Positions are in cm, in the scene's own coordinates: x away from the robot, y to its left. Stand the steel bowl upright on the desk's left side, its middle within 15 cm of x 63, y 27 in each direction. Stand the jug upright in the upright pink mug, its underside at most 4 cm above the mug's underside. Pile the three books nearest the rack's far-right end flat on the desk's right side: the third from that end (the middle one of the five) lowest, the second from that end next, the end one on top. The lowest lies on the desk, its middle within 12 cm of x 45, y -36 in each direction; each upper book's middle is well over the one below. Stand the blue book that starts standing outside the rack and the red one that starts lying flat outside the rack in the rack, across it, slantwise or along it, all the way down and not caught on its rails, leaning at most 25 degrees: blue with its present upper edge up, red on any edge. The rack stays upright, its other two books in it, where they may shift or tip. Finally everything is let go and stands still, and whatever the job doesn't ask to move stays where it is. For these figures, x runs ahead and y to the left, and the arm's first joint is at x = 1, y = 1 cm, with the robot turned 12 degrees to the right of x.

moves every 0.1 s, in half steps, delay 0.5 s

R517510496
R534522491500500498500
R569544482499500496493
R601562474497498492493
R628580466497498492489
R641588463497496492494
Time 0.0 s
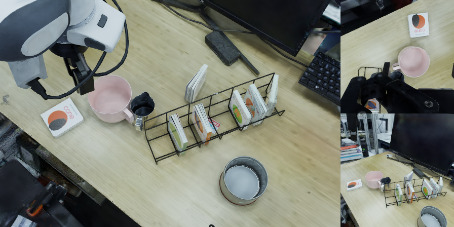C565 R452648339480598506454485588089e398570237

R647594462497496492490
R649594463495496489494
R648592465495496489490
R646592466495494489494
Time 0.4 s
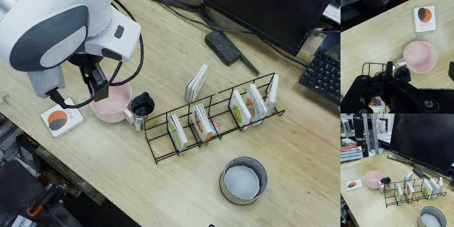C565 R463655336483598506454487588080e401569240

R648588467495494489490
R652586469495494489494
R656586470495496489490
R658586470493496491494
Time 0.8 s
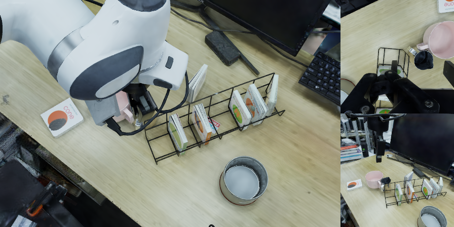C565 R484670330487599505453490588068e410569248

R660588468493496491490
R662590471493494489494
R656586472493494489491
R647582474493494491495
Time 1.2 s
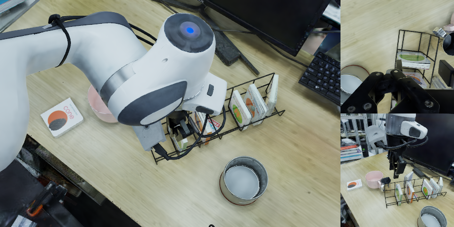C565 R504683325492600504452493587056e421570257

R620562481495496493495
R597546488497496493500
R565524495499496496500
R540508502
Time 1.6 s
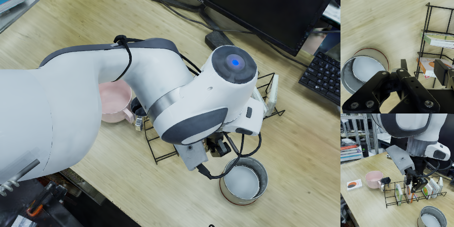C565 R525697319497600502451497587044e434575266

R526496504
R518492503
R514492500
R512494500
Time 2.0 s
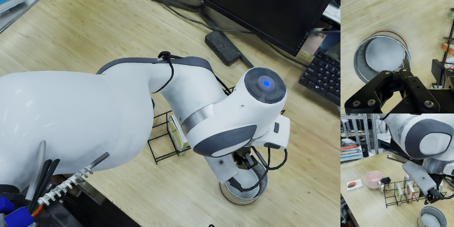C565 R538706316499600500450500587039e445581271

R510496499
R506500499
R504502499
hold
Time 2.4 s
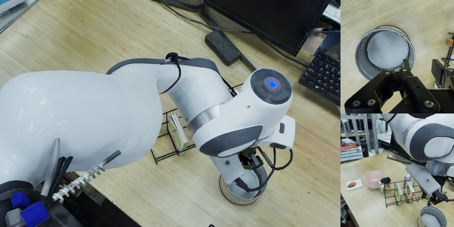C565 R540706316500600500450500587039e446582272

hold
hold
hold
hold
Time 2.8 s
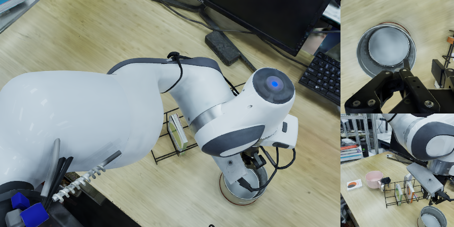C565 R541706316500600500449500586039e447582273

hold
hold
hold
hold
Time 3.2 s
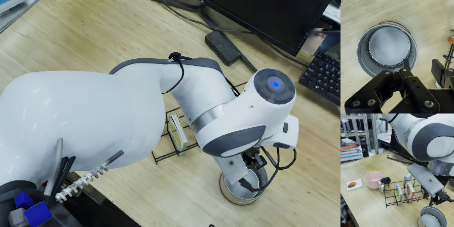C565 R542706316500600500449500586039e447583273

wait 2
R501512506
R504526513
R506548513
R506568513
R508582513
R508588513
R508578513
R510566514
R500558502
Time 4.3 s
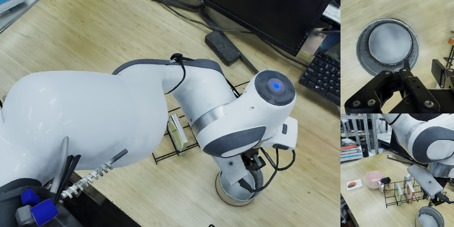C565 R541710316498600499450500586039e449584274

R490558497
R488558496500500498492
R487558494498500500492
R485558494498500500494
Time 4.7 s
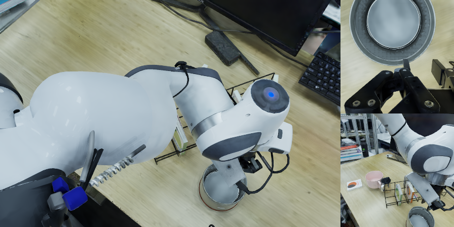C565 R542717317499600499450500586039e452587277

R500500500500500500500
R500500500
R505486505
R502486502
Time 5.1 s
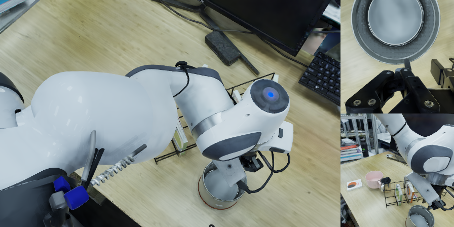C565 R543717318500600500450500586031e452588277

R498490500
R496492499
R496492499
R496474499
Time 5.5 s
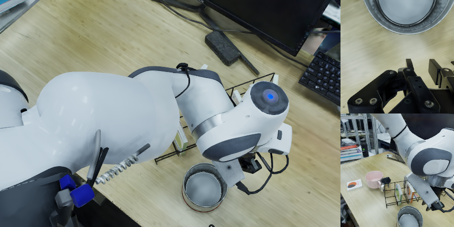C565 R543719318500600499450500586030e453588277

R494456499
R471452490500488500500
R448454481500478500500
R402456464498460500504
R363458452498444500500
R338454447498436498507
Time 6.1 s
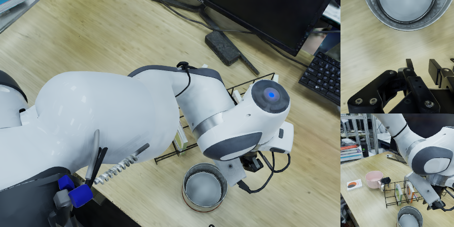C565 R544717318500600500450500586030e452587276

R330450445501432496500
R355456451501442494500
R383464457501454492500
R425478471501470492500
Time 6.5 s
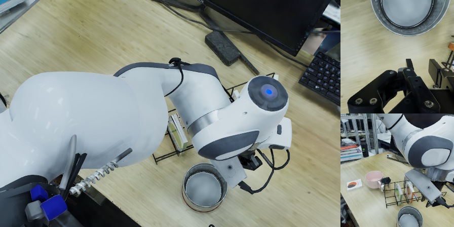C565 R536711316499600500437499577035e445582272

R458490482501482492500
R481498491501490492500
R493502495499494492500
R498504498499496494500
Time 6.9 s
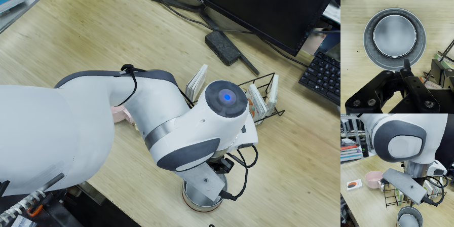C565 R516705310497600500417497556037e433574263

R498502500499496494500
hold
hold
hold
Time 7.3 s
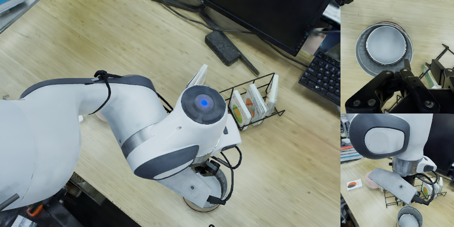C565 R511703308497600501414497551037e426571259

hold
hold
hold
hold
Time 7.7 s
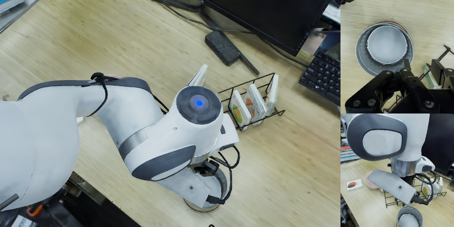C565 R511704308500600500413500548037e426571259

hold
hold
R504518501
R508534499
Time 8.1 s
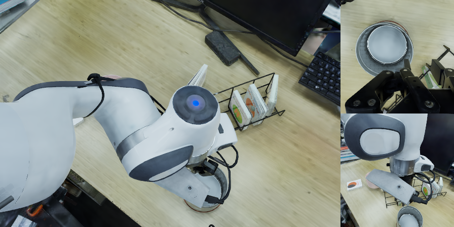C565 R510703307500600500412500548037e425571258

R508556499
R508576499
R508590501
R508594503
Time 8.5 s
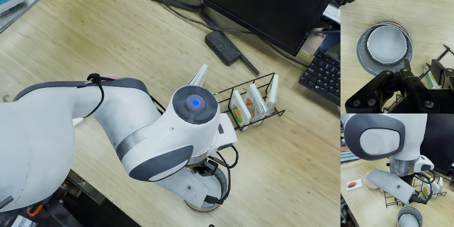C565 R510703307500600500413500549037e426571259

R507584505
R507572507
R505550505
R503530505
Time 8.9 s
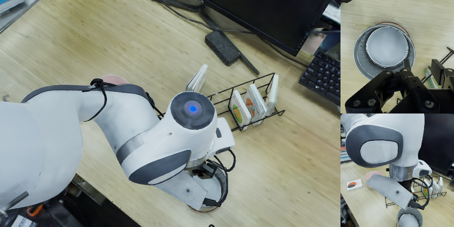C565 R510710307501600500413501549037e429572261

R505516505504500503493
R505508505504500503493
R505506505
R505506505
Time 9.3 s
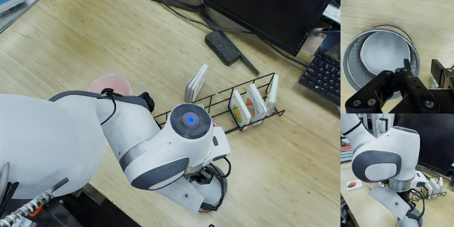C565 R510721306501600499413501550037e435575266

R505506505
R506506503
R506506503
R508506501
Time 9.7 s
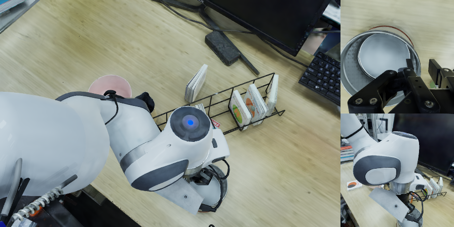C565 R510722307501600499413501550030e436576267

R508504501
R506502501
R504500501500500500470
R500500500500500500470
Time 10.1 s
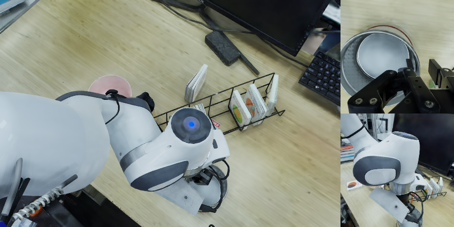C565 R510722307500600500413500550030e437576267

R498498500500500500474
R498498500500500500485
R498498500500500500495
hold
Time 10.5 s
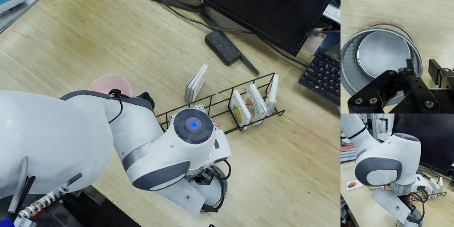C565 R511723307500600500413500550026e437576267

R496500497
R496500497
R496500497
R496500497
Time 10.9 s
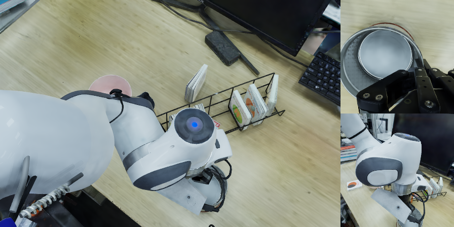C565 R511723307500600501413500550005e437576267

R496500497
R496500497
R496500497
R496500497
R496500497
R496500497
R496500497
R496500497
R496500497
R496500497
R496500497
R496500497
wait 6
R500480500
R500458500
R500410500
R506364503
R509330507
R508312511
R496338530501498494496
R483370548499496494496
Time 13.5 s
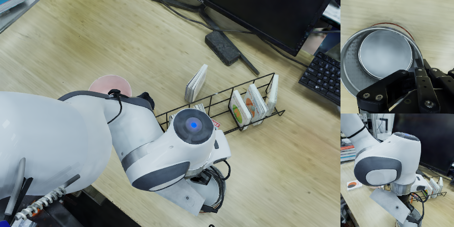C565 R509721307498600500413499549005e434575265

R459416587499492496496
R442450621499490496496
R431470646499488496496
R425480657498486498496
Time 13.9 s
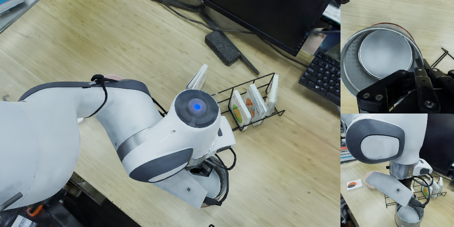C565 R508700308498600501412498548005e424571258

R426482663498486498496
R430484666498486498496
R432486668498486498496
R431486670498486500496
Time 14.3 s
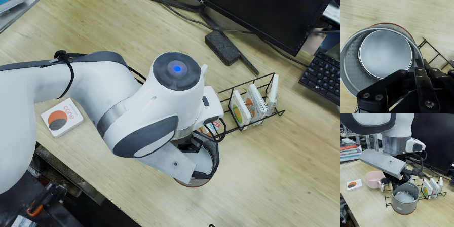C565 R498692321499600501409499543005e417569255

R433488672498486500496
R433488672498486498496
R433490674498486498496
R430490676498486498496
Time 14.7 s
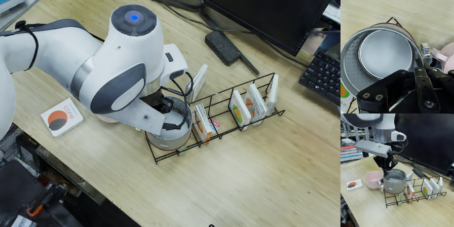C565 R483691343500600501406500534005e417570260

R430490678498486498496
R430492680498486498496
R430494682498486498496
R427496684498488498496
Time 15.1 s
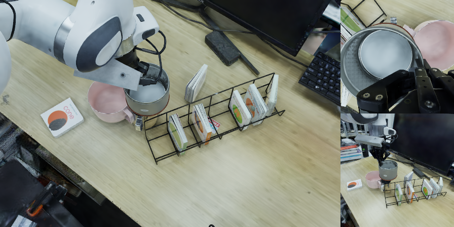C565 R469691365500600501403499525005e420573270

R435512671498490498496
R443528658498490498496
R464562624498494498496
R480588596
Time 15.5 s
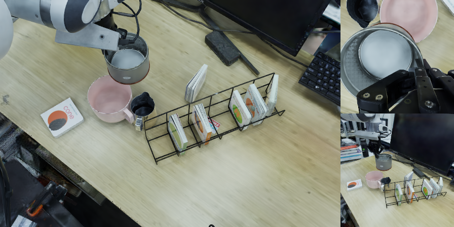C565 R455690387500600501401500515005e423578282

R499608566
R509618552
R512606542
R513592538505502495496
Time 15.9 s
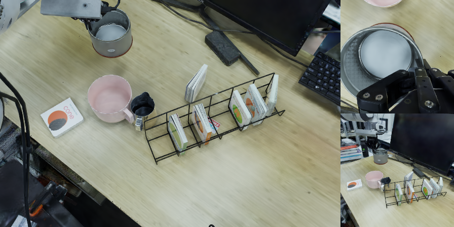C565 R444694407499600501400499508005e426586295

R513570536505502495496
R511552534505502493496
R511528534505502493496
R511510534505502493496
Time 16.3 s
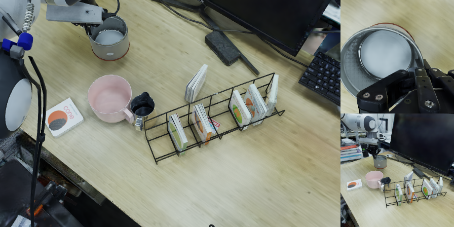C565 R442712411498600498400498507005e429595304

R512504532503502492526
R512504530503502492526
R512504530503502492523
R512506528503502492513
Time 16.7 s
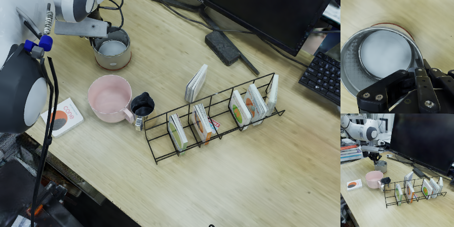C565 R442722411497600499400497507005e431600308

R507506523503502494500
R504506517
R503504508
R504502503
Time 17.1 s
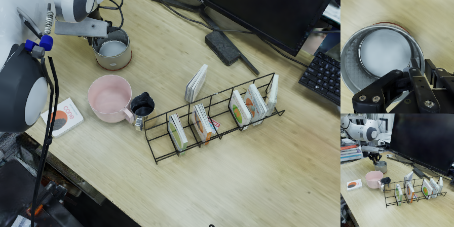C565 R442722412498600499400498507027e430600308

hold
hold
R498498498
R499498496
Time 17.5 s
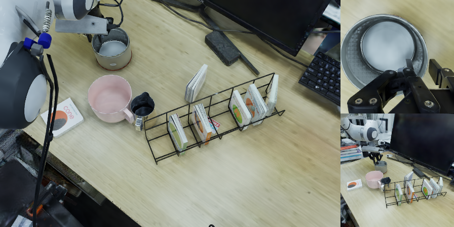C565 R443723415500600500400500508031e430602310

R499498496
R499498496
R499498496
R499498496
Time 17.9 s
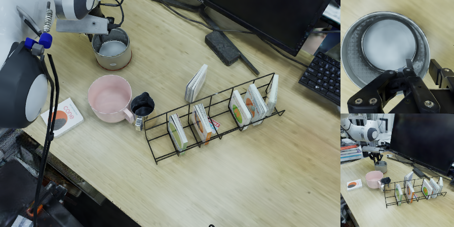C565 R444723415501600500400501508031e430602310

R499498496
R499498496
R499498496
R499498496
R499498496
R499498496
R499498496
R499498496
R498498498
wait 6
R500480500
R500458500
R503430496
R504408488
R517418464496498501500
R528436443496496501500
R553464409496492501500
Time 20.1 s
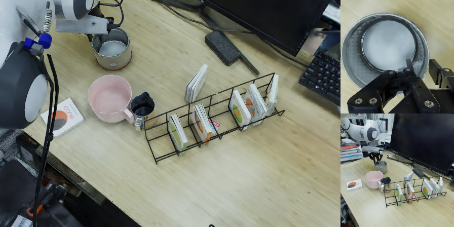C565 R443721416501600501400501508031e429601309

R571482383495488503500
R586490365496486501500
R591490357500484502500
R592488353500484500500
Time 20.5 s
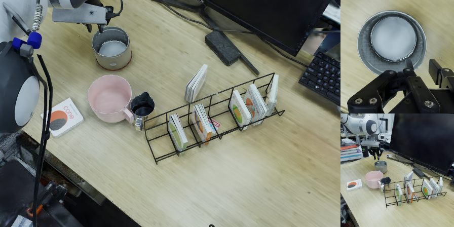C565 R446709414502600503400502508031e429595304

R590486353502484500500
R589484355502484500500
R591484357502482500500
R588484367502484500500
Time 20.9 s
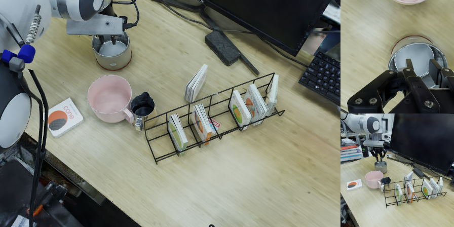C565 R460708397503600500400503502031e431588294

R582484378502484498500
R562484408504488499500
R544486434504490501500
R521488467504492501500
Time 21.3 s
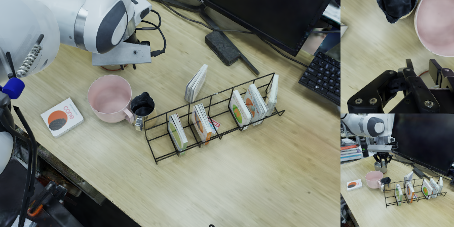C565 R476707375504600499400504495031e431581283

R510490489504494501500
R501492504
R501492508
R503492510
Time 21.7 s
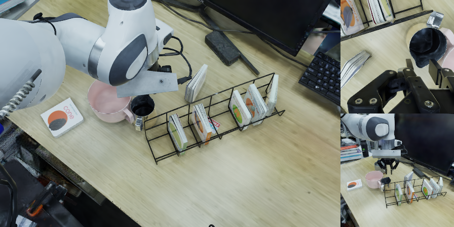C565 R488706358505600499401505489031e430577275

R503492510
R503492508
R503494507
R503496507
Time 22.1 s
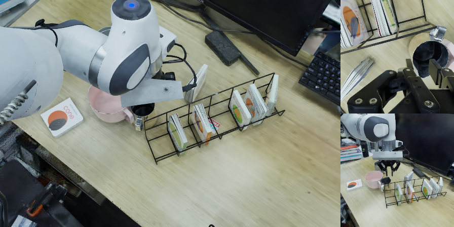C565 R488706355505600499401505488031e429576273

R503498505
R503500505
R503500505
R501502504
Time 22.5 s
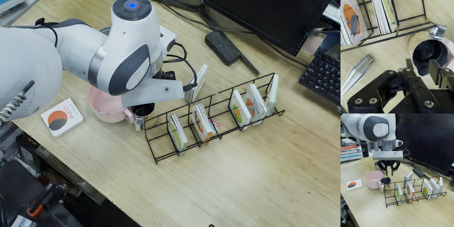C565 R488705356505600501401505487031e429575273

hold
hold
hold
hold
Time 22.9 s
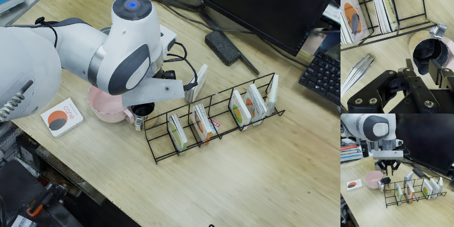C565 R489704356505600501401505487031e429575273

hold
hold
hold
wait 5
R508512503
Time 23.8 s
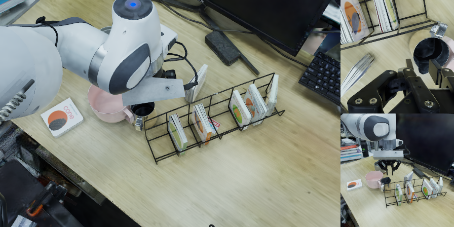C565 R489705357505600501401505487031e429576273

R513524508
R515546508
R515564508
R513578508
R511586506
R509578505
R507566507
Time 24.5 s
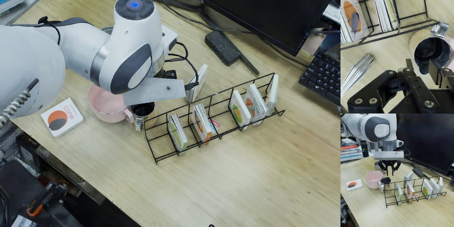C565 R489707357504600501401504487031e431577275

R506540503
R502520500
R504504501501502496490
R504498501501502496490
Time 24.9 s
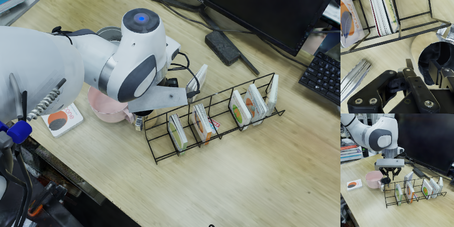C565 R490718357503600501401503487031e436580279

R504496501501502496493
R504496501
R504498499
R504498499
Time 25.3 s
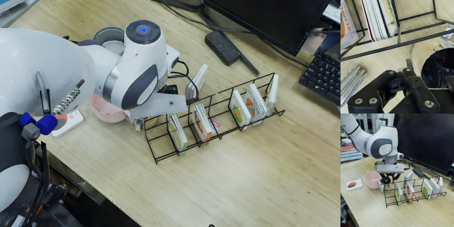C565 R490724357502600500401502486027e439583282

hold
hold
hold
hold
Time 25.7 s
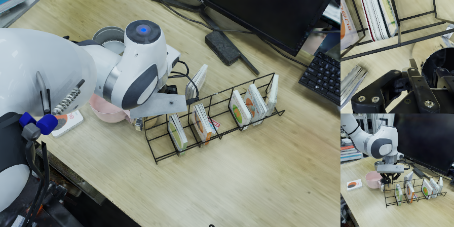C565 R490724357503600500401503487020e439583282

R496500497500500498480
R496500497500500498480
R496500497500500500484
R497500495500500500495
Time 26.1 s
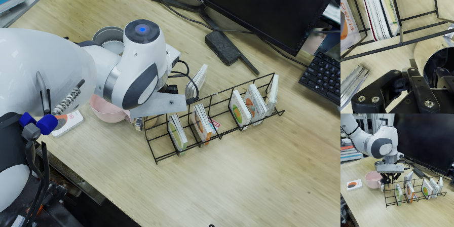C565 R490723357504600500401504487020e439583282

R497498495
R497498495
R497498495
R497498495
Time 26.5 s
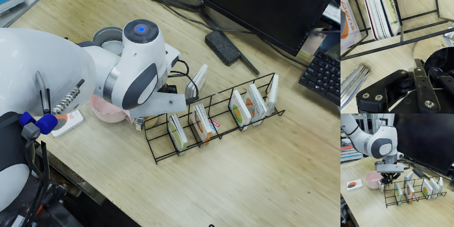C565 R490724358505600501401505487004e438583282

R499498496
hold
hold
hold
hold
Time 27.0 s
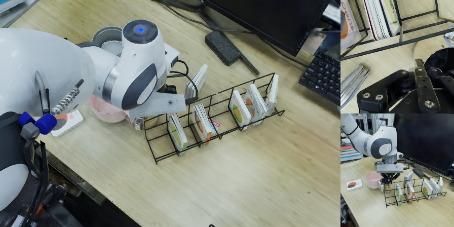C565 R490724357505600501401505487004e438583282

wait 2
R500478502
R500458502
R500412500
R498374500
R490352503
R481344507
R455372520501496504496
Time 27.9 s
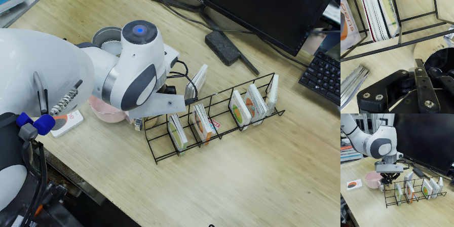C565 R490722357505600501401505487004e437581281

R433402531501494504496
R402444547499494504496
R381472558499496506496
R389496553
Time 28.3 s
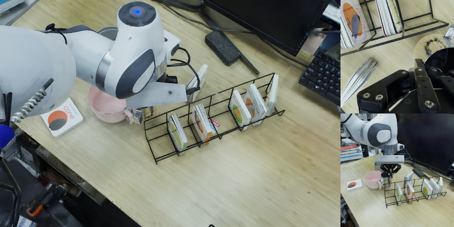C565 R491704357506600501401506489004e430576275

R407508543
R442522526
R469534516
R488530510
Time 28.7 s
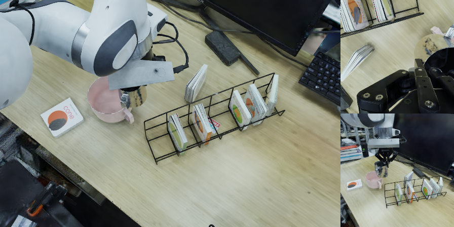C565 R479692362506600501401507487004e422573269

R496524514
R499516518
R501510518
R501506518
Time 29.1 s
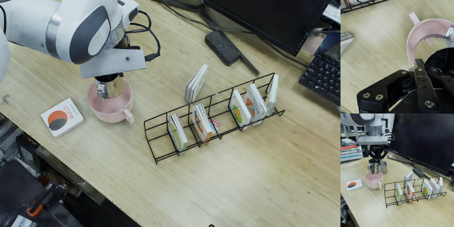C565 R468693366505600501401505486004e420573270

R501506518
R500506516
R500504514
R500502512
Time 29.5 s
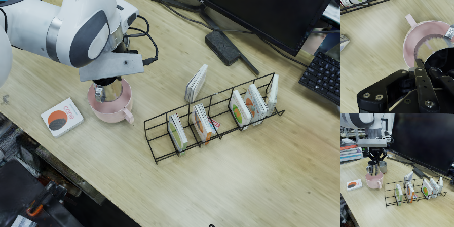C565 R467696366504600500401504487004e421573271

R503498508
R503498505
hold
hold
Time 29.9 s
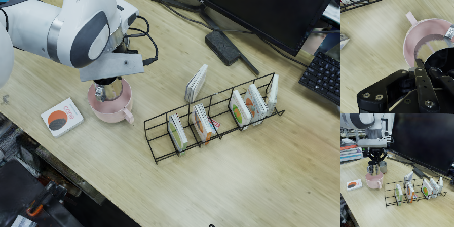C565 R467697367504600501401504487004e421573271

hold
hold
hold
hold
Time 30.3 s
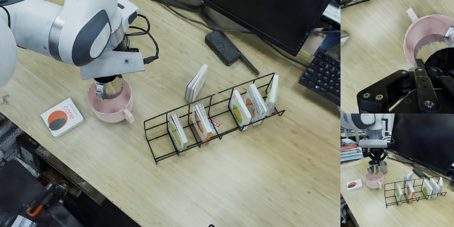C565 R468697368504600501401504487004e422574272

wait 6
R498518500
R497536504
R499564504
R499586506
R503598507
R503604507
R503594505
R506582501
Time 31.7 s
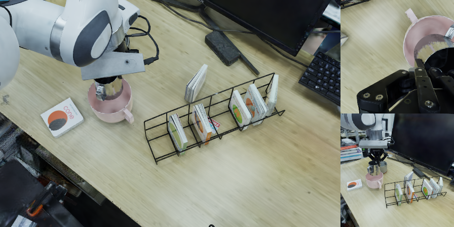C565 R467699368503600500401503487004e424575274

R506566499503500494496
R506554499503500494496
R504534501503500494496
R502520500503500494496
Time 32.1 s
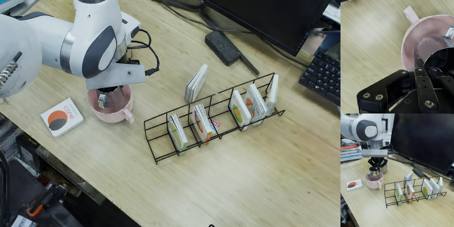C565 R466713368502600500401502487004e428578280

R504510501503500494520
R504504501503500494520
R504504501503500494517
R504504501503500494507
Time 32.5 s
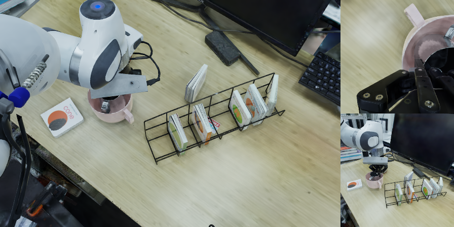C565 R467722368502600499401502487004e432581284

R504504499503500494500
R502504498
R501502496
hold
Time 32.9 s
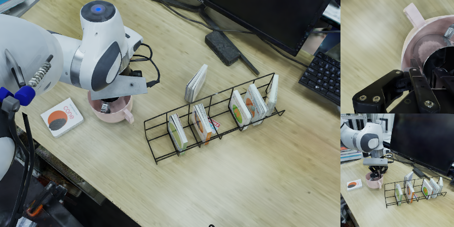C565 R466722368502600500401502487024e432582285

hold
hold
hold
hold
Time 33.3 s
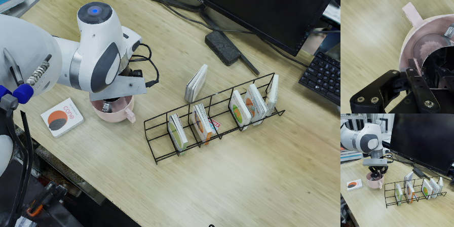C565 R467723368504600501401504487024e432582285

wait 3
R500476498
R500456500
R500416498
R497384495
R509380491
R524388489497494506500
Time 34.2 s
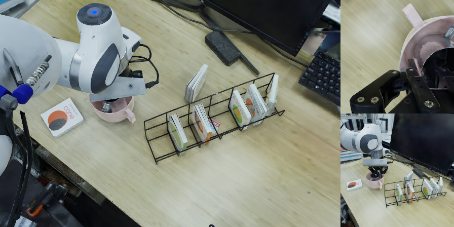C565 R467723368505600501401505487024e431581284

R563426485497490508500
R595460483497488510500
R632488482497484510505
R654504482496484512505
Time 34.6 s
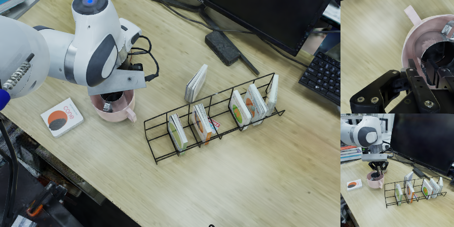C565 R468710368507600502401507489024e428578279

R665514487496482512506
R669518494498482514500
R670522498498480514500
R672522500498480514500
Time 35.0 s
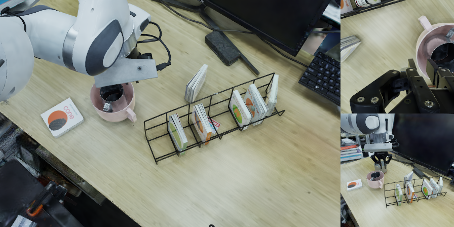C565 R481699364508600502402508485025e426575274

R671522502498480514505
R673520502500480514505
R667522506500480514505
R659522506502482514500
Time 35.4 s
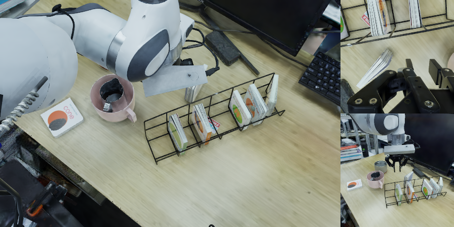C565 R506699358507600501403507478031e435579275

R628524510502484512500
R599524516502486512500
R558522520502490512500
R529518522505492511500
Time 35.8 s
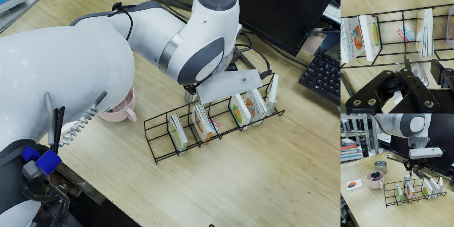C565 R532699354506600499405505470036e447586279

R513514522505494511500
R504512517505494511500
R502512514503494510500
R500514514503496510500
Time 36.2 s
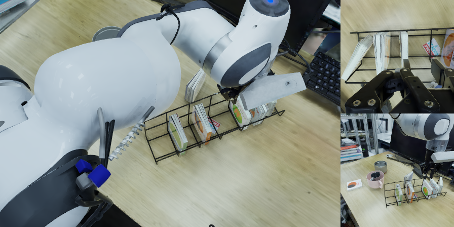C565 R548700353504600499406503466037e457593281

R502514512503496507500
R505510511503498505500
R503504507
hold
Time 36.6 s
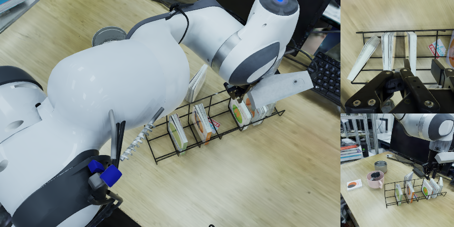C565 R550700354503600499407502465037e459596282

R500496500
R498496500
R496498497
R496498497
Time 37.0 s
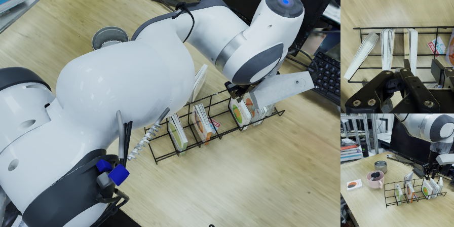C565 R550702355500600500407500463038e460598283

R496498497
R496498497
R496498497
R497498495
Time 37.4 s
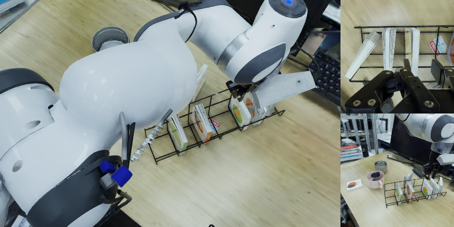C565 R550702356500600501407500463037e461599283

R497498495
R497498495
R497498495
R496498497
R496498497
R496500497
R496500497
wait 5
R512518504
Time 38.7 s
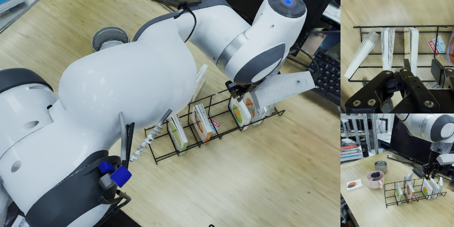C565 R550702355499600500407500463037e461598283

R519536507500498500500
R519564507
R521590507
R521598509
R521594509
R514566504
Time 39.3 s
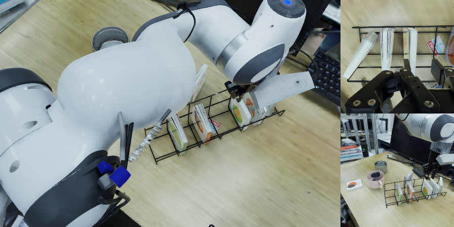C565 R549702355499600500407499463037e461599283

R508538497
R508516497501498494493
R510506497501498494493
R510502497499498496495
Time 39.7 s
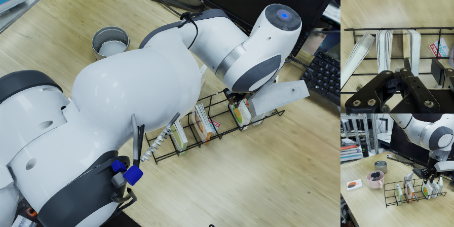C565 R549714355498600500407498463037e463602284

R511502495
R511500495
R510500497
R508500499
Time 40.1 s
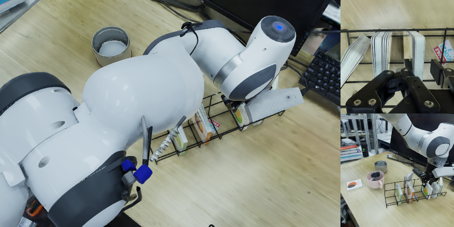C565 R549718355498600501407498463031e465605285

R506502499
hold
hold
R502502502500498498470
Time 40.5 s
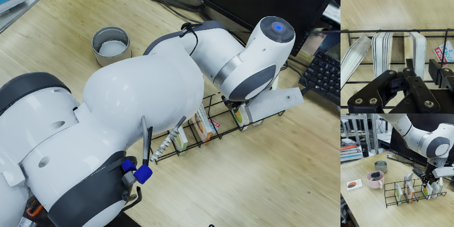C565 R550718355499600500407499463031e465605285

R499502504500498498470
R500502502500498500474
R496502501500500500484
R496502499500500502485
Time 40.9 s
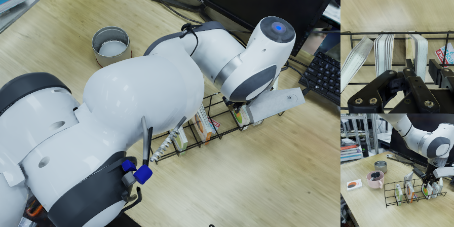C565 R550718354499600500407499463031e465605285

R496502499500500502485
R496502499500500502485
R496502499
R496502499
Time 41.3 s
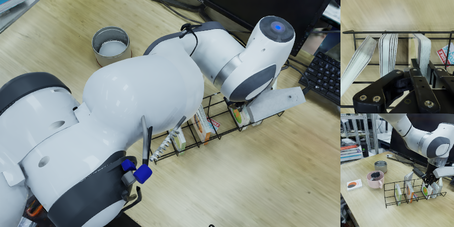C565 R551718355500600500407500463016e465605285

R496502499
R496502499
R496502499
R496502499
R496502499
R496502499
R496502499
R496502499
R496502499
R496502499
R496480499
R496458499
R498408502
R502362502
R507340495501504494490
R508340487499510492490
R510386461494522483490
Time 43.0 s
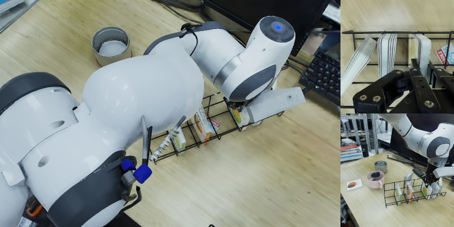C565 R550718354499600500407499462015e464603285

R513430435487536476490
R515484397481554463490
R516518371478566452490
R514534357480572441490
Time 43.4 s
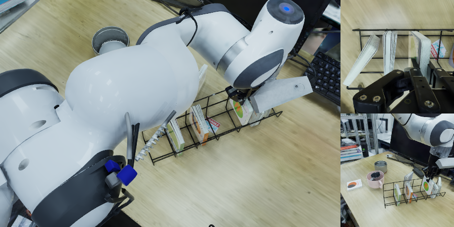C565 R550700354499600499407499462015e460598283

R511536350485574435490
R505532351490574430490
R502530355496570427490
R501526367502564428490
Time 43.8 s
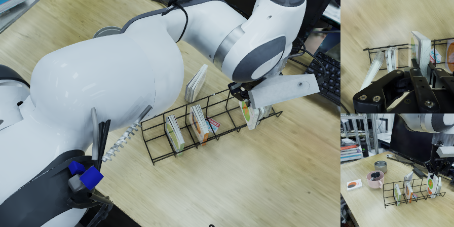C565 R552695341510599488402508483015e454591281

R497516411508544445490
R497516419510540445490
R499504453512526459490
R502516458512522459490
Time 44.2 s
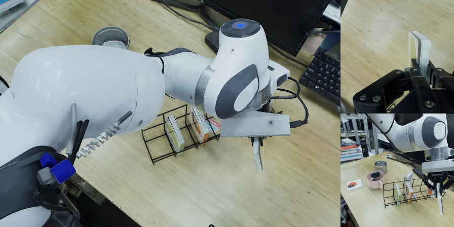C565 R555703316533589467410539517015e448587280

R506532460512522461490
R505554477510514469490
R507576495509506479490
R510576514508500489490
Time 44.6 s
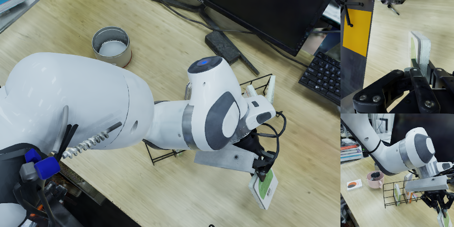C565 R555708299546577456430562536015e445586281

R513568520507498493490
R519542525507496493490
R524518528507494493490
R520516529507494493514
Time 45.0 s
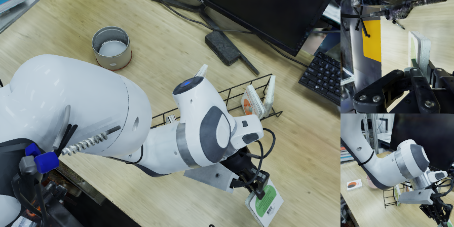C565 R554714291552571453444570543015e446587284

R516520533507494493505
R511530534507494493526
R507538535505494493517
R507542535505494495535
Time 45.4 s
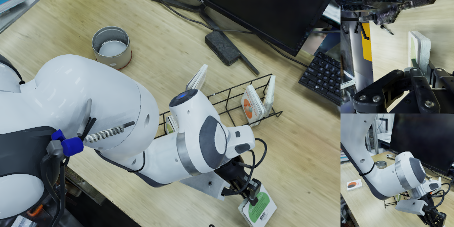C565 R553723291552571452444570544015e448591288

R509542536505494495525
R514530532507494495515
R516520531507494495506
R518512529507494495500
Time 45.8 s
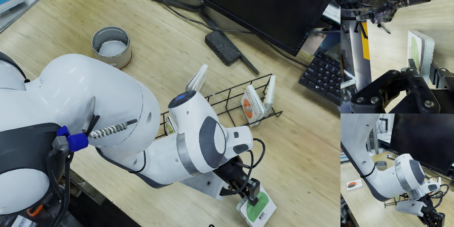C565 R552725292552571452445571544034e449593289

R516506527509494495500
R516506527509494495500
R516506527509494495500
R513506520507496497500
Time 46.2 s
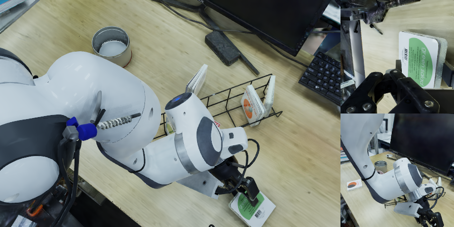C565 R551730292552570452445571544059e450595292

R510506512
R505504505
R504502503
hold
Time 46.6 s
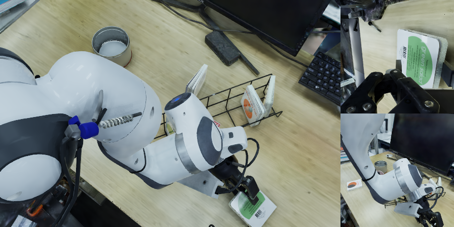C565 R552730294554570454445571544059e450596292

hold
R496500501
R496500501
hold
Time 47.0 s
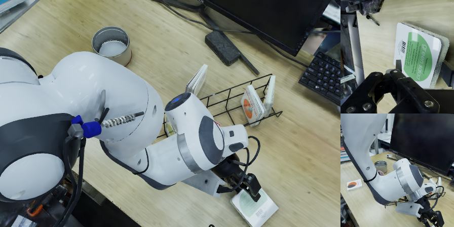C565 R553730296555570456446571545059e450597293

hold
hold
hold
hold
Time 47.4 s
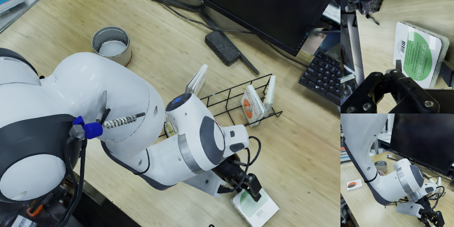C565 R553731296555571456446571545059e451597293

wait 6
R484496510
R469494522
R462476527
R458458526
R465434519502506498500
R472416514506510499500
R479426523520522499500
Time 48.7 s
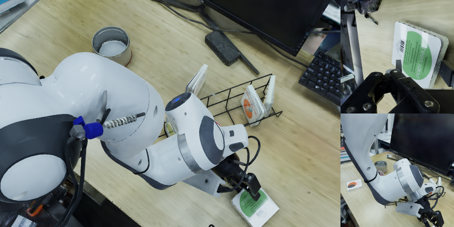C565 R553731297555571456445570545059e450596293

R483444534531532498500
R488462557547550497495
R495474576557564496495
R507476594564576493494
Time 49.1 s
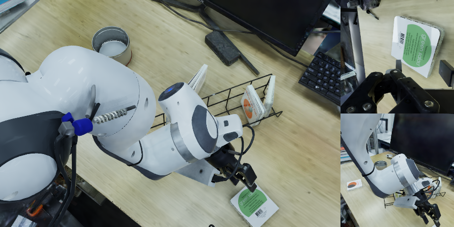C565 R550724302557570456447572546059e447593291

R514476603566584493500
R517478607563590495495
R521480610561594497500
R525486611557596500495
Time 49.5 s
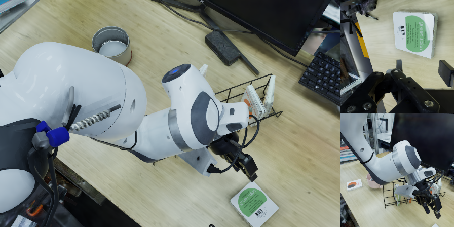C565 R549716309549578461461560570054e445589287

R526492613554598504500
R528496615550600507500
R530496617547602511500
R529496621542604514495
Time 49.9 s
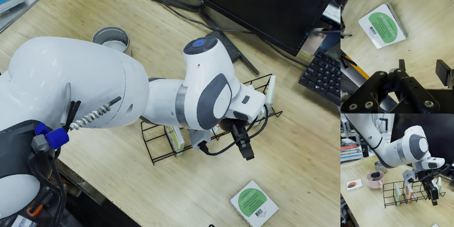C565 R550710324537588471499532595048e446589287

R531496624540606516495
R531498622534602519494
R530500617529596520500
R526506601522578519500
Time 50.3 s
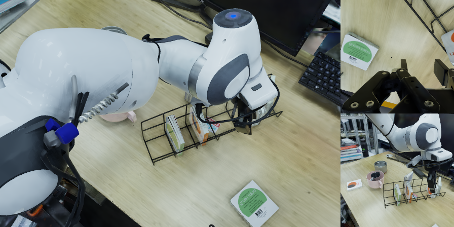C565 R552705340522596482547506588045e449593289

R522512584516560516500
R518518559508538511500
R512520542505520507500
R506520531503510505500
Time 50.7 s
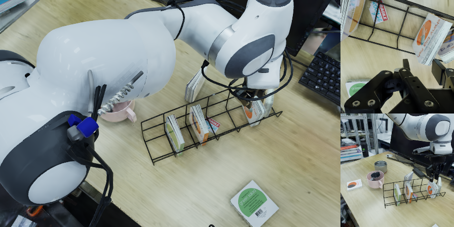C565 R554701355508599493585497553038e455601293

R500518526503506505500
R497516524503504505500
R495516521503504505500
R498516516
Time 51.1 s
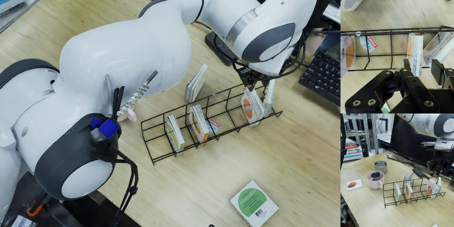C565 R557700362501600498595500531038e460609296

R501512510
R501506506
R500500502
R500498498
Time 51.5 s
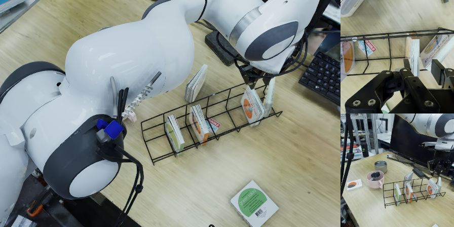C565 R557700364500600499596500530038e461612297

R499496496
R499498496
R499498496
R499498496
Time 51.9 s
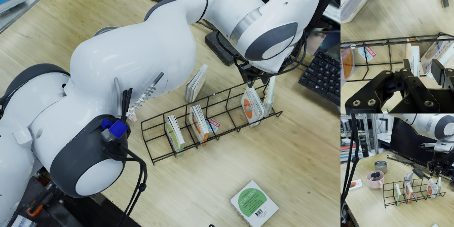C565 R557703366499600499596501529038e462614297

R499498496
R499498496
R499498496
R498498498
R496498497
R496498497
R496498497
R496498499
R496498499
R496500499
R496500499
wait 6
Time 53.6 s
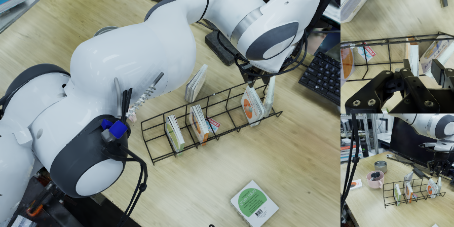C565 R557702366499600499596501529038e462614297

hold
R508518503
R516538504
R516564504
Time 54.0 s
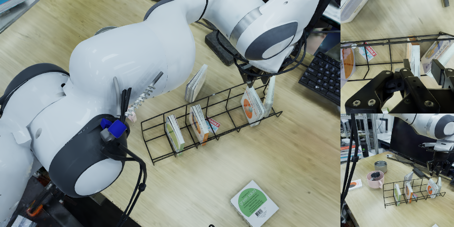C565 R557702365499600499596501529038e462614297

R517590506
R519594509
R519590509
R511562506
R504536501
R502516502503498496489
R503506505503498496489
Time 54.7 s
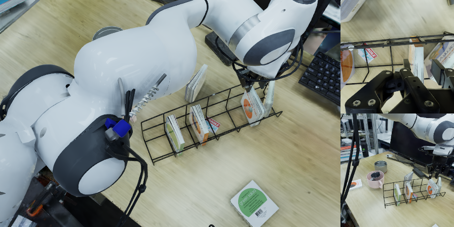C565 R557711365498600498596503528038e463617298

R503500507503496496492
R503498507
R503500505
R504500503
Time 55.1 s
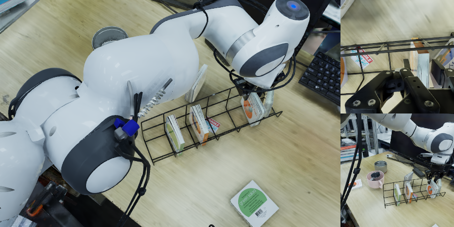C565 R557718364498600498596502528034e464620299

R504502503
hold
hold
hold
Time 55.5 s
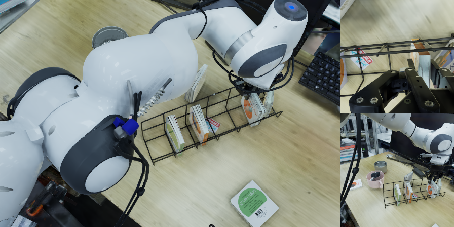C565 R557718364499600498596501528027e463619299

R500500502500500500474
R500500500500500500474
R500500500500500500478
R500500500500500500484
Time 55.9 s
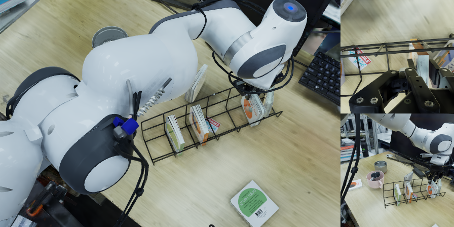C565 R557718365500600499596500529027e463619299

R500500500500500500484
R500500500500500500484
hold
hold
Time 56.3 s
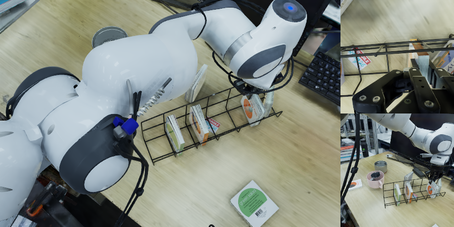C565 R557718365500600499596500529017e463619299

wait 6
R502480498
R502458498
R500418498
R498384498
R494380483496492499490
R494388471494482497490
R492430444487462494490
R487470421481444491490
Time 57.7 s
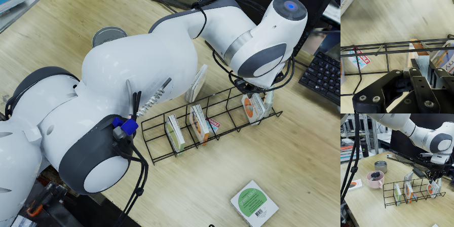C565 R558715365501600500595499530017e463617298

R480500398471426488490
R480512386468414485490
R475514377464408485490
R474512371462406486490
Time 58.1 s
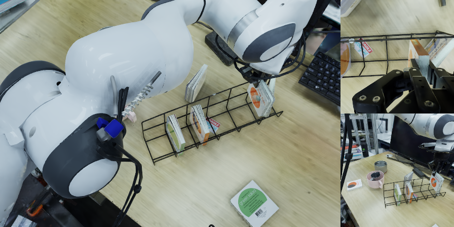C565 R559698363504600499593497537017e460609296

R473508367459406490490
R473504367456406494490
R474502367452408497490
R478502368450408499490
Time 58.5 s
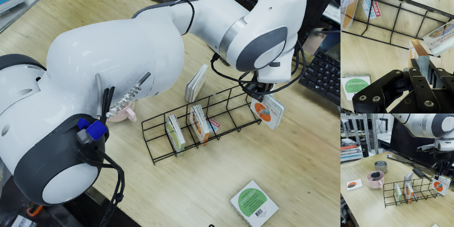C565 R558699349515598487570499572017e455600291

R482500370445412502490
R484500372443414504490
R488500373439416505490
R491498376438418507490
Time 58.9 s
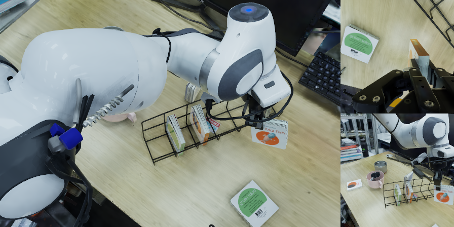C565 R556702330529593476527516595017e449591286

R495498382438426509490
R498496389440432510490
R503506411450448509490
R506516430461460507490
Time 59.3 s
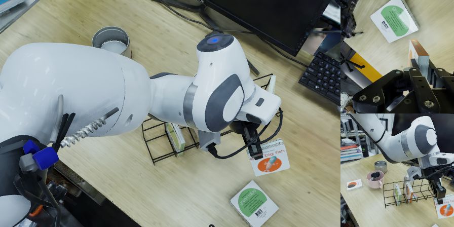C565 R553705311541584465483545588017e444585281

R512534457475476503490
R520550477486488500490
R528552488492496497490
R533548493495502493490
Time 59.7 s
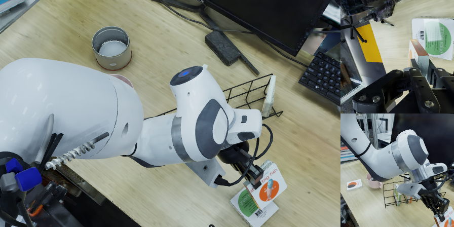C565 R551708295552575458452566558017e443583278

R539528493497504492490
R545508496497504490490
R546504503497504490514
R540516504497504490500
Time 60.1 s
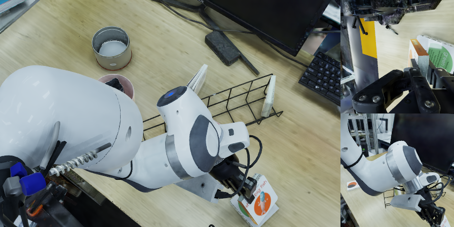C565 R547715290553573457442568545017e443583279

R535526507497504490524
R533534509497504490515
R535532511497504490525
R537528509499504490518
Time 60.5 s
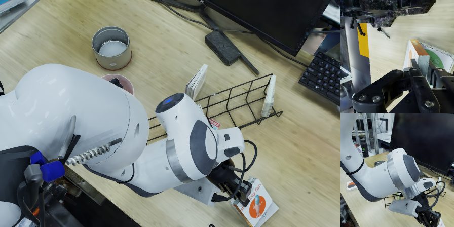C565 R546719290553573457442568545017e445586282

R541516508499504490514
R544504504499504490500
R546496503499504490500
R546492503499504490500
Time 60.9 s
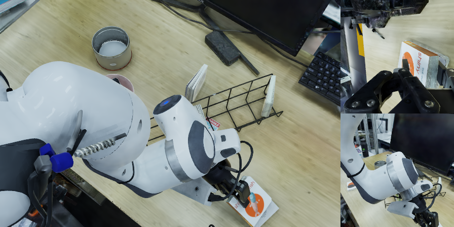C565 R544725291553573456442568544044e446588284

R544490502499504490500
R544492500499504490500
R538494499497502492500
R529496498497502493500
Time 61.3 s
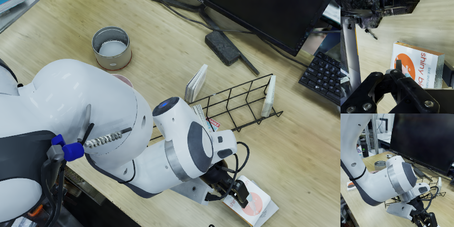C565 R544728291552573456442568544059e448590286

R516498498
R506498499
hold
R496496497
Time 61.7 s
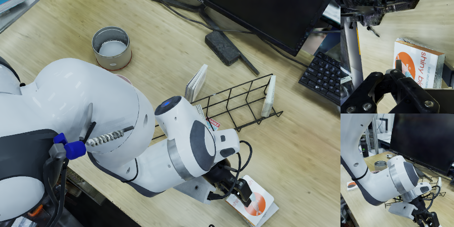C565 R547727292554572456444569545059e448591287

R496496497
R496496497
R483494508
R469492520
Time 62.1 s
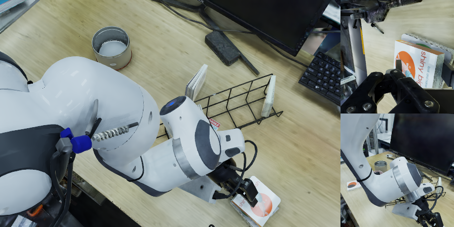C565 R550727292555571456445571545059e449593289

R460478527
R454464528
R459440520
R466420513505502507500
R482424530510498516500
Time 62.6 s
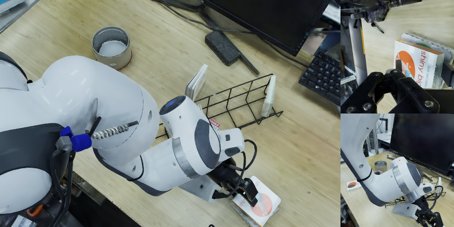C565 R550727293556570455446571544059e448592289

R493436548512492526500
R510452586519484537500
R529464619524476544500
R548468646531470549493
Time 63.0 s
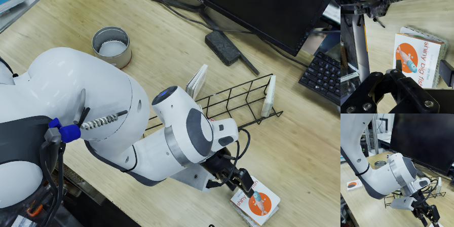C565 R548721298558568455447573544059e445590288

R560472660534466547493
R571474666538462546493
R575482668538462544500
R577486671538460544494
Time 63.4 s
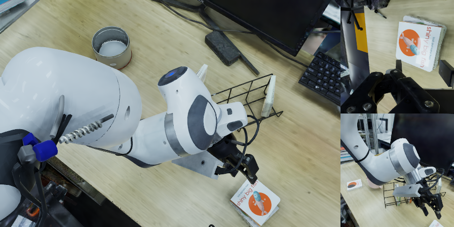C565 R549713308549579463436562546059e444586283

R578486673538460542500
R577486671541462538500
R578486665541464536500
R568490635536470527500
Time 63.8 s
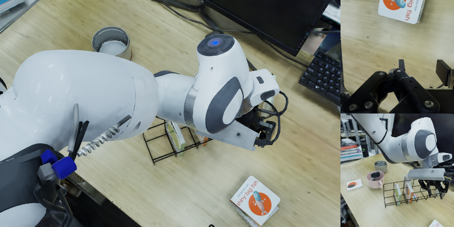C565 R556706331533593485418536543049e451589281

R559494607531476521500
R542498571522484513500
R530498545517490510500
R518496529513494506500
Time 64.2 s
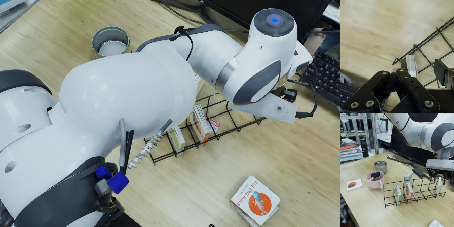C565 R564703354515599506406513532045e463600282

R511492520511496506500
R508492515509496505500
R505492511509496505500
R505494507508496503500
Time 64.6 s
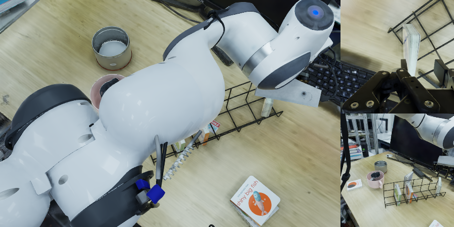C565 R570703365507598516403503525045e471612284

R503498505
hold
hold
hold
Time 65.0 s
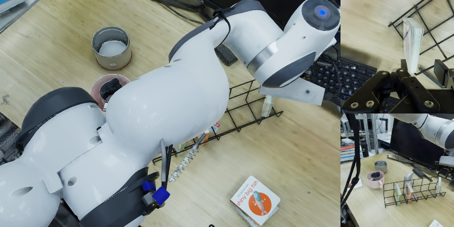C565 R571702367506598518403501524045e472615284

hold
hold
hold
R503508494494504501500
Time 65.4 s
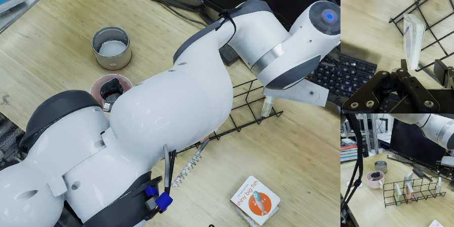C565 R572702367505598521403500523045e473616284

R505516491488510502500
R509532491486512502500
R513544494486512500500
R515564496488510496500
R515578496490508497500
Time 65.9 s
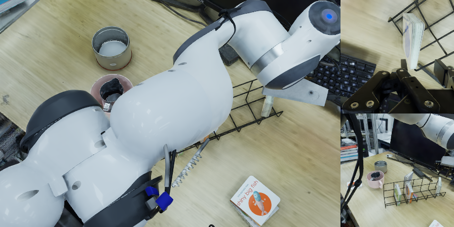C565 R572702368504598521403499523045e473617284

R515574494493506495500
R519566497495506493500
R515540492495506491500
R508520489495506491500
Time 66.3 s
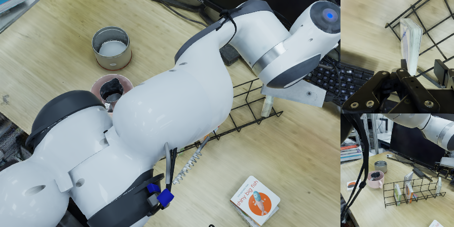C565 R571707367501599517403497525045e474620286

R508504489495506491489
R506498489495504491489
R504498488495504491493
R504500486495504491500
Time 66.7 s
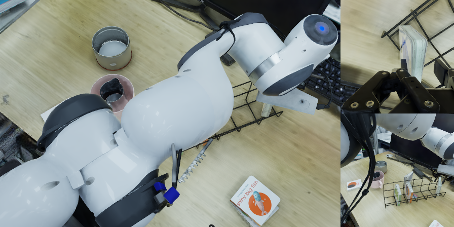C565 R570718366499599516404495526045e475625287

R502500486495504493500
R502498486495504493500
R498498486495504495500
R493500489494504497500
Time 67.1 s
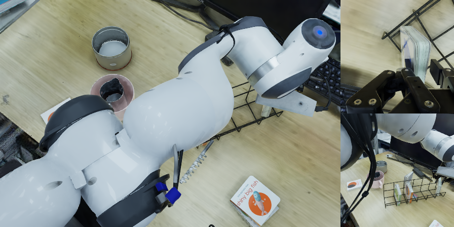C565 R571718367500599516404496526034e475626287

R491502491
R493504495
R496504497500500500466
R500504500500500500466
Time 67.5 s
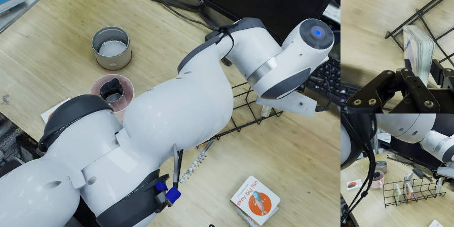C565 R572718366503599515404499527035e475625287

R502502500500500500470
R502502502500500500479
R497504504500500502481
R497504504500500502481
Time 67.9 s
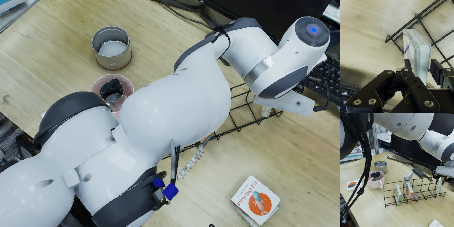C565 R571718365504599513404500529031e474623287

R497504504500500502481
R497504504
R497504504
R499504504
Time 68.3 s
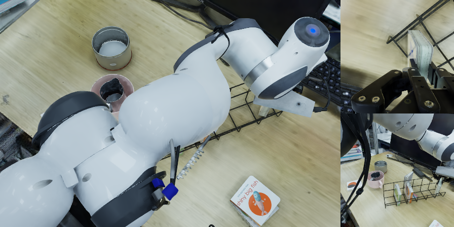C565 R571718365505599513404501529020e474622287

R499504504
R499504504
R500504502
R502504502
R502504502
R502504502
R502504502
R502504502
R502504502
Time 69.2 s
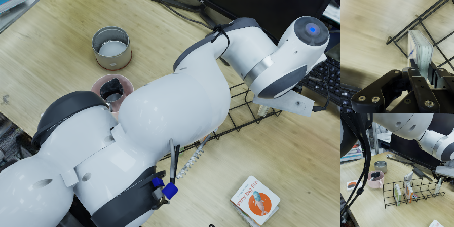C565 R571718365504599513404500529019e474622287

R502504502
R500484498
R501464496
R499422494
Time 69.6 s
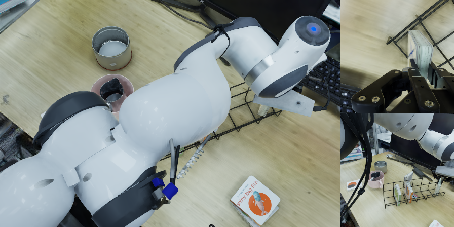C565 R571718365504599513404500529019e474623287

R499380492
R498358488
R494352483501500496490
R486386458497504492490
R481422435492510487490
R469462389483516475490
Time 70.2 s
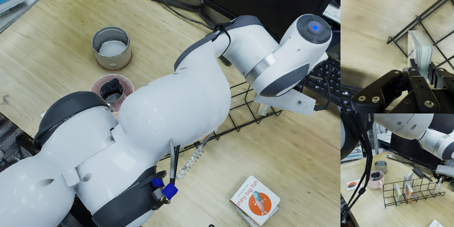C565 R571714365503599512404500529019e474621287

R462482353477522464490
R448492325474524458490
R432492309472526456490
R423488301475526452490
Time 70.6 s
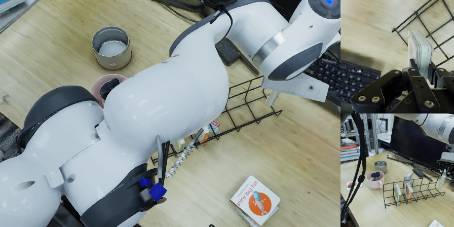C565 R571697363506599511405502530019e470613285

R415486300479526451490
R413488306483524451490
R407490313487522452490
R409496328492518456490
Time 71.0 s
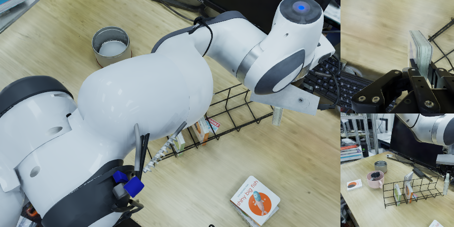C565 R571699344525597495411525538019e462600282

R411502342496516459490
R422516382500512470490
R433530418505508479490
R445548458509504491490
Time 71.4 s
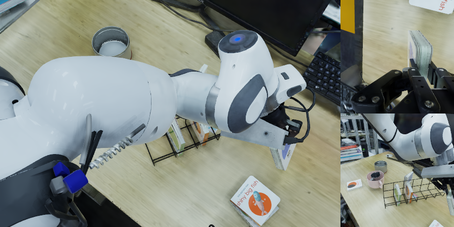C565 R566700316549583474428555542019e450587279

R458562482510500497490
R468562495510500503490
R476562499508498503490
R480542499507498505490
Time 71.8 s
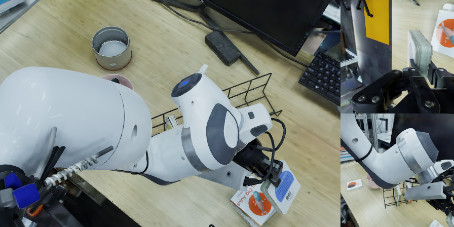C565 R560702295563569464445572542019e444583276

R486524502508498503490
R485518506508498503514
R482522510508496503500
R478532511508496503521
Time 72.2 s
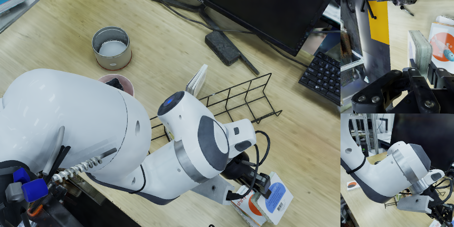C565 R556710292564568464447573543019e445584278

R474540512508498503513
R474544512507498505522
R474544512507498505518
R479532509507498505514
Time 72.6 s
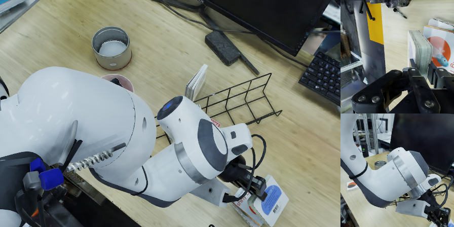C565 R556714293564568464447573543028e446586281

R483520508507498505505
R485510506507498505500
R485506506507496505500
R483506504507498505500
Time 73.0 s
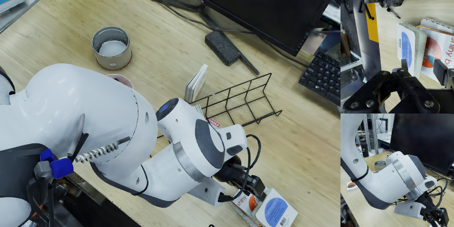C565 R554719294564568464447573543054e447588283

R481506503507498505500
R482504499505498505500
R485504494
R487500492
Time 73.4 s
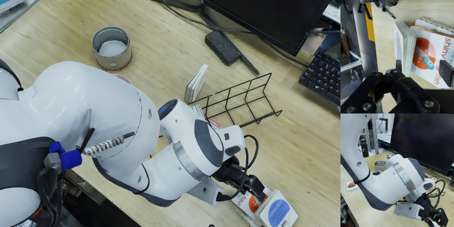C565 R554721294564567464448573543059e448589285

R491496493
R495492495
R496492499
R496492499
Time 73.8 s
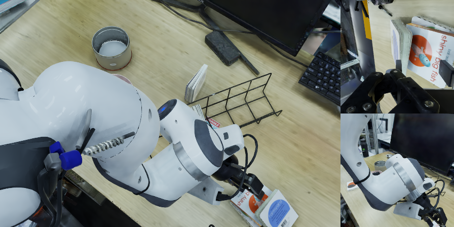C565 R553722296564569466446572544059e448589284

R498496500
hold
hold
hold
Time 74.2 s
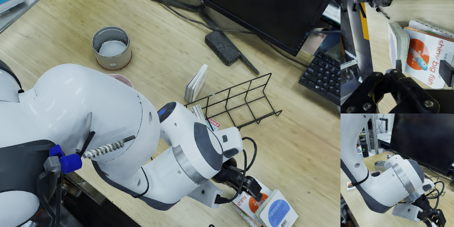C565 R552722295563570466445571545059e448589284

hold
R506500499496504497495
R513500496492506497495
R525500493483514492487
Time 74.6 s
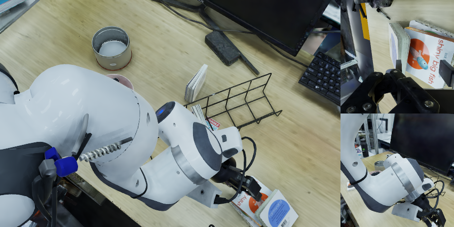C565 R552721295563570467445571545059e448588283

R535500493475520488490
R541504498471522488484
R544510502469522488491
R540514504473518490491
R536516505479514491500
R527516506484510496500
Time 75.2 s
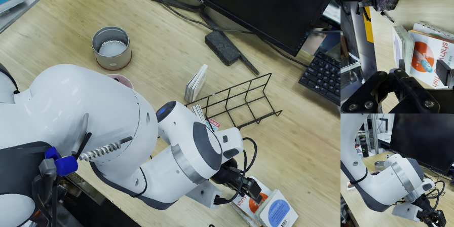C565 R553720292563566460450574544044e448589285

R519514507490506499500
R513512508492504499500
R509510507494504499500
R507508507494504501500
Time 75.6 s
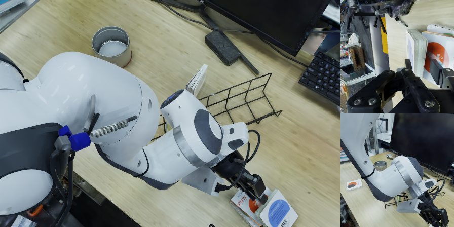C565 R558719291563557448458582540031e449593289

R505508507496504501500
R505510509
R503508507
R502506502
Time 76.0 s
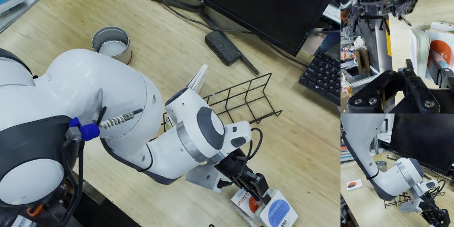C565 R559720291563555445460583538031e450596292

hold
hold
R500496498
R500496498
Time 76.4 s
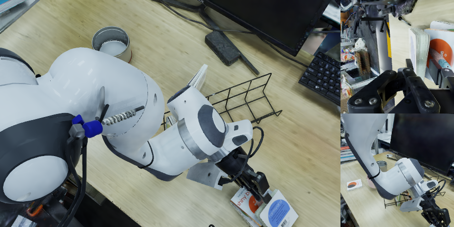C565 R560721292562555444460584537031e451597293

R505500493
R510506487
R515510482
R519516478
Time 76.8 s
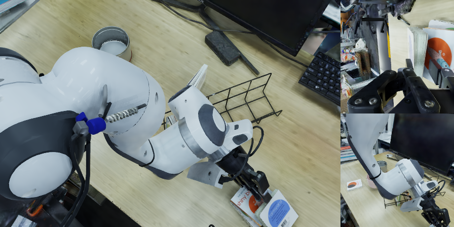C565 R560721292562554443460584537031e451598293

R523520479
R525520481
R522518489
R519514497
R514510500502494500494
R512506504502494498494
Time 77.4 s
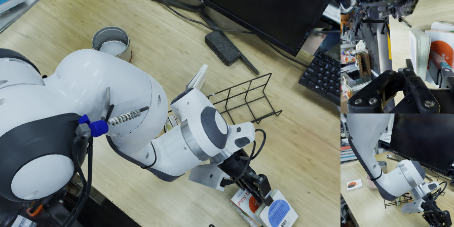C565 R561722289561554442461584537031e452599293

R510506503502494500495
R510504503502494500500
R508504501
R506502499
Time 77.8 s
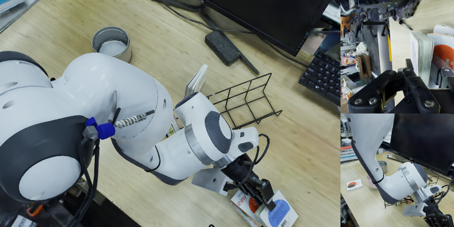C565 R563724288560554441461584537029e454600293

R504502499
hold
hold
hold
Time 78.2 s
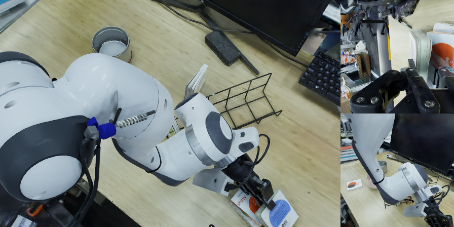C565 R564724288561554442460584537024e454601294

R500500500502502498477
R500500500502502498477
R500500500502500498480
R500500500500500498482
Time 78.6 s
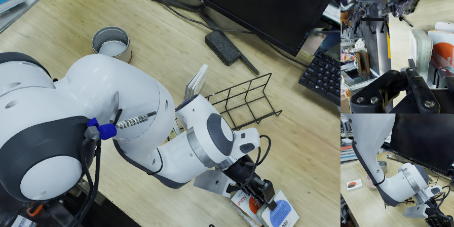C565 R564724288562554443459584536024e454601294

R498500500500500500482
R498500500500500500482
hold
hold
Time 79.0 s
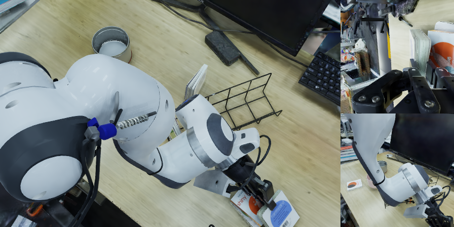C565 R564724288562554443460584537019e454601294

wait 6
R493484503
R491468507
R484450512502500502490
R476432515504500503490
R459426516509496509490
R443428516512494516490
R429436516519490521490
R421442519523490525490
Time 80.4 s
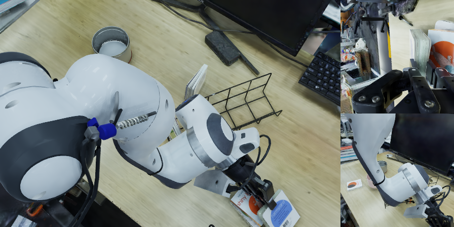C565 R565723289562554444461584537018e453599293

R425458514521490523490
R434472509517492521490
R451494503512494516490
R464510499506498513490
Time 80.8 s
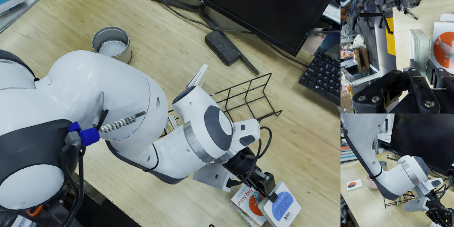C565 R562715293563559449457581541018e450593288

R474510498503500508490
R482506499501500506490
R488500502
R490498503
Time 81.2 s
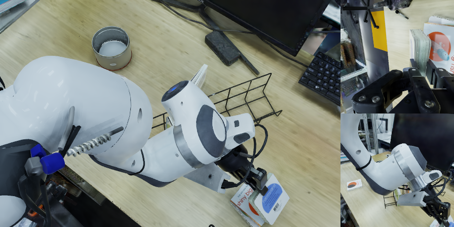C565 R555711295560568458450573546018e445586282

R490498501
R490498501
R492496501
R494494499
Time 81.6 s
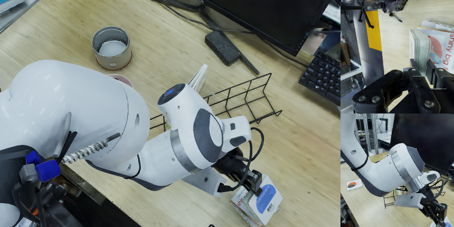C565 R553713295559569459448572546018e445585281

R494494499
R496494497
R496496497
R498498498
hold
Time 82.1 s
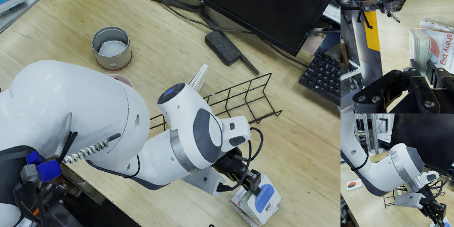C565 R552713295558570459447571547018e445585281

hold
hold
hold
hold
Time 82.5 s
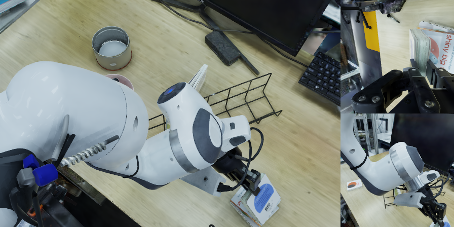C565 R552712295558571459447571547018e444584280

R500504500
R500504500498500500514
R502504500498500500507
R502502500498500500507
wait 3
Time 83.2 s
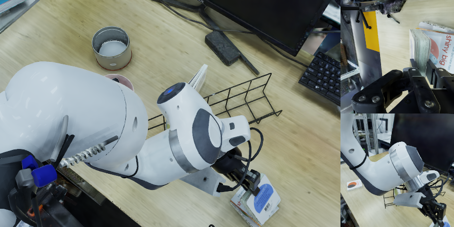C565 R552712295558571459447570547018e444584280

hold
hold
hold
hold
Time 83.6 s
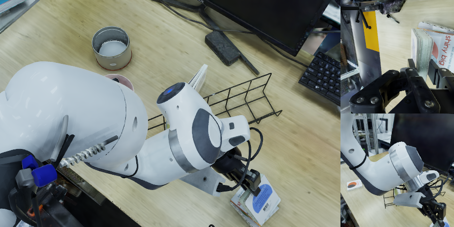C565 R551712295558571459446571546025e444584280

R502502500
R502514502500500500532
R501528504500500500532
R499538508500500500530
R496546512502500498520
R500546514502500498510
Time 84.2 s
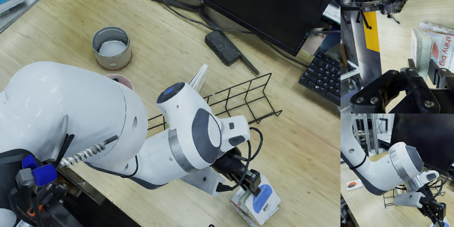C565 R551712295558570459447571546025e444584280

R502546516
R508532517505500497500
R510520516505498495500
R512510514505498495500
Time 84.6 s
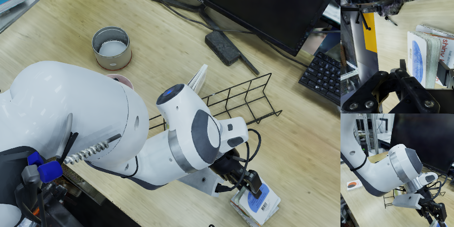C565 R550716294557571458445571545058e445586281

R512506514507498495500
R510504512507498495500
R510504512505498495500
R509504507
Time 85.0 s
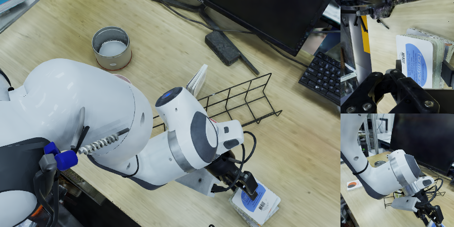C565 R549721295556571457445571545059e447588284

R507504505
R506502501
hold
hold
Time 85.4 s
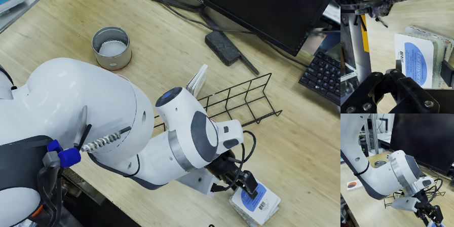C565 R549721296557571458446571546059e447589284

hold
hold
hold
R486498512
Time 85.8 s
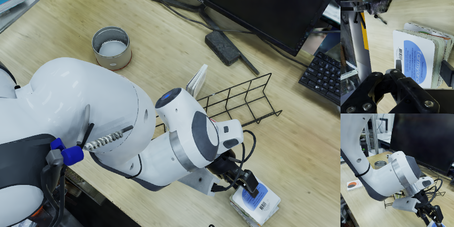C565 R550722297558570459447571546059e448589285

R473496522
R464484529
R458470528
R464438515
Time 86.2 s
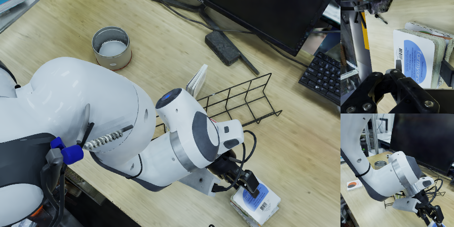C565 R550722297558570459447571546059e448589285

R467408501
R465400503501504508500
R460402510502502514500
R448430541507500523500
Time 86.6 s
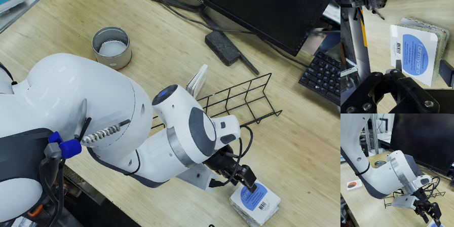C565 R549722301560570461446571545059e446588285

R438454570510498530500
R429476601513496538500
R428484623514494542500
R434486640518492547493
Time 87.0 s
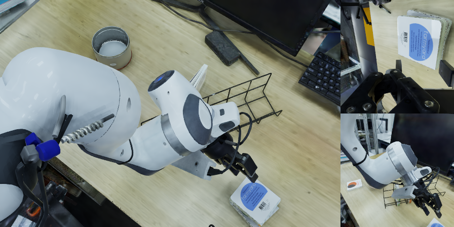C565 R548710305560570461447571547059e442585283

R437488647518492547493
R443490647520490547494
R444496650520490547500
R446502654522490548500
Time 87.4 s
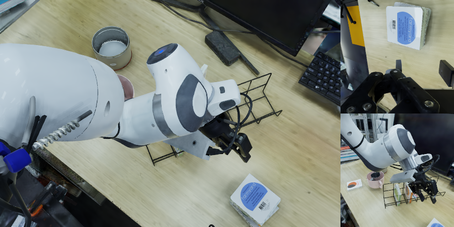C565 R540705320549581469437558552059e438581279

R445502658522488548500
R448504652522488546500
R451502645520488543500
R459502615517490537495
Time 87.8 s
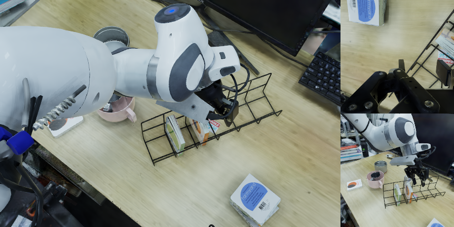C565 R531702344532593482425536555050e439583282

R469502591514490532495
R478502553509492523500
R484500530504494517500
R486498514502496514500
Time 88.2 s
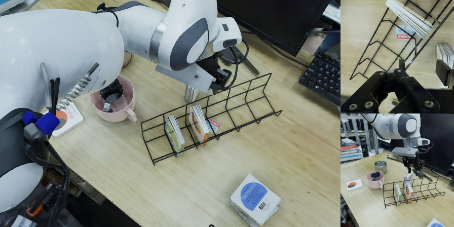C565 R524702366514599494418515555050e443588287

R482496510500496512500
R481496507502496512500
R481496505502496512500
R485496504501496508500
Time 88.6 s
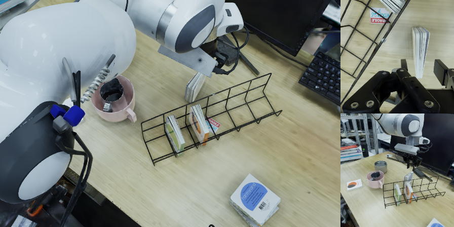C565 R522703376506600499416505554045e447592290

R492498501501496506500
R494500501
hold
hold
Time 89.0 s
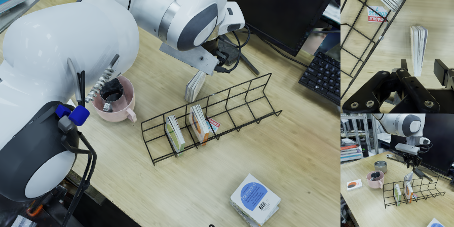C565 R521702377503600500416502553045e448593291

hold
hold
hold
hold
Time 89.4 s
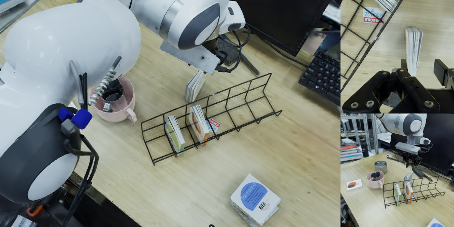C565 R520702377500600500415500552045e449593290

R508518501500498498500
R514536500500496498500
R514564502
R516584504
R513586506
R513580506
R508552499
R503524492
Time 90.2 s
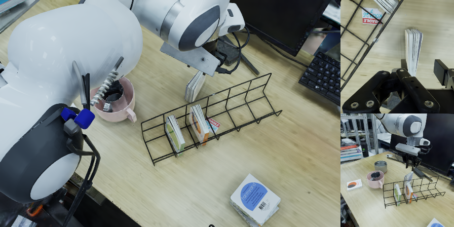C565 R520705377499600500414499551045e450595291

R505506493501498494492
R505496491501498494492
R505496491501498494495
R505496491501498494500
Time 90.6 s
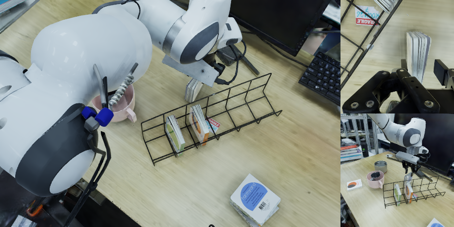C565 R520718377498600500414498551045e452599294

R505496493
R503496492
R501496490
R502496488
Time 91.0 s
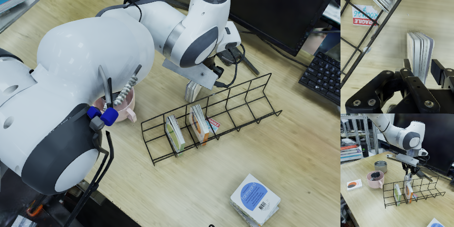C565 R520719377498600500414498551037e453600294

R499496490
R499494492
R499496496498500500464
R498498500498500500464
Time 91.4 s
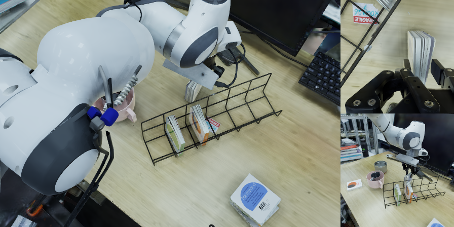C565 R520719377499600501414499550037e453600294

R498500502500500500468
R498502502500502500477
R498502502500502500479
R500502502500502500479
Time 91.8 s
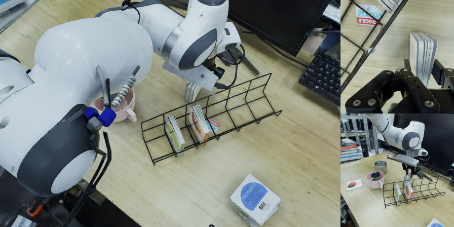C565 R520719376500600500413500550033e452599294

R500502502500502500479
hold
hold
hold
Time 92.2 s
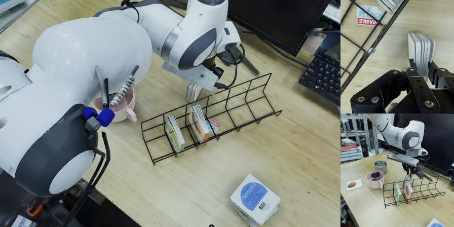C565 R520718376500600500413500550022e452599293

hold
hold
hold
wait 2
R500482500
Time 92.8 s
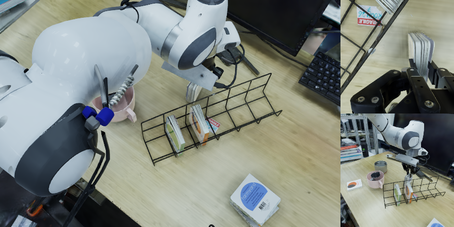C565 R520718376501600500413500550022e452599294

R500460500
R500412500
R498368500
R496334497
R497316495
R511340492
R526372486
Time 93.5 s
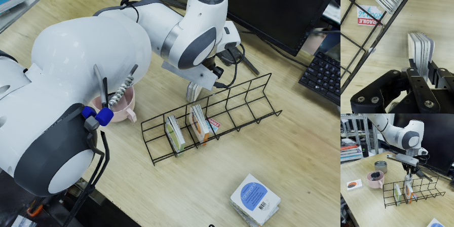C565 R521716376501600501414501550022e451597292

R566424473499502506490
R600464462499502506490
R636494455501502508490
R658512454501500508490
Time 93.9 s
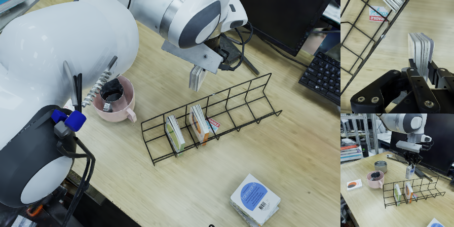C565 R522692376503600500414502551022e447591288

R663518459501500508490
R658520466503500507490
R628516482503498507490
R598510494503496507490
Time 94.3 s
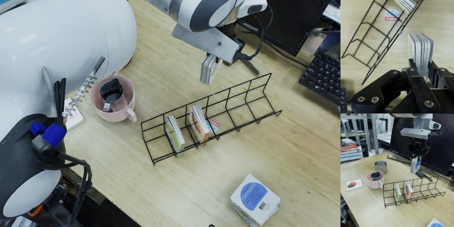C565 R533682369504600499416503554022e449591286

R560504506503496507490
R533498513503494505490
R516496514503494505490
R509492509503494505490
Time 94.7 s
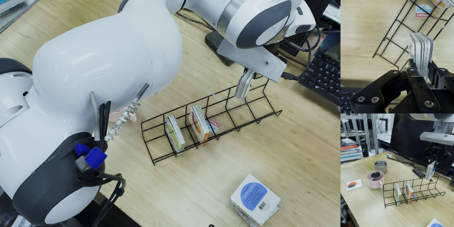C565 R555685360503600499418503557022e459600287

R505492507503494505490
R503494507503494507490
R505494505503496505490
R508496503
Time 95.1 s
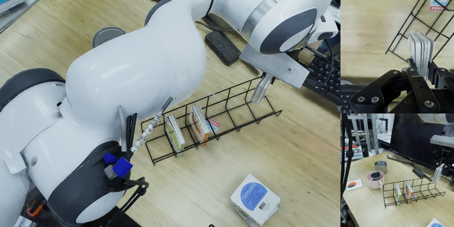C565 R562686360503600499418503557022e464607289

R508496501
R504498501
hold
hold
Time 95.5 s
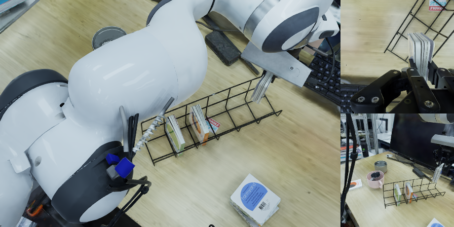C565 R562686360500600499417501556022e465608289

R496498501
hold
hold
hold
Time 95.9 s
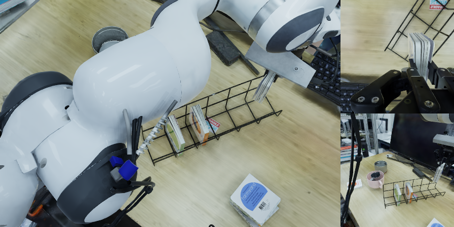C565 R563686360500600500417500555022e466610289

hold
hold
R496520497498498500490
R492540499
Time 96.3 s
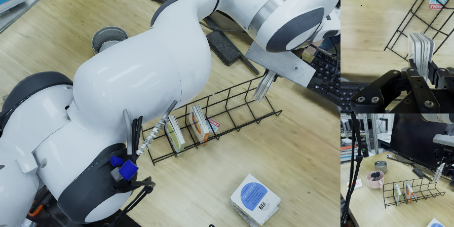C565 R563686361500600500416500555022e466610289

R492570499
R496594499
R502608500
R504612501
R504596501501492496490
R504582501501488494490
R504564499501470494490
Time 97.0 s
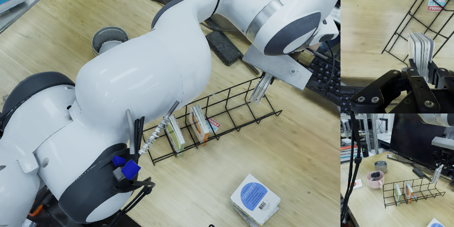C565 R561692361498600500416499555022e467611289

R505556497501456494490
R503546492501458494490
R501542490501466494490
R501530490501478494490
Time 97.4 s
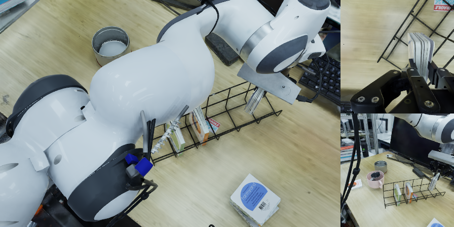C565 R561707361498600500415498553022e468615290

R503518494499488494490
R503510496499492494490
R505506497499494494490
R505506497499496494490
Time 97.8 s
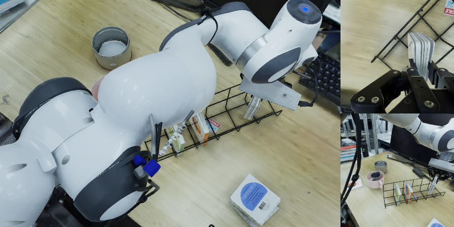C565 R561715361498600501407498537022e469616290

R505506495499496494490
R503504494
R499502496
R499498496
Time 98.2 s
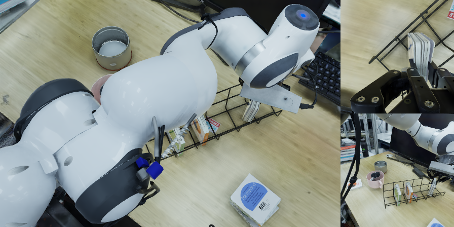C565 R560716360498600501406498533022e469617290

R499498496
R499498496
R499498496
hold
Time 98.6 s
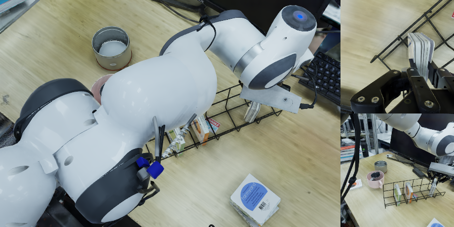C565 R561717360500600501405500532022e469616290

hold
hold
hold
hold
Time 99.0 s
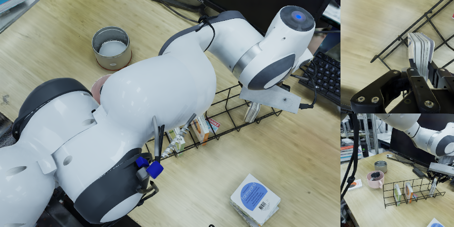C565 R561717360501600501405500532022e469616290

R500498502500500500519
R500498502500500500519
R500498502500500500519
R500500502500500502510
hold
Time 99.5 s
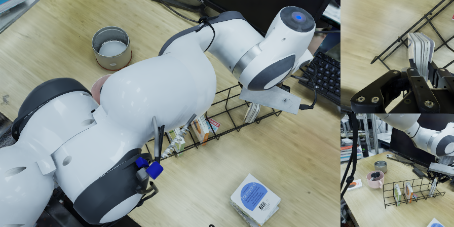C565 R561717359500600500405500532022e469615290

hold
hold
hold
hold
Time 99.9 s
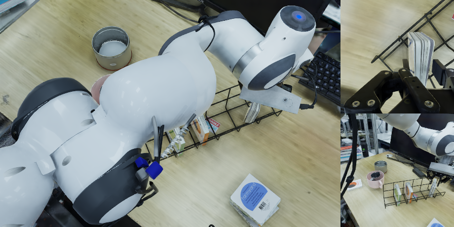C565 R561717360501600501405500532041e469615290

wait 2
R504478503
R503456505
R501414504
R500378502
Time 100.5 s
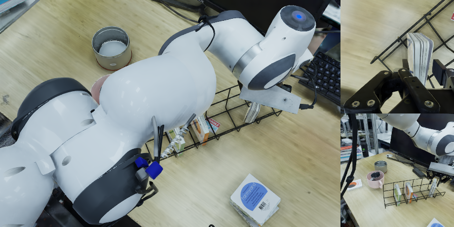C565 R561717359500600500405500532041e469615290

R480370501498502498500
R462376501498506498500
R419412501495512495495
R381446499489518492495
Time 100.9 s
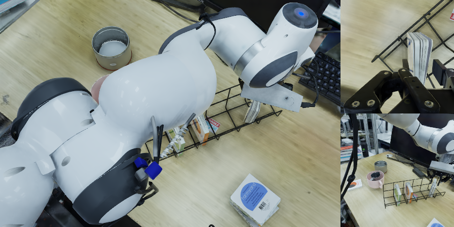C565 R561713360500600500405500532041e468614289

R339474495485524490493
R319486492482528485500
R310488485482530481493
R309488477485530480495
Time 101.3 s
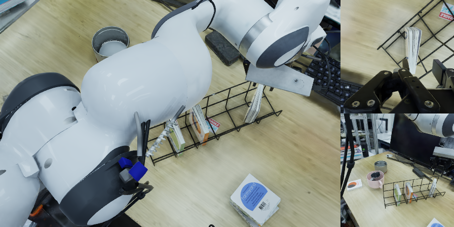C565 R559694361501600500405501532040e464607288

R312486471487530478493
R317486468489530478500
R320486470489530476493
R322486475491530477495
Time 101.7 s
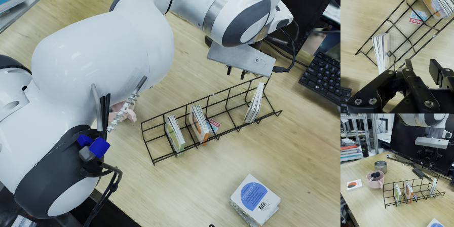C565 R535691366503600492409506541031e452594288

R321486479492530475493
R321486479491530477500
R321486479489530476493
R325484481489530476495
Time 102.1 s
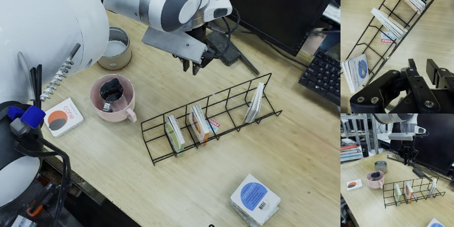C565 R507689367509598482416518551022e437584285

R329484484492530475492
R330486486492528475500
R342496488493526475494
R354506489493526475500
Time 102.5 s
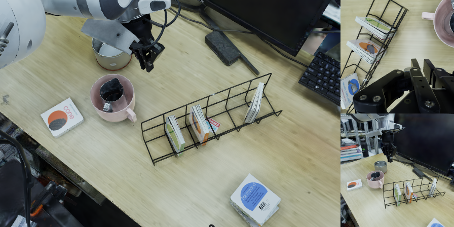C565 R479687367516595475426529560014e426578282

R389540488495522479500
R419570490496518483500
R456620494498512488500
R484656496499510492500
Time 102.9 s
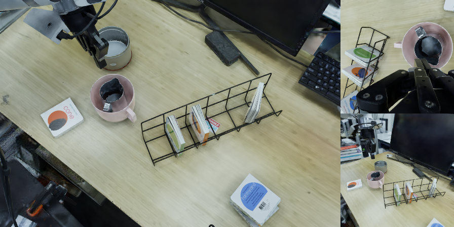C565 R451685368522592467437540567005e418577281

R498674500501506494498
R504678501503506496498
R504644503503504496498
R505612505505504497498
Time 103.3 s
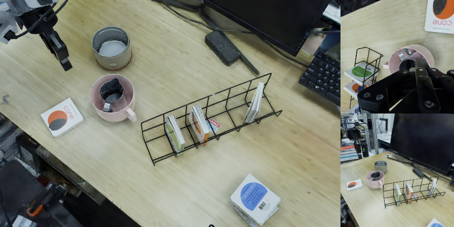C565 R434691366527589462446546570003e415579286

R503564507505504497498
R503530508507502497498
R505510511507502497498
R505502511507502495498
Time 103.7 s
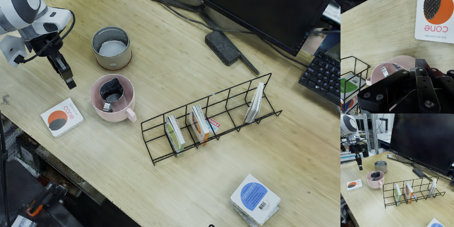C565 R433715366527588460447548570003e417585295

R505502509507502495498
R505504507507502495498
R503504505505502497498
hold
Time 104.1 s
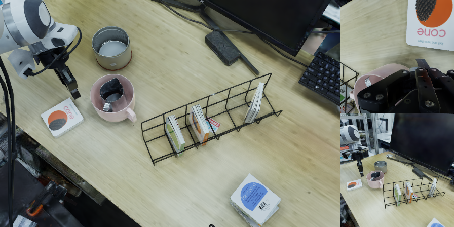C565 R433723365527588459447548570003e419589300

hold
R501502496
R499502494
R499500494
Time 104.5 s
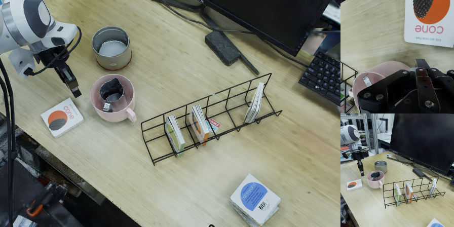C565 R434723367528588461448548571003e418589300

R501500496
hold
hold
hold
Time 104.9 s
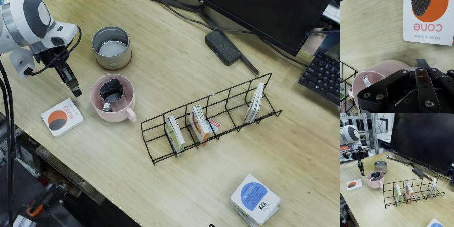C565 R434723367528588462449547572003e418589300

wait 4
R502510500
R502526500
R502544500
R502562500
R500566502
R499564504
R497548508
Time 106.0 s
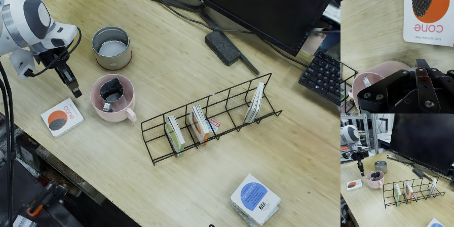C565 R434724366528588462449547572003e418589301

R499530510
R498518512
R498512514
R498510514
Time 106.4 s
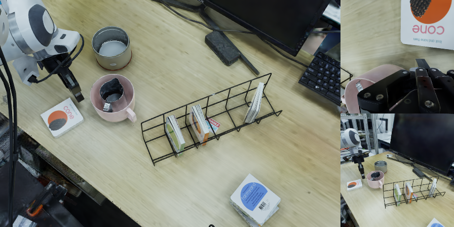C565 R434731365528588462449547572003e419591302

R498510514
R500510512
R501510508
R501508504
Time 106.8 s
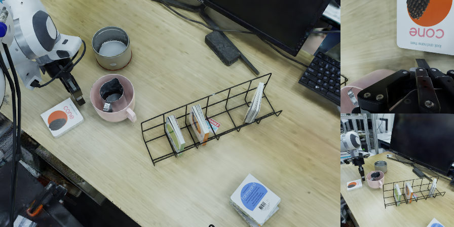C565 R434733365528588462449547572003e419593304

hold
hold
R500494498
R501494496
R501494496
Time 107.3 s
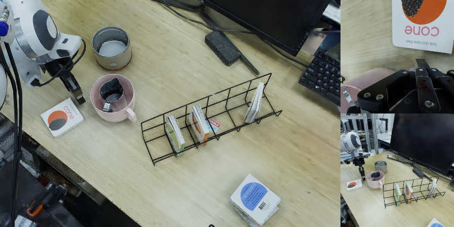C565 R434735367528588462449547572003e419594305

R501494494
R501494496
R501494496
R500496498
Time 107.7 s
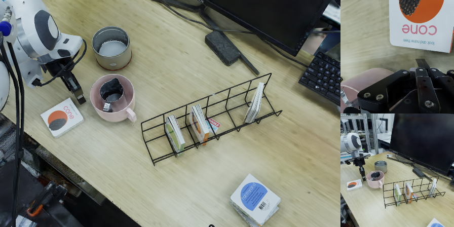C565 R434735367528588462449547572003e420594306

R498496498
R498496498
R498496498
R500496498
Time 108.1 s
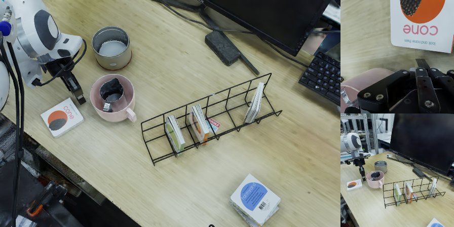C565 R434735367528588461449548572003e419594306

hold
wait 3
R497506495
R495512493
R491518491
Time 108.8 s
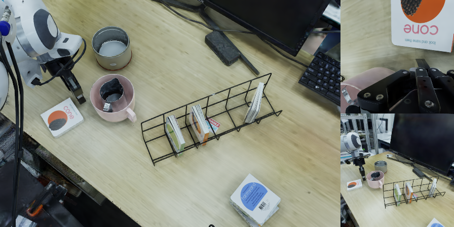C565 R434735367528588462449548572003e419594306

R487520490
R479518489
R473516488
R467514489504494501498
R463510489504490501498
R460508486504488503498
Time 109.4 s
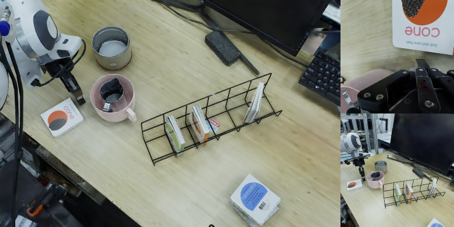C565 R434735365528588461449548571003e419594306

R458504484506488503498
R460504482506488503498
R462502482506488503498
R462502480506488503498
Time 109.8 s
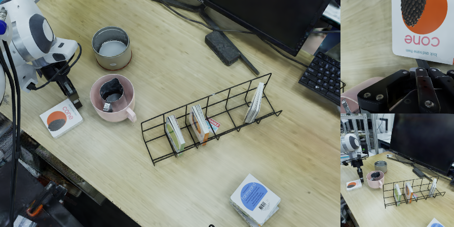C565 R430737363529587460448549570003e418594306

R460502480506488503498
R460502480506486503498
R460502480506486503498
R462502480506488503498
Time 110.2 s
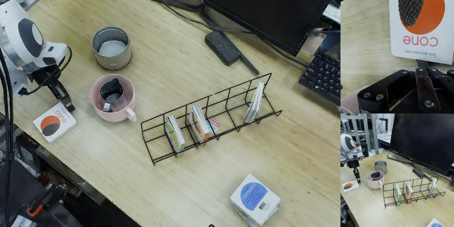C565 R425737360532587462444549566003e416592305

R463502479506488503498
R465504479506488503498
R464504481506488503498
R473502488504492503498
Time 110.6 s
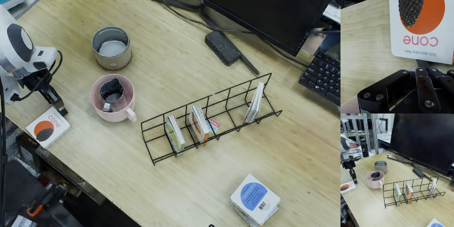C565 R420737357534587464439549562003e414591303

R480502495504494503498
R488502500506498503498
R492504503506498503498
R493504503506500503498
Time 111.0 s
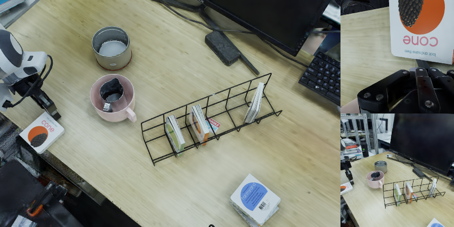C565 R416737354536587467436549559003e412589301

R493504505
R493502503
R496502501
hold
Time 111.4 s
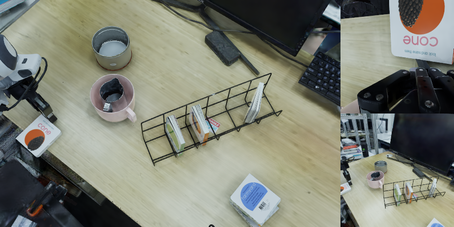C565 R414737352537587467435550557003e411588300

hold
hold
hold
hold
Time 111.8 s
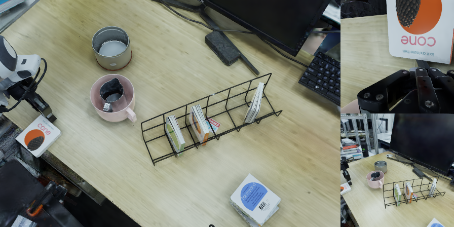C565 R413737353536588469434548558003e411588300

hold
hold
hold
R501484504506494499498
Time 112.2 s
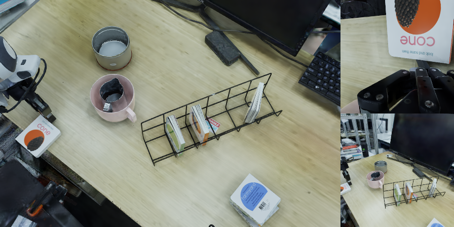C565 R413737353536588469434547559003e411588300

R503470508512490498498
R505444509523480495498
R505422507531472494498
R499426490531460494514
R490438474525450493500
R478460454518438488509
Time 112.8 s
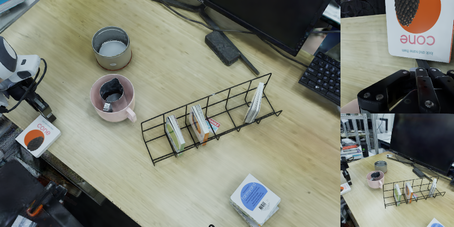C565 R413737354537589472433546558003e411586298

R469476445514428486500
R464486440511422479507
R462488442509420477508
R463486446508420471514
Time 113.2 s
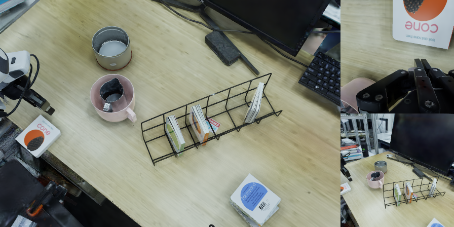C565 R414728356542590493424539551016e409580289

R463484450507422467508
R464484454508424459515
R468480457509426453509
R465480461508428445514
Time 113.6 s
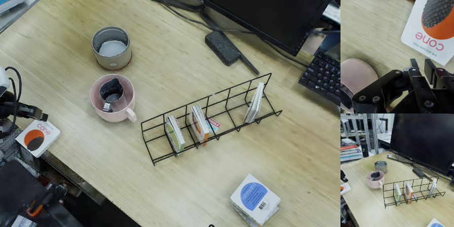C565 R409727348548586517413545521024e406575279

R465478463508430443508
R464480469508438443512
R465484473506444442507
R471504480503458452507
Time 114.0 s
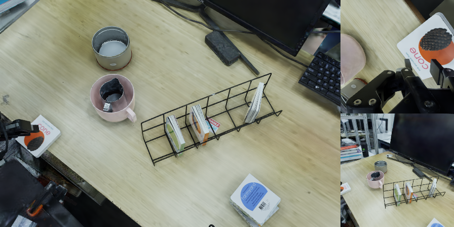C565 R404727339551577539421560486041e402573274

R473522488502468460500
R482544495498482473500
R486560502498490484500
R487552508497496490500
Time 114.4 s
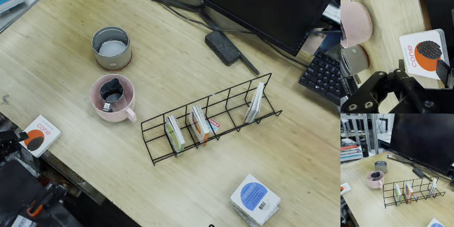C565 R399724331554560560449579467056e396574273

R488538512
R490524515
R492514515
R494508515
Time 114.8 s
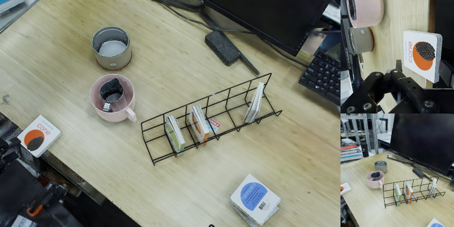C565 R397726328553551568466586462058e391577279

R496506516
R496506514
R497506508
R499504504
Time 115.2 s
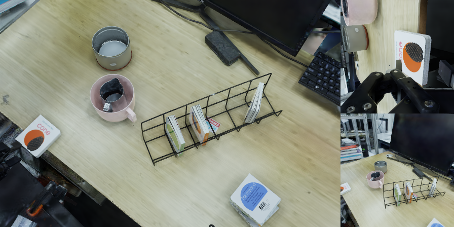C565 R396731328553551567468586460058e389581286

hold
hold
hold
R500496500
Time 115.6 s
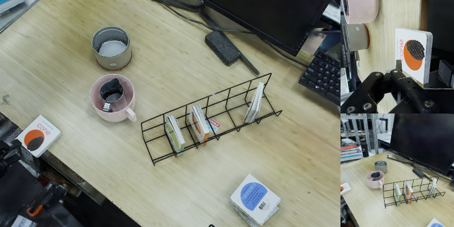C565 R396731330554550568468587461058e388582288

R500496500
R502512500
R504528501
R511536508
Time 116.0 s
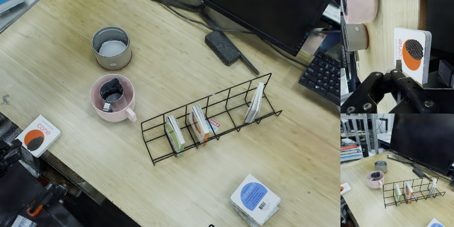C565 R396732330555550567469587461058e388584290

R518544515
R526536528
R535526537
R537516542
R535510539
R523508523
R513508510
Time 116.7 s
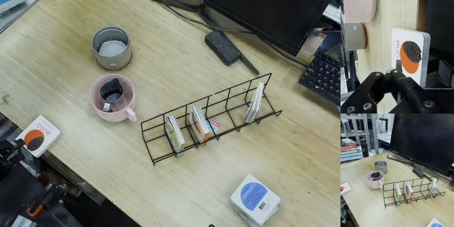C565 R398736332554549568470587461058e388586294

R502496500
R499484496
R499466496495500503485
R499448496495500503485
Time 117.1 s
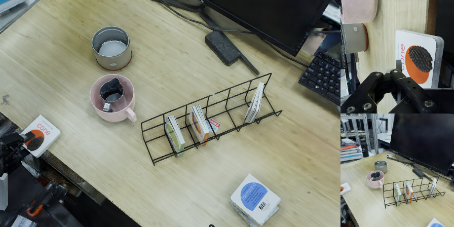C565 R403736338555548569470588463058e390588297

R505438497495500503478
R509432495496502501488
R511446492498502502490
R510462487
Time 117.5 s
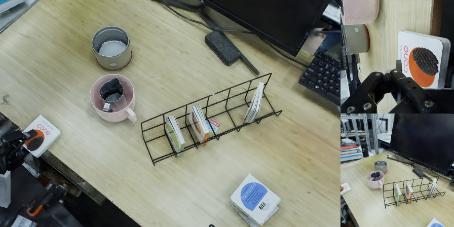C565 R403736339555548569470588463055e391587295

R506478483496502501468
R506488483494502501468
R505492482494502501469
R504490488496502501479
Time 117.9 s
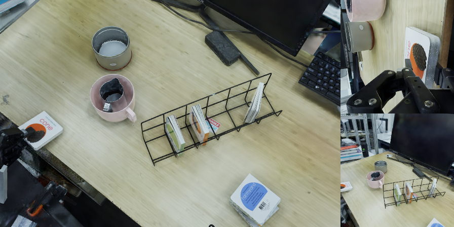C565 R403729341554548569469588463032e393582290

R503492492498502500487
R502492498500500500487
R500496500500500500487
hold
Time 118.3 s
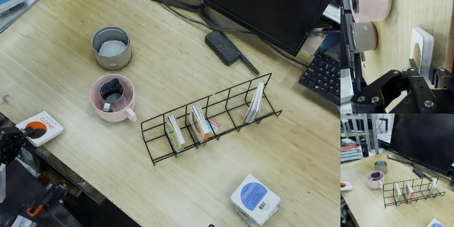C565 R403728340554549568469587462014e394580286

hold
hold
hold
hold
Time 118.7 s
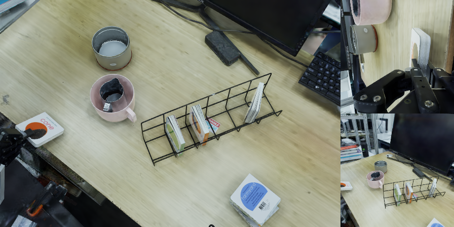C565 R404726339554550568468587461014e395578284

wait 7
R499484508
R498464514
R496422528
R496380542
R497342552
R498318554506496501490
R516326545507498505490
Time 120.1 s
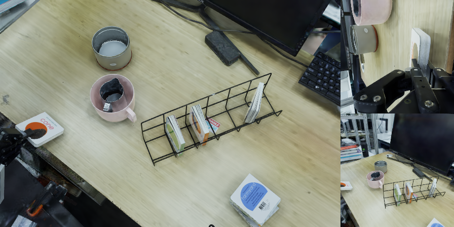C565 R404726339554550567468586461014e395577280

R536344533507500509490
R576386517503508519490
R604420505502512529490
R640452496501520538490
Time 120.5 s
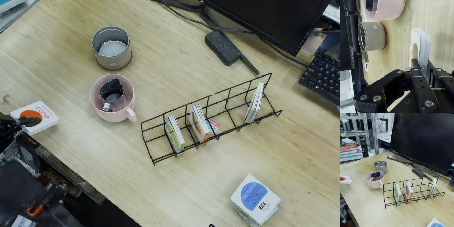C565 R402710347555552565468585459014e399572264

R659470492499524546490
R671480492499528548490
R673484494497532550490
R670486500497534548490
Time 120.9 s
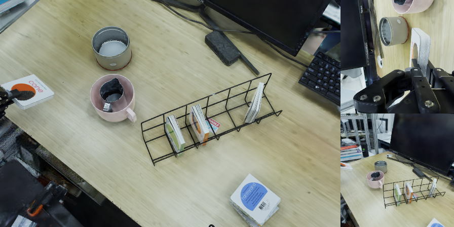C565 R409691353553555564459583462014e404569241

R669488506495534548490
R670496510493536548490
R672502512491538547490
R672508512488538545490
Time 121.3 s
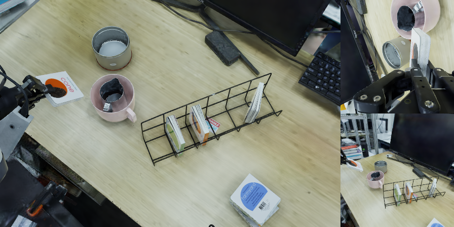C565 R433688352546569556434569470014e407570233

R674510511486540544490
R678510511483542546490e580504566
R687510508479546546490e568506590
R689508509476548543490e547506626
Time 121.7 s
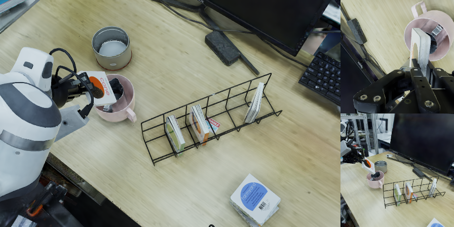C565 R459684352538580546414549485014e412570235

R690504513474548541490e516512674
R689498519471548534490
R689498523467546530490
R688502527464546525490e494584780
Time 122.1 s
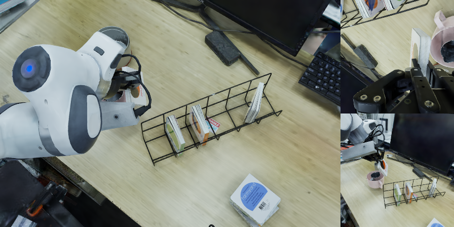C565 R483683352527589537404528503014e420570242

R690508525460546523490e530618771
R683522522459540518490
R673534521461536517490
R633548517468526512490
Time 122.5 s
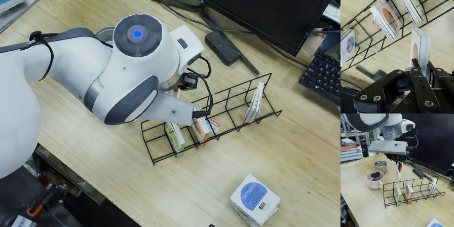C565 R509681351512596525404505527014e424572261

R597556514475518508490
R555544512481512505490
R525524512487508504490
R507508509492506503490
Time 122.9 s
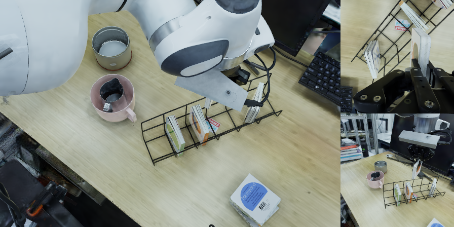C565 R534679353504599511412498547014e429583288

R499498506493506503490
R495496503495506503490
R496500499493506505490
R498502498493504503490
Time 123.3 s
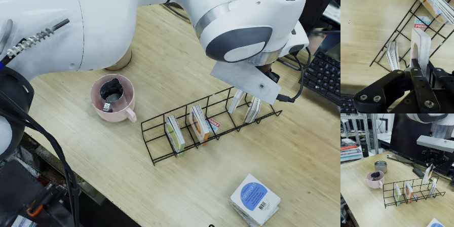C565 R547687354502600503414500552014e438596301

R503506496496502501490
R503506496
R501504496
hold
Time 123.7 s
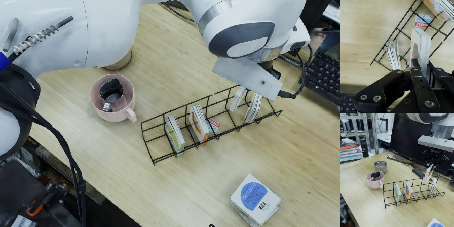C565 R546686355501600502415500553014e439598302

hold
R498496498
hold
hold
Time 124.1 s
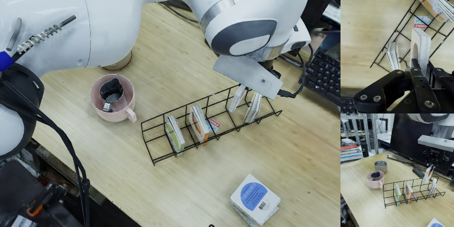C565 R547687355500600501416500554014e439599303

hold
hold
hold
hold
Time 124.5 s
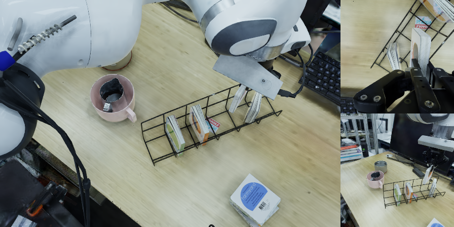C565 R547687354500600500415500553014e440599303

hold
hold
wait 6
R505518505
R511534510
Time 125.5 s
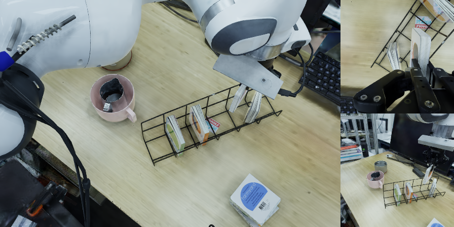C565 R547686355501600500415500553014e440599303

R513560510
R517582508
R519600509
R521610511
R521606511
R521598509501496494490
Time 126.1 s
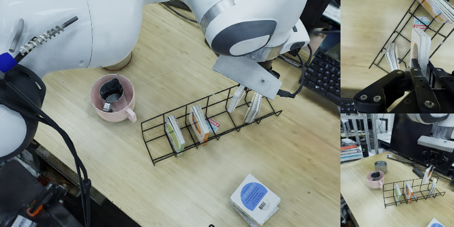C565 R546689355499600500415499553014e440600303

R521576507503482494490
R520558505503470494490
R518548505505454495490
R516546504505446497490e519510497
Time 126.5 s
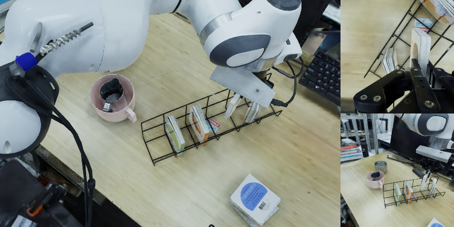C565 R545702355498600499416499554014e442604305

R512544500505454497490e517508496
R511542493503464496490
R511528492503476494490
R513518494501486494490
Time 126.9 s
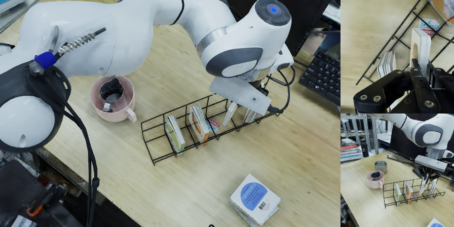C565 R546711356498600498410499544014e444607307

R513512496501492494490
R513508496501494494490
R513508496501494494490
R513508494501494496490
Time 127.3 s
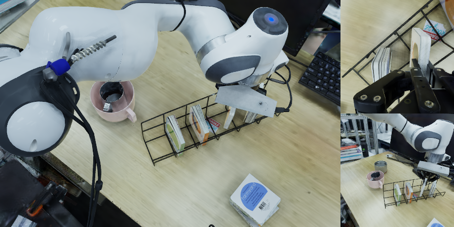C565 R545716356498600500404498527014e445608307

R509508495
R507506497
R506504499
R504504499
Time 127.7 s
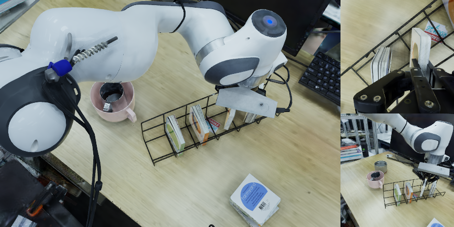C565 R546717356499600500403499525014e446608307

R504504501
R504504501
R504502501
R504502501
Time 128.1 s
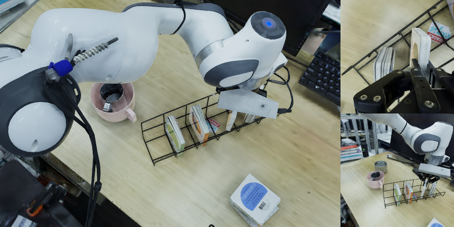C565 R546717355500600500403500523014e446608307

hold
hold
hold
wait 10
R498504500
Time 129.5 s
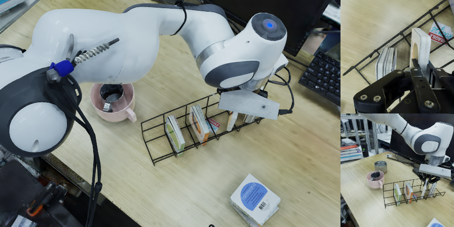C565 R547718355500600500403500523014e446609307

R498508500
R498508500500500500519
R498508500500500500519
R498508500500500500519
R498504502500500500508
R500498502
R499494504
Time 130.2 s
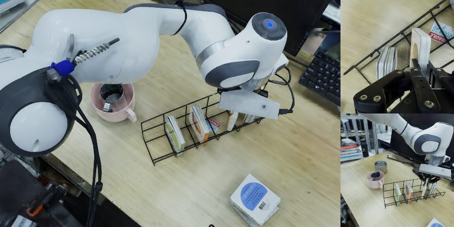C565 R547718355500600500403500523014e446609307

R500494502
R498494502
R498496500
R496496499
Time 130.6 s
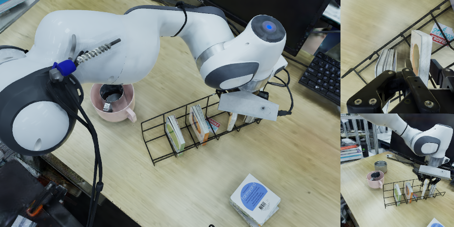C565 R547720355500600500403500523033e446610307

R496496499
R496480499
R496464499
R496430499500500500506
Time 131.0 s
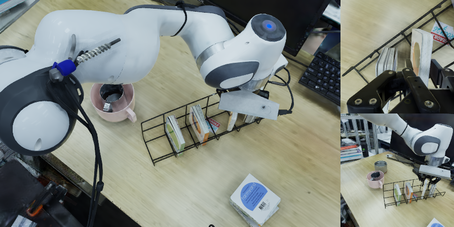C565 R547719356500600500403500523032e446609307

R494400497500500502506
R489384492497500504539
R485376490495500503535
R484398488495502503540
R484422488493504503537
R484458488493504503528
R488482486492504503518
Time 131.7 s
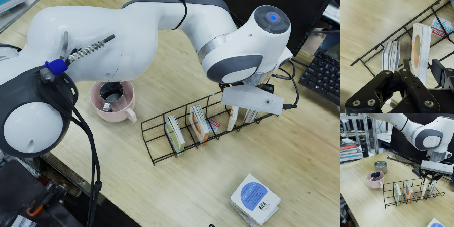C565 R549708357502600502403501522042e445606305

R488498486492504503509
R490500486492504503500
R490500486492504503500
R490500486492504503500
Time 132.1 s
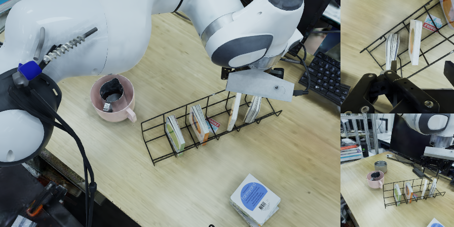C565 R548694357501600504402501522080e443600302

R493500491494502501500
R495498495
R498498498
hold
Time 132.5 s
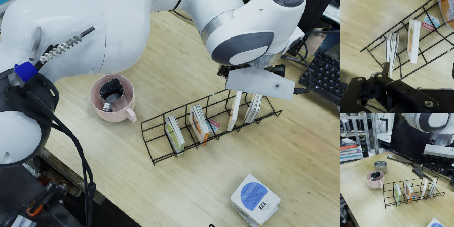C565 R548694357501600503402500522089e443600302

hold
hold
hold
hold
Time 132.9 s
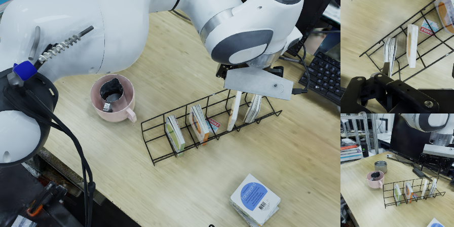C565 R547694356500600500403500523089e442600302

hold
hold
hold
hold
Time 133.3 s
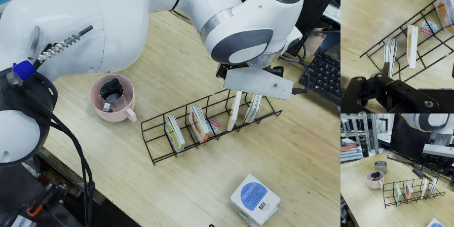C565 R547694355500600500403500523089e442600302

hold
hold
hold
hold
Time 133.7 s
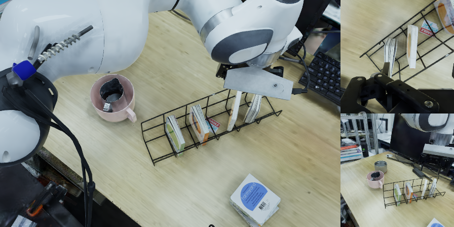C565 R547694355500600500403500523089e442600302

hold
hold
hold
hold
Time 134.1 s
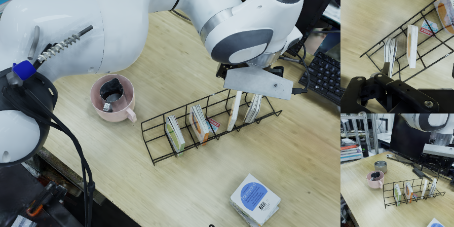C565 R547694355501600500403500523089e442600302

done
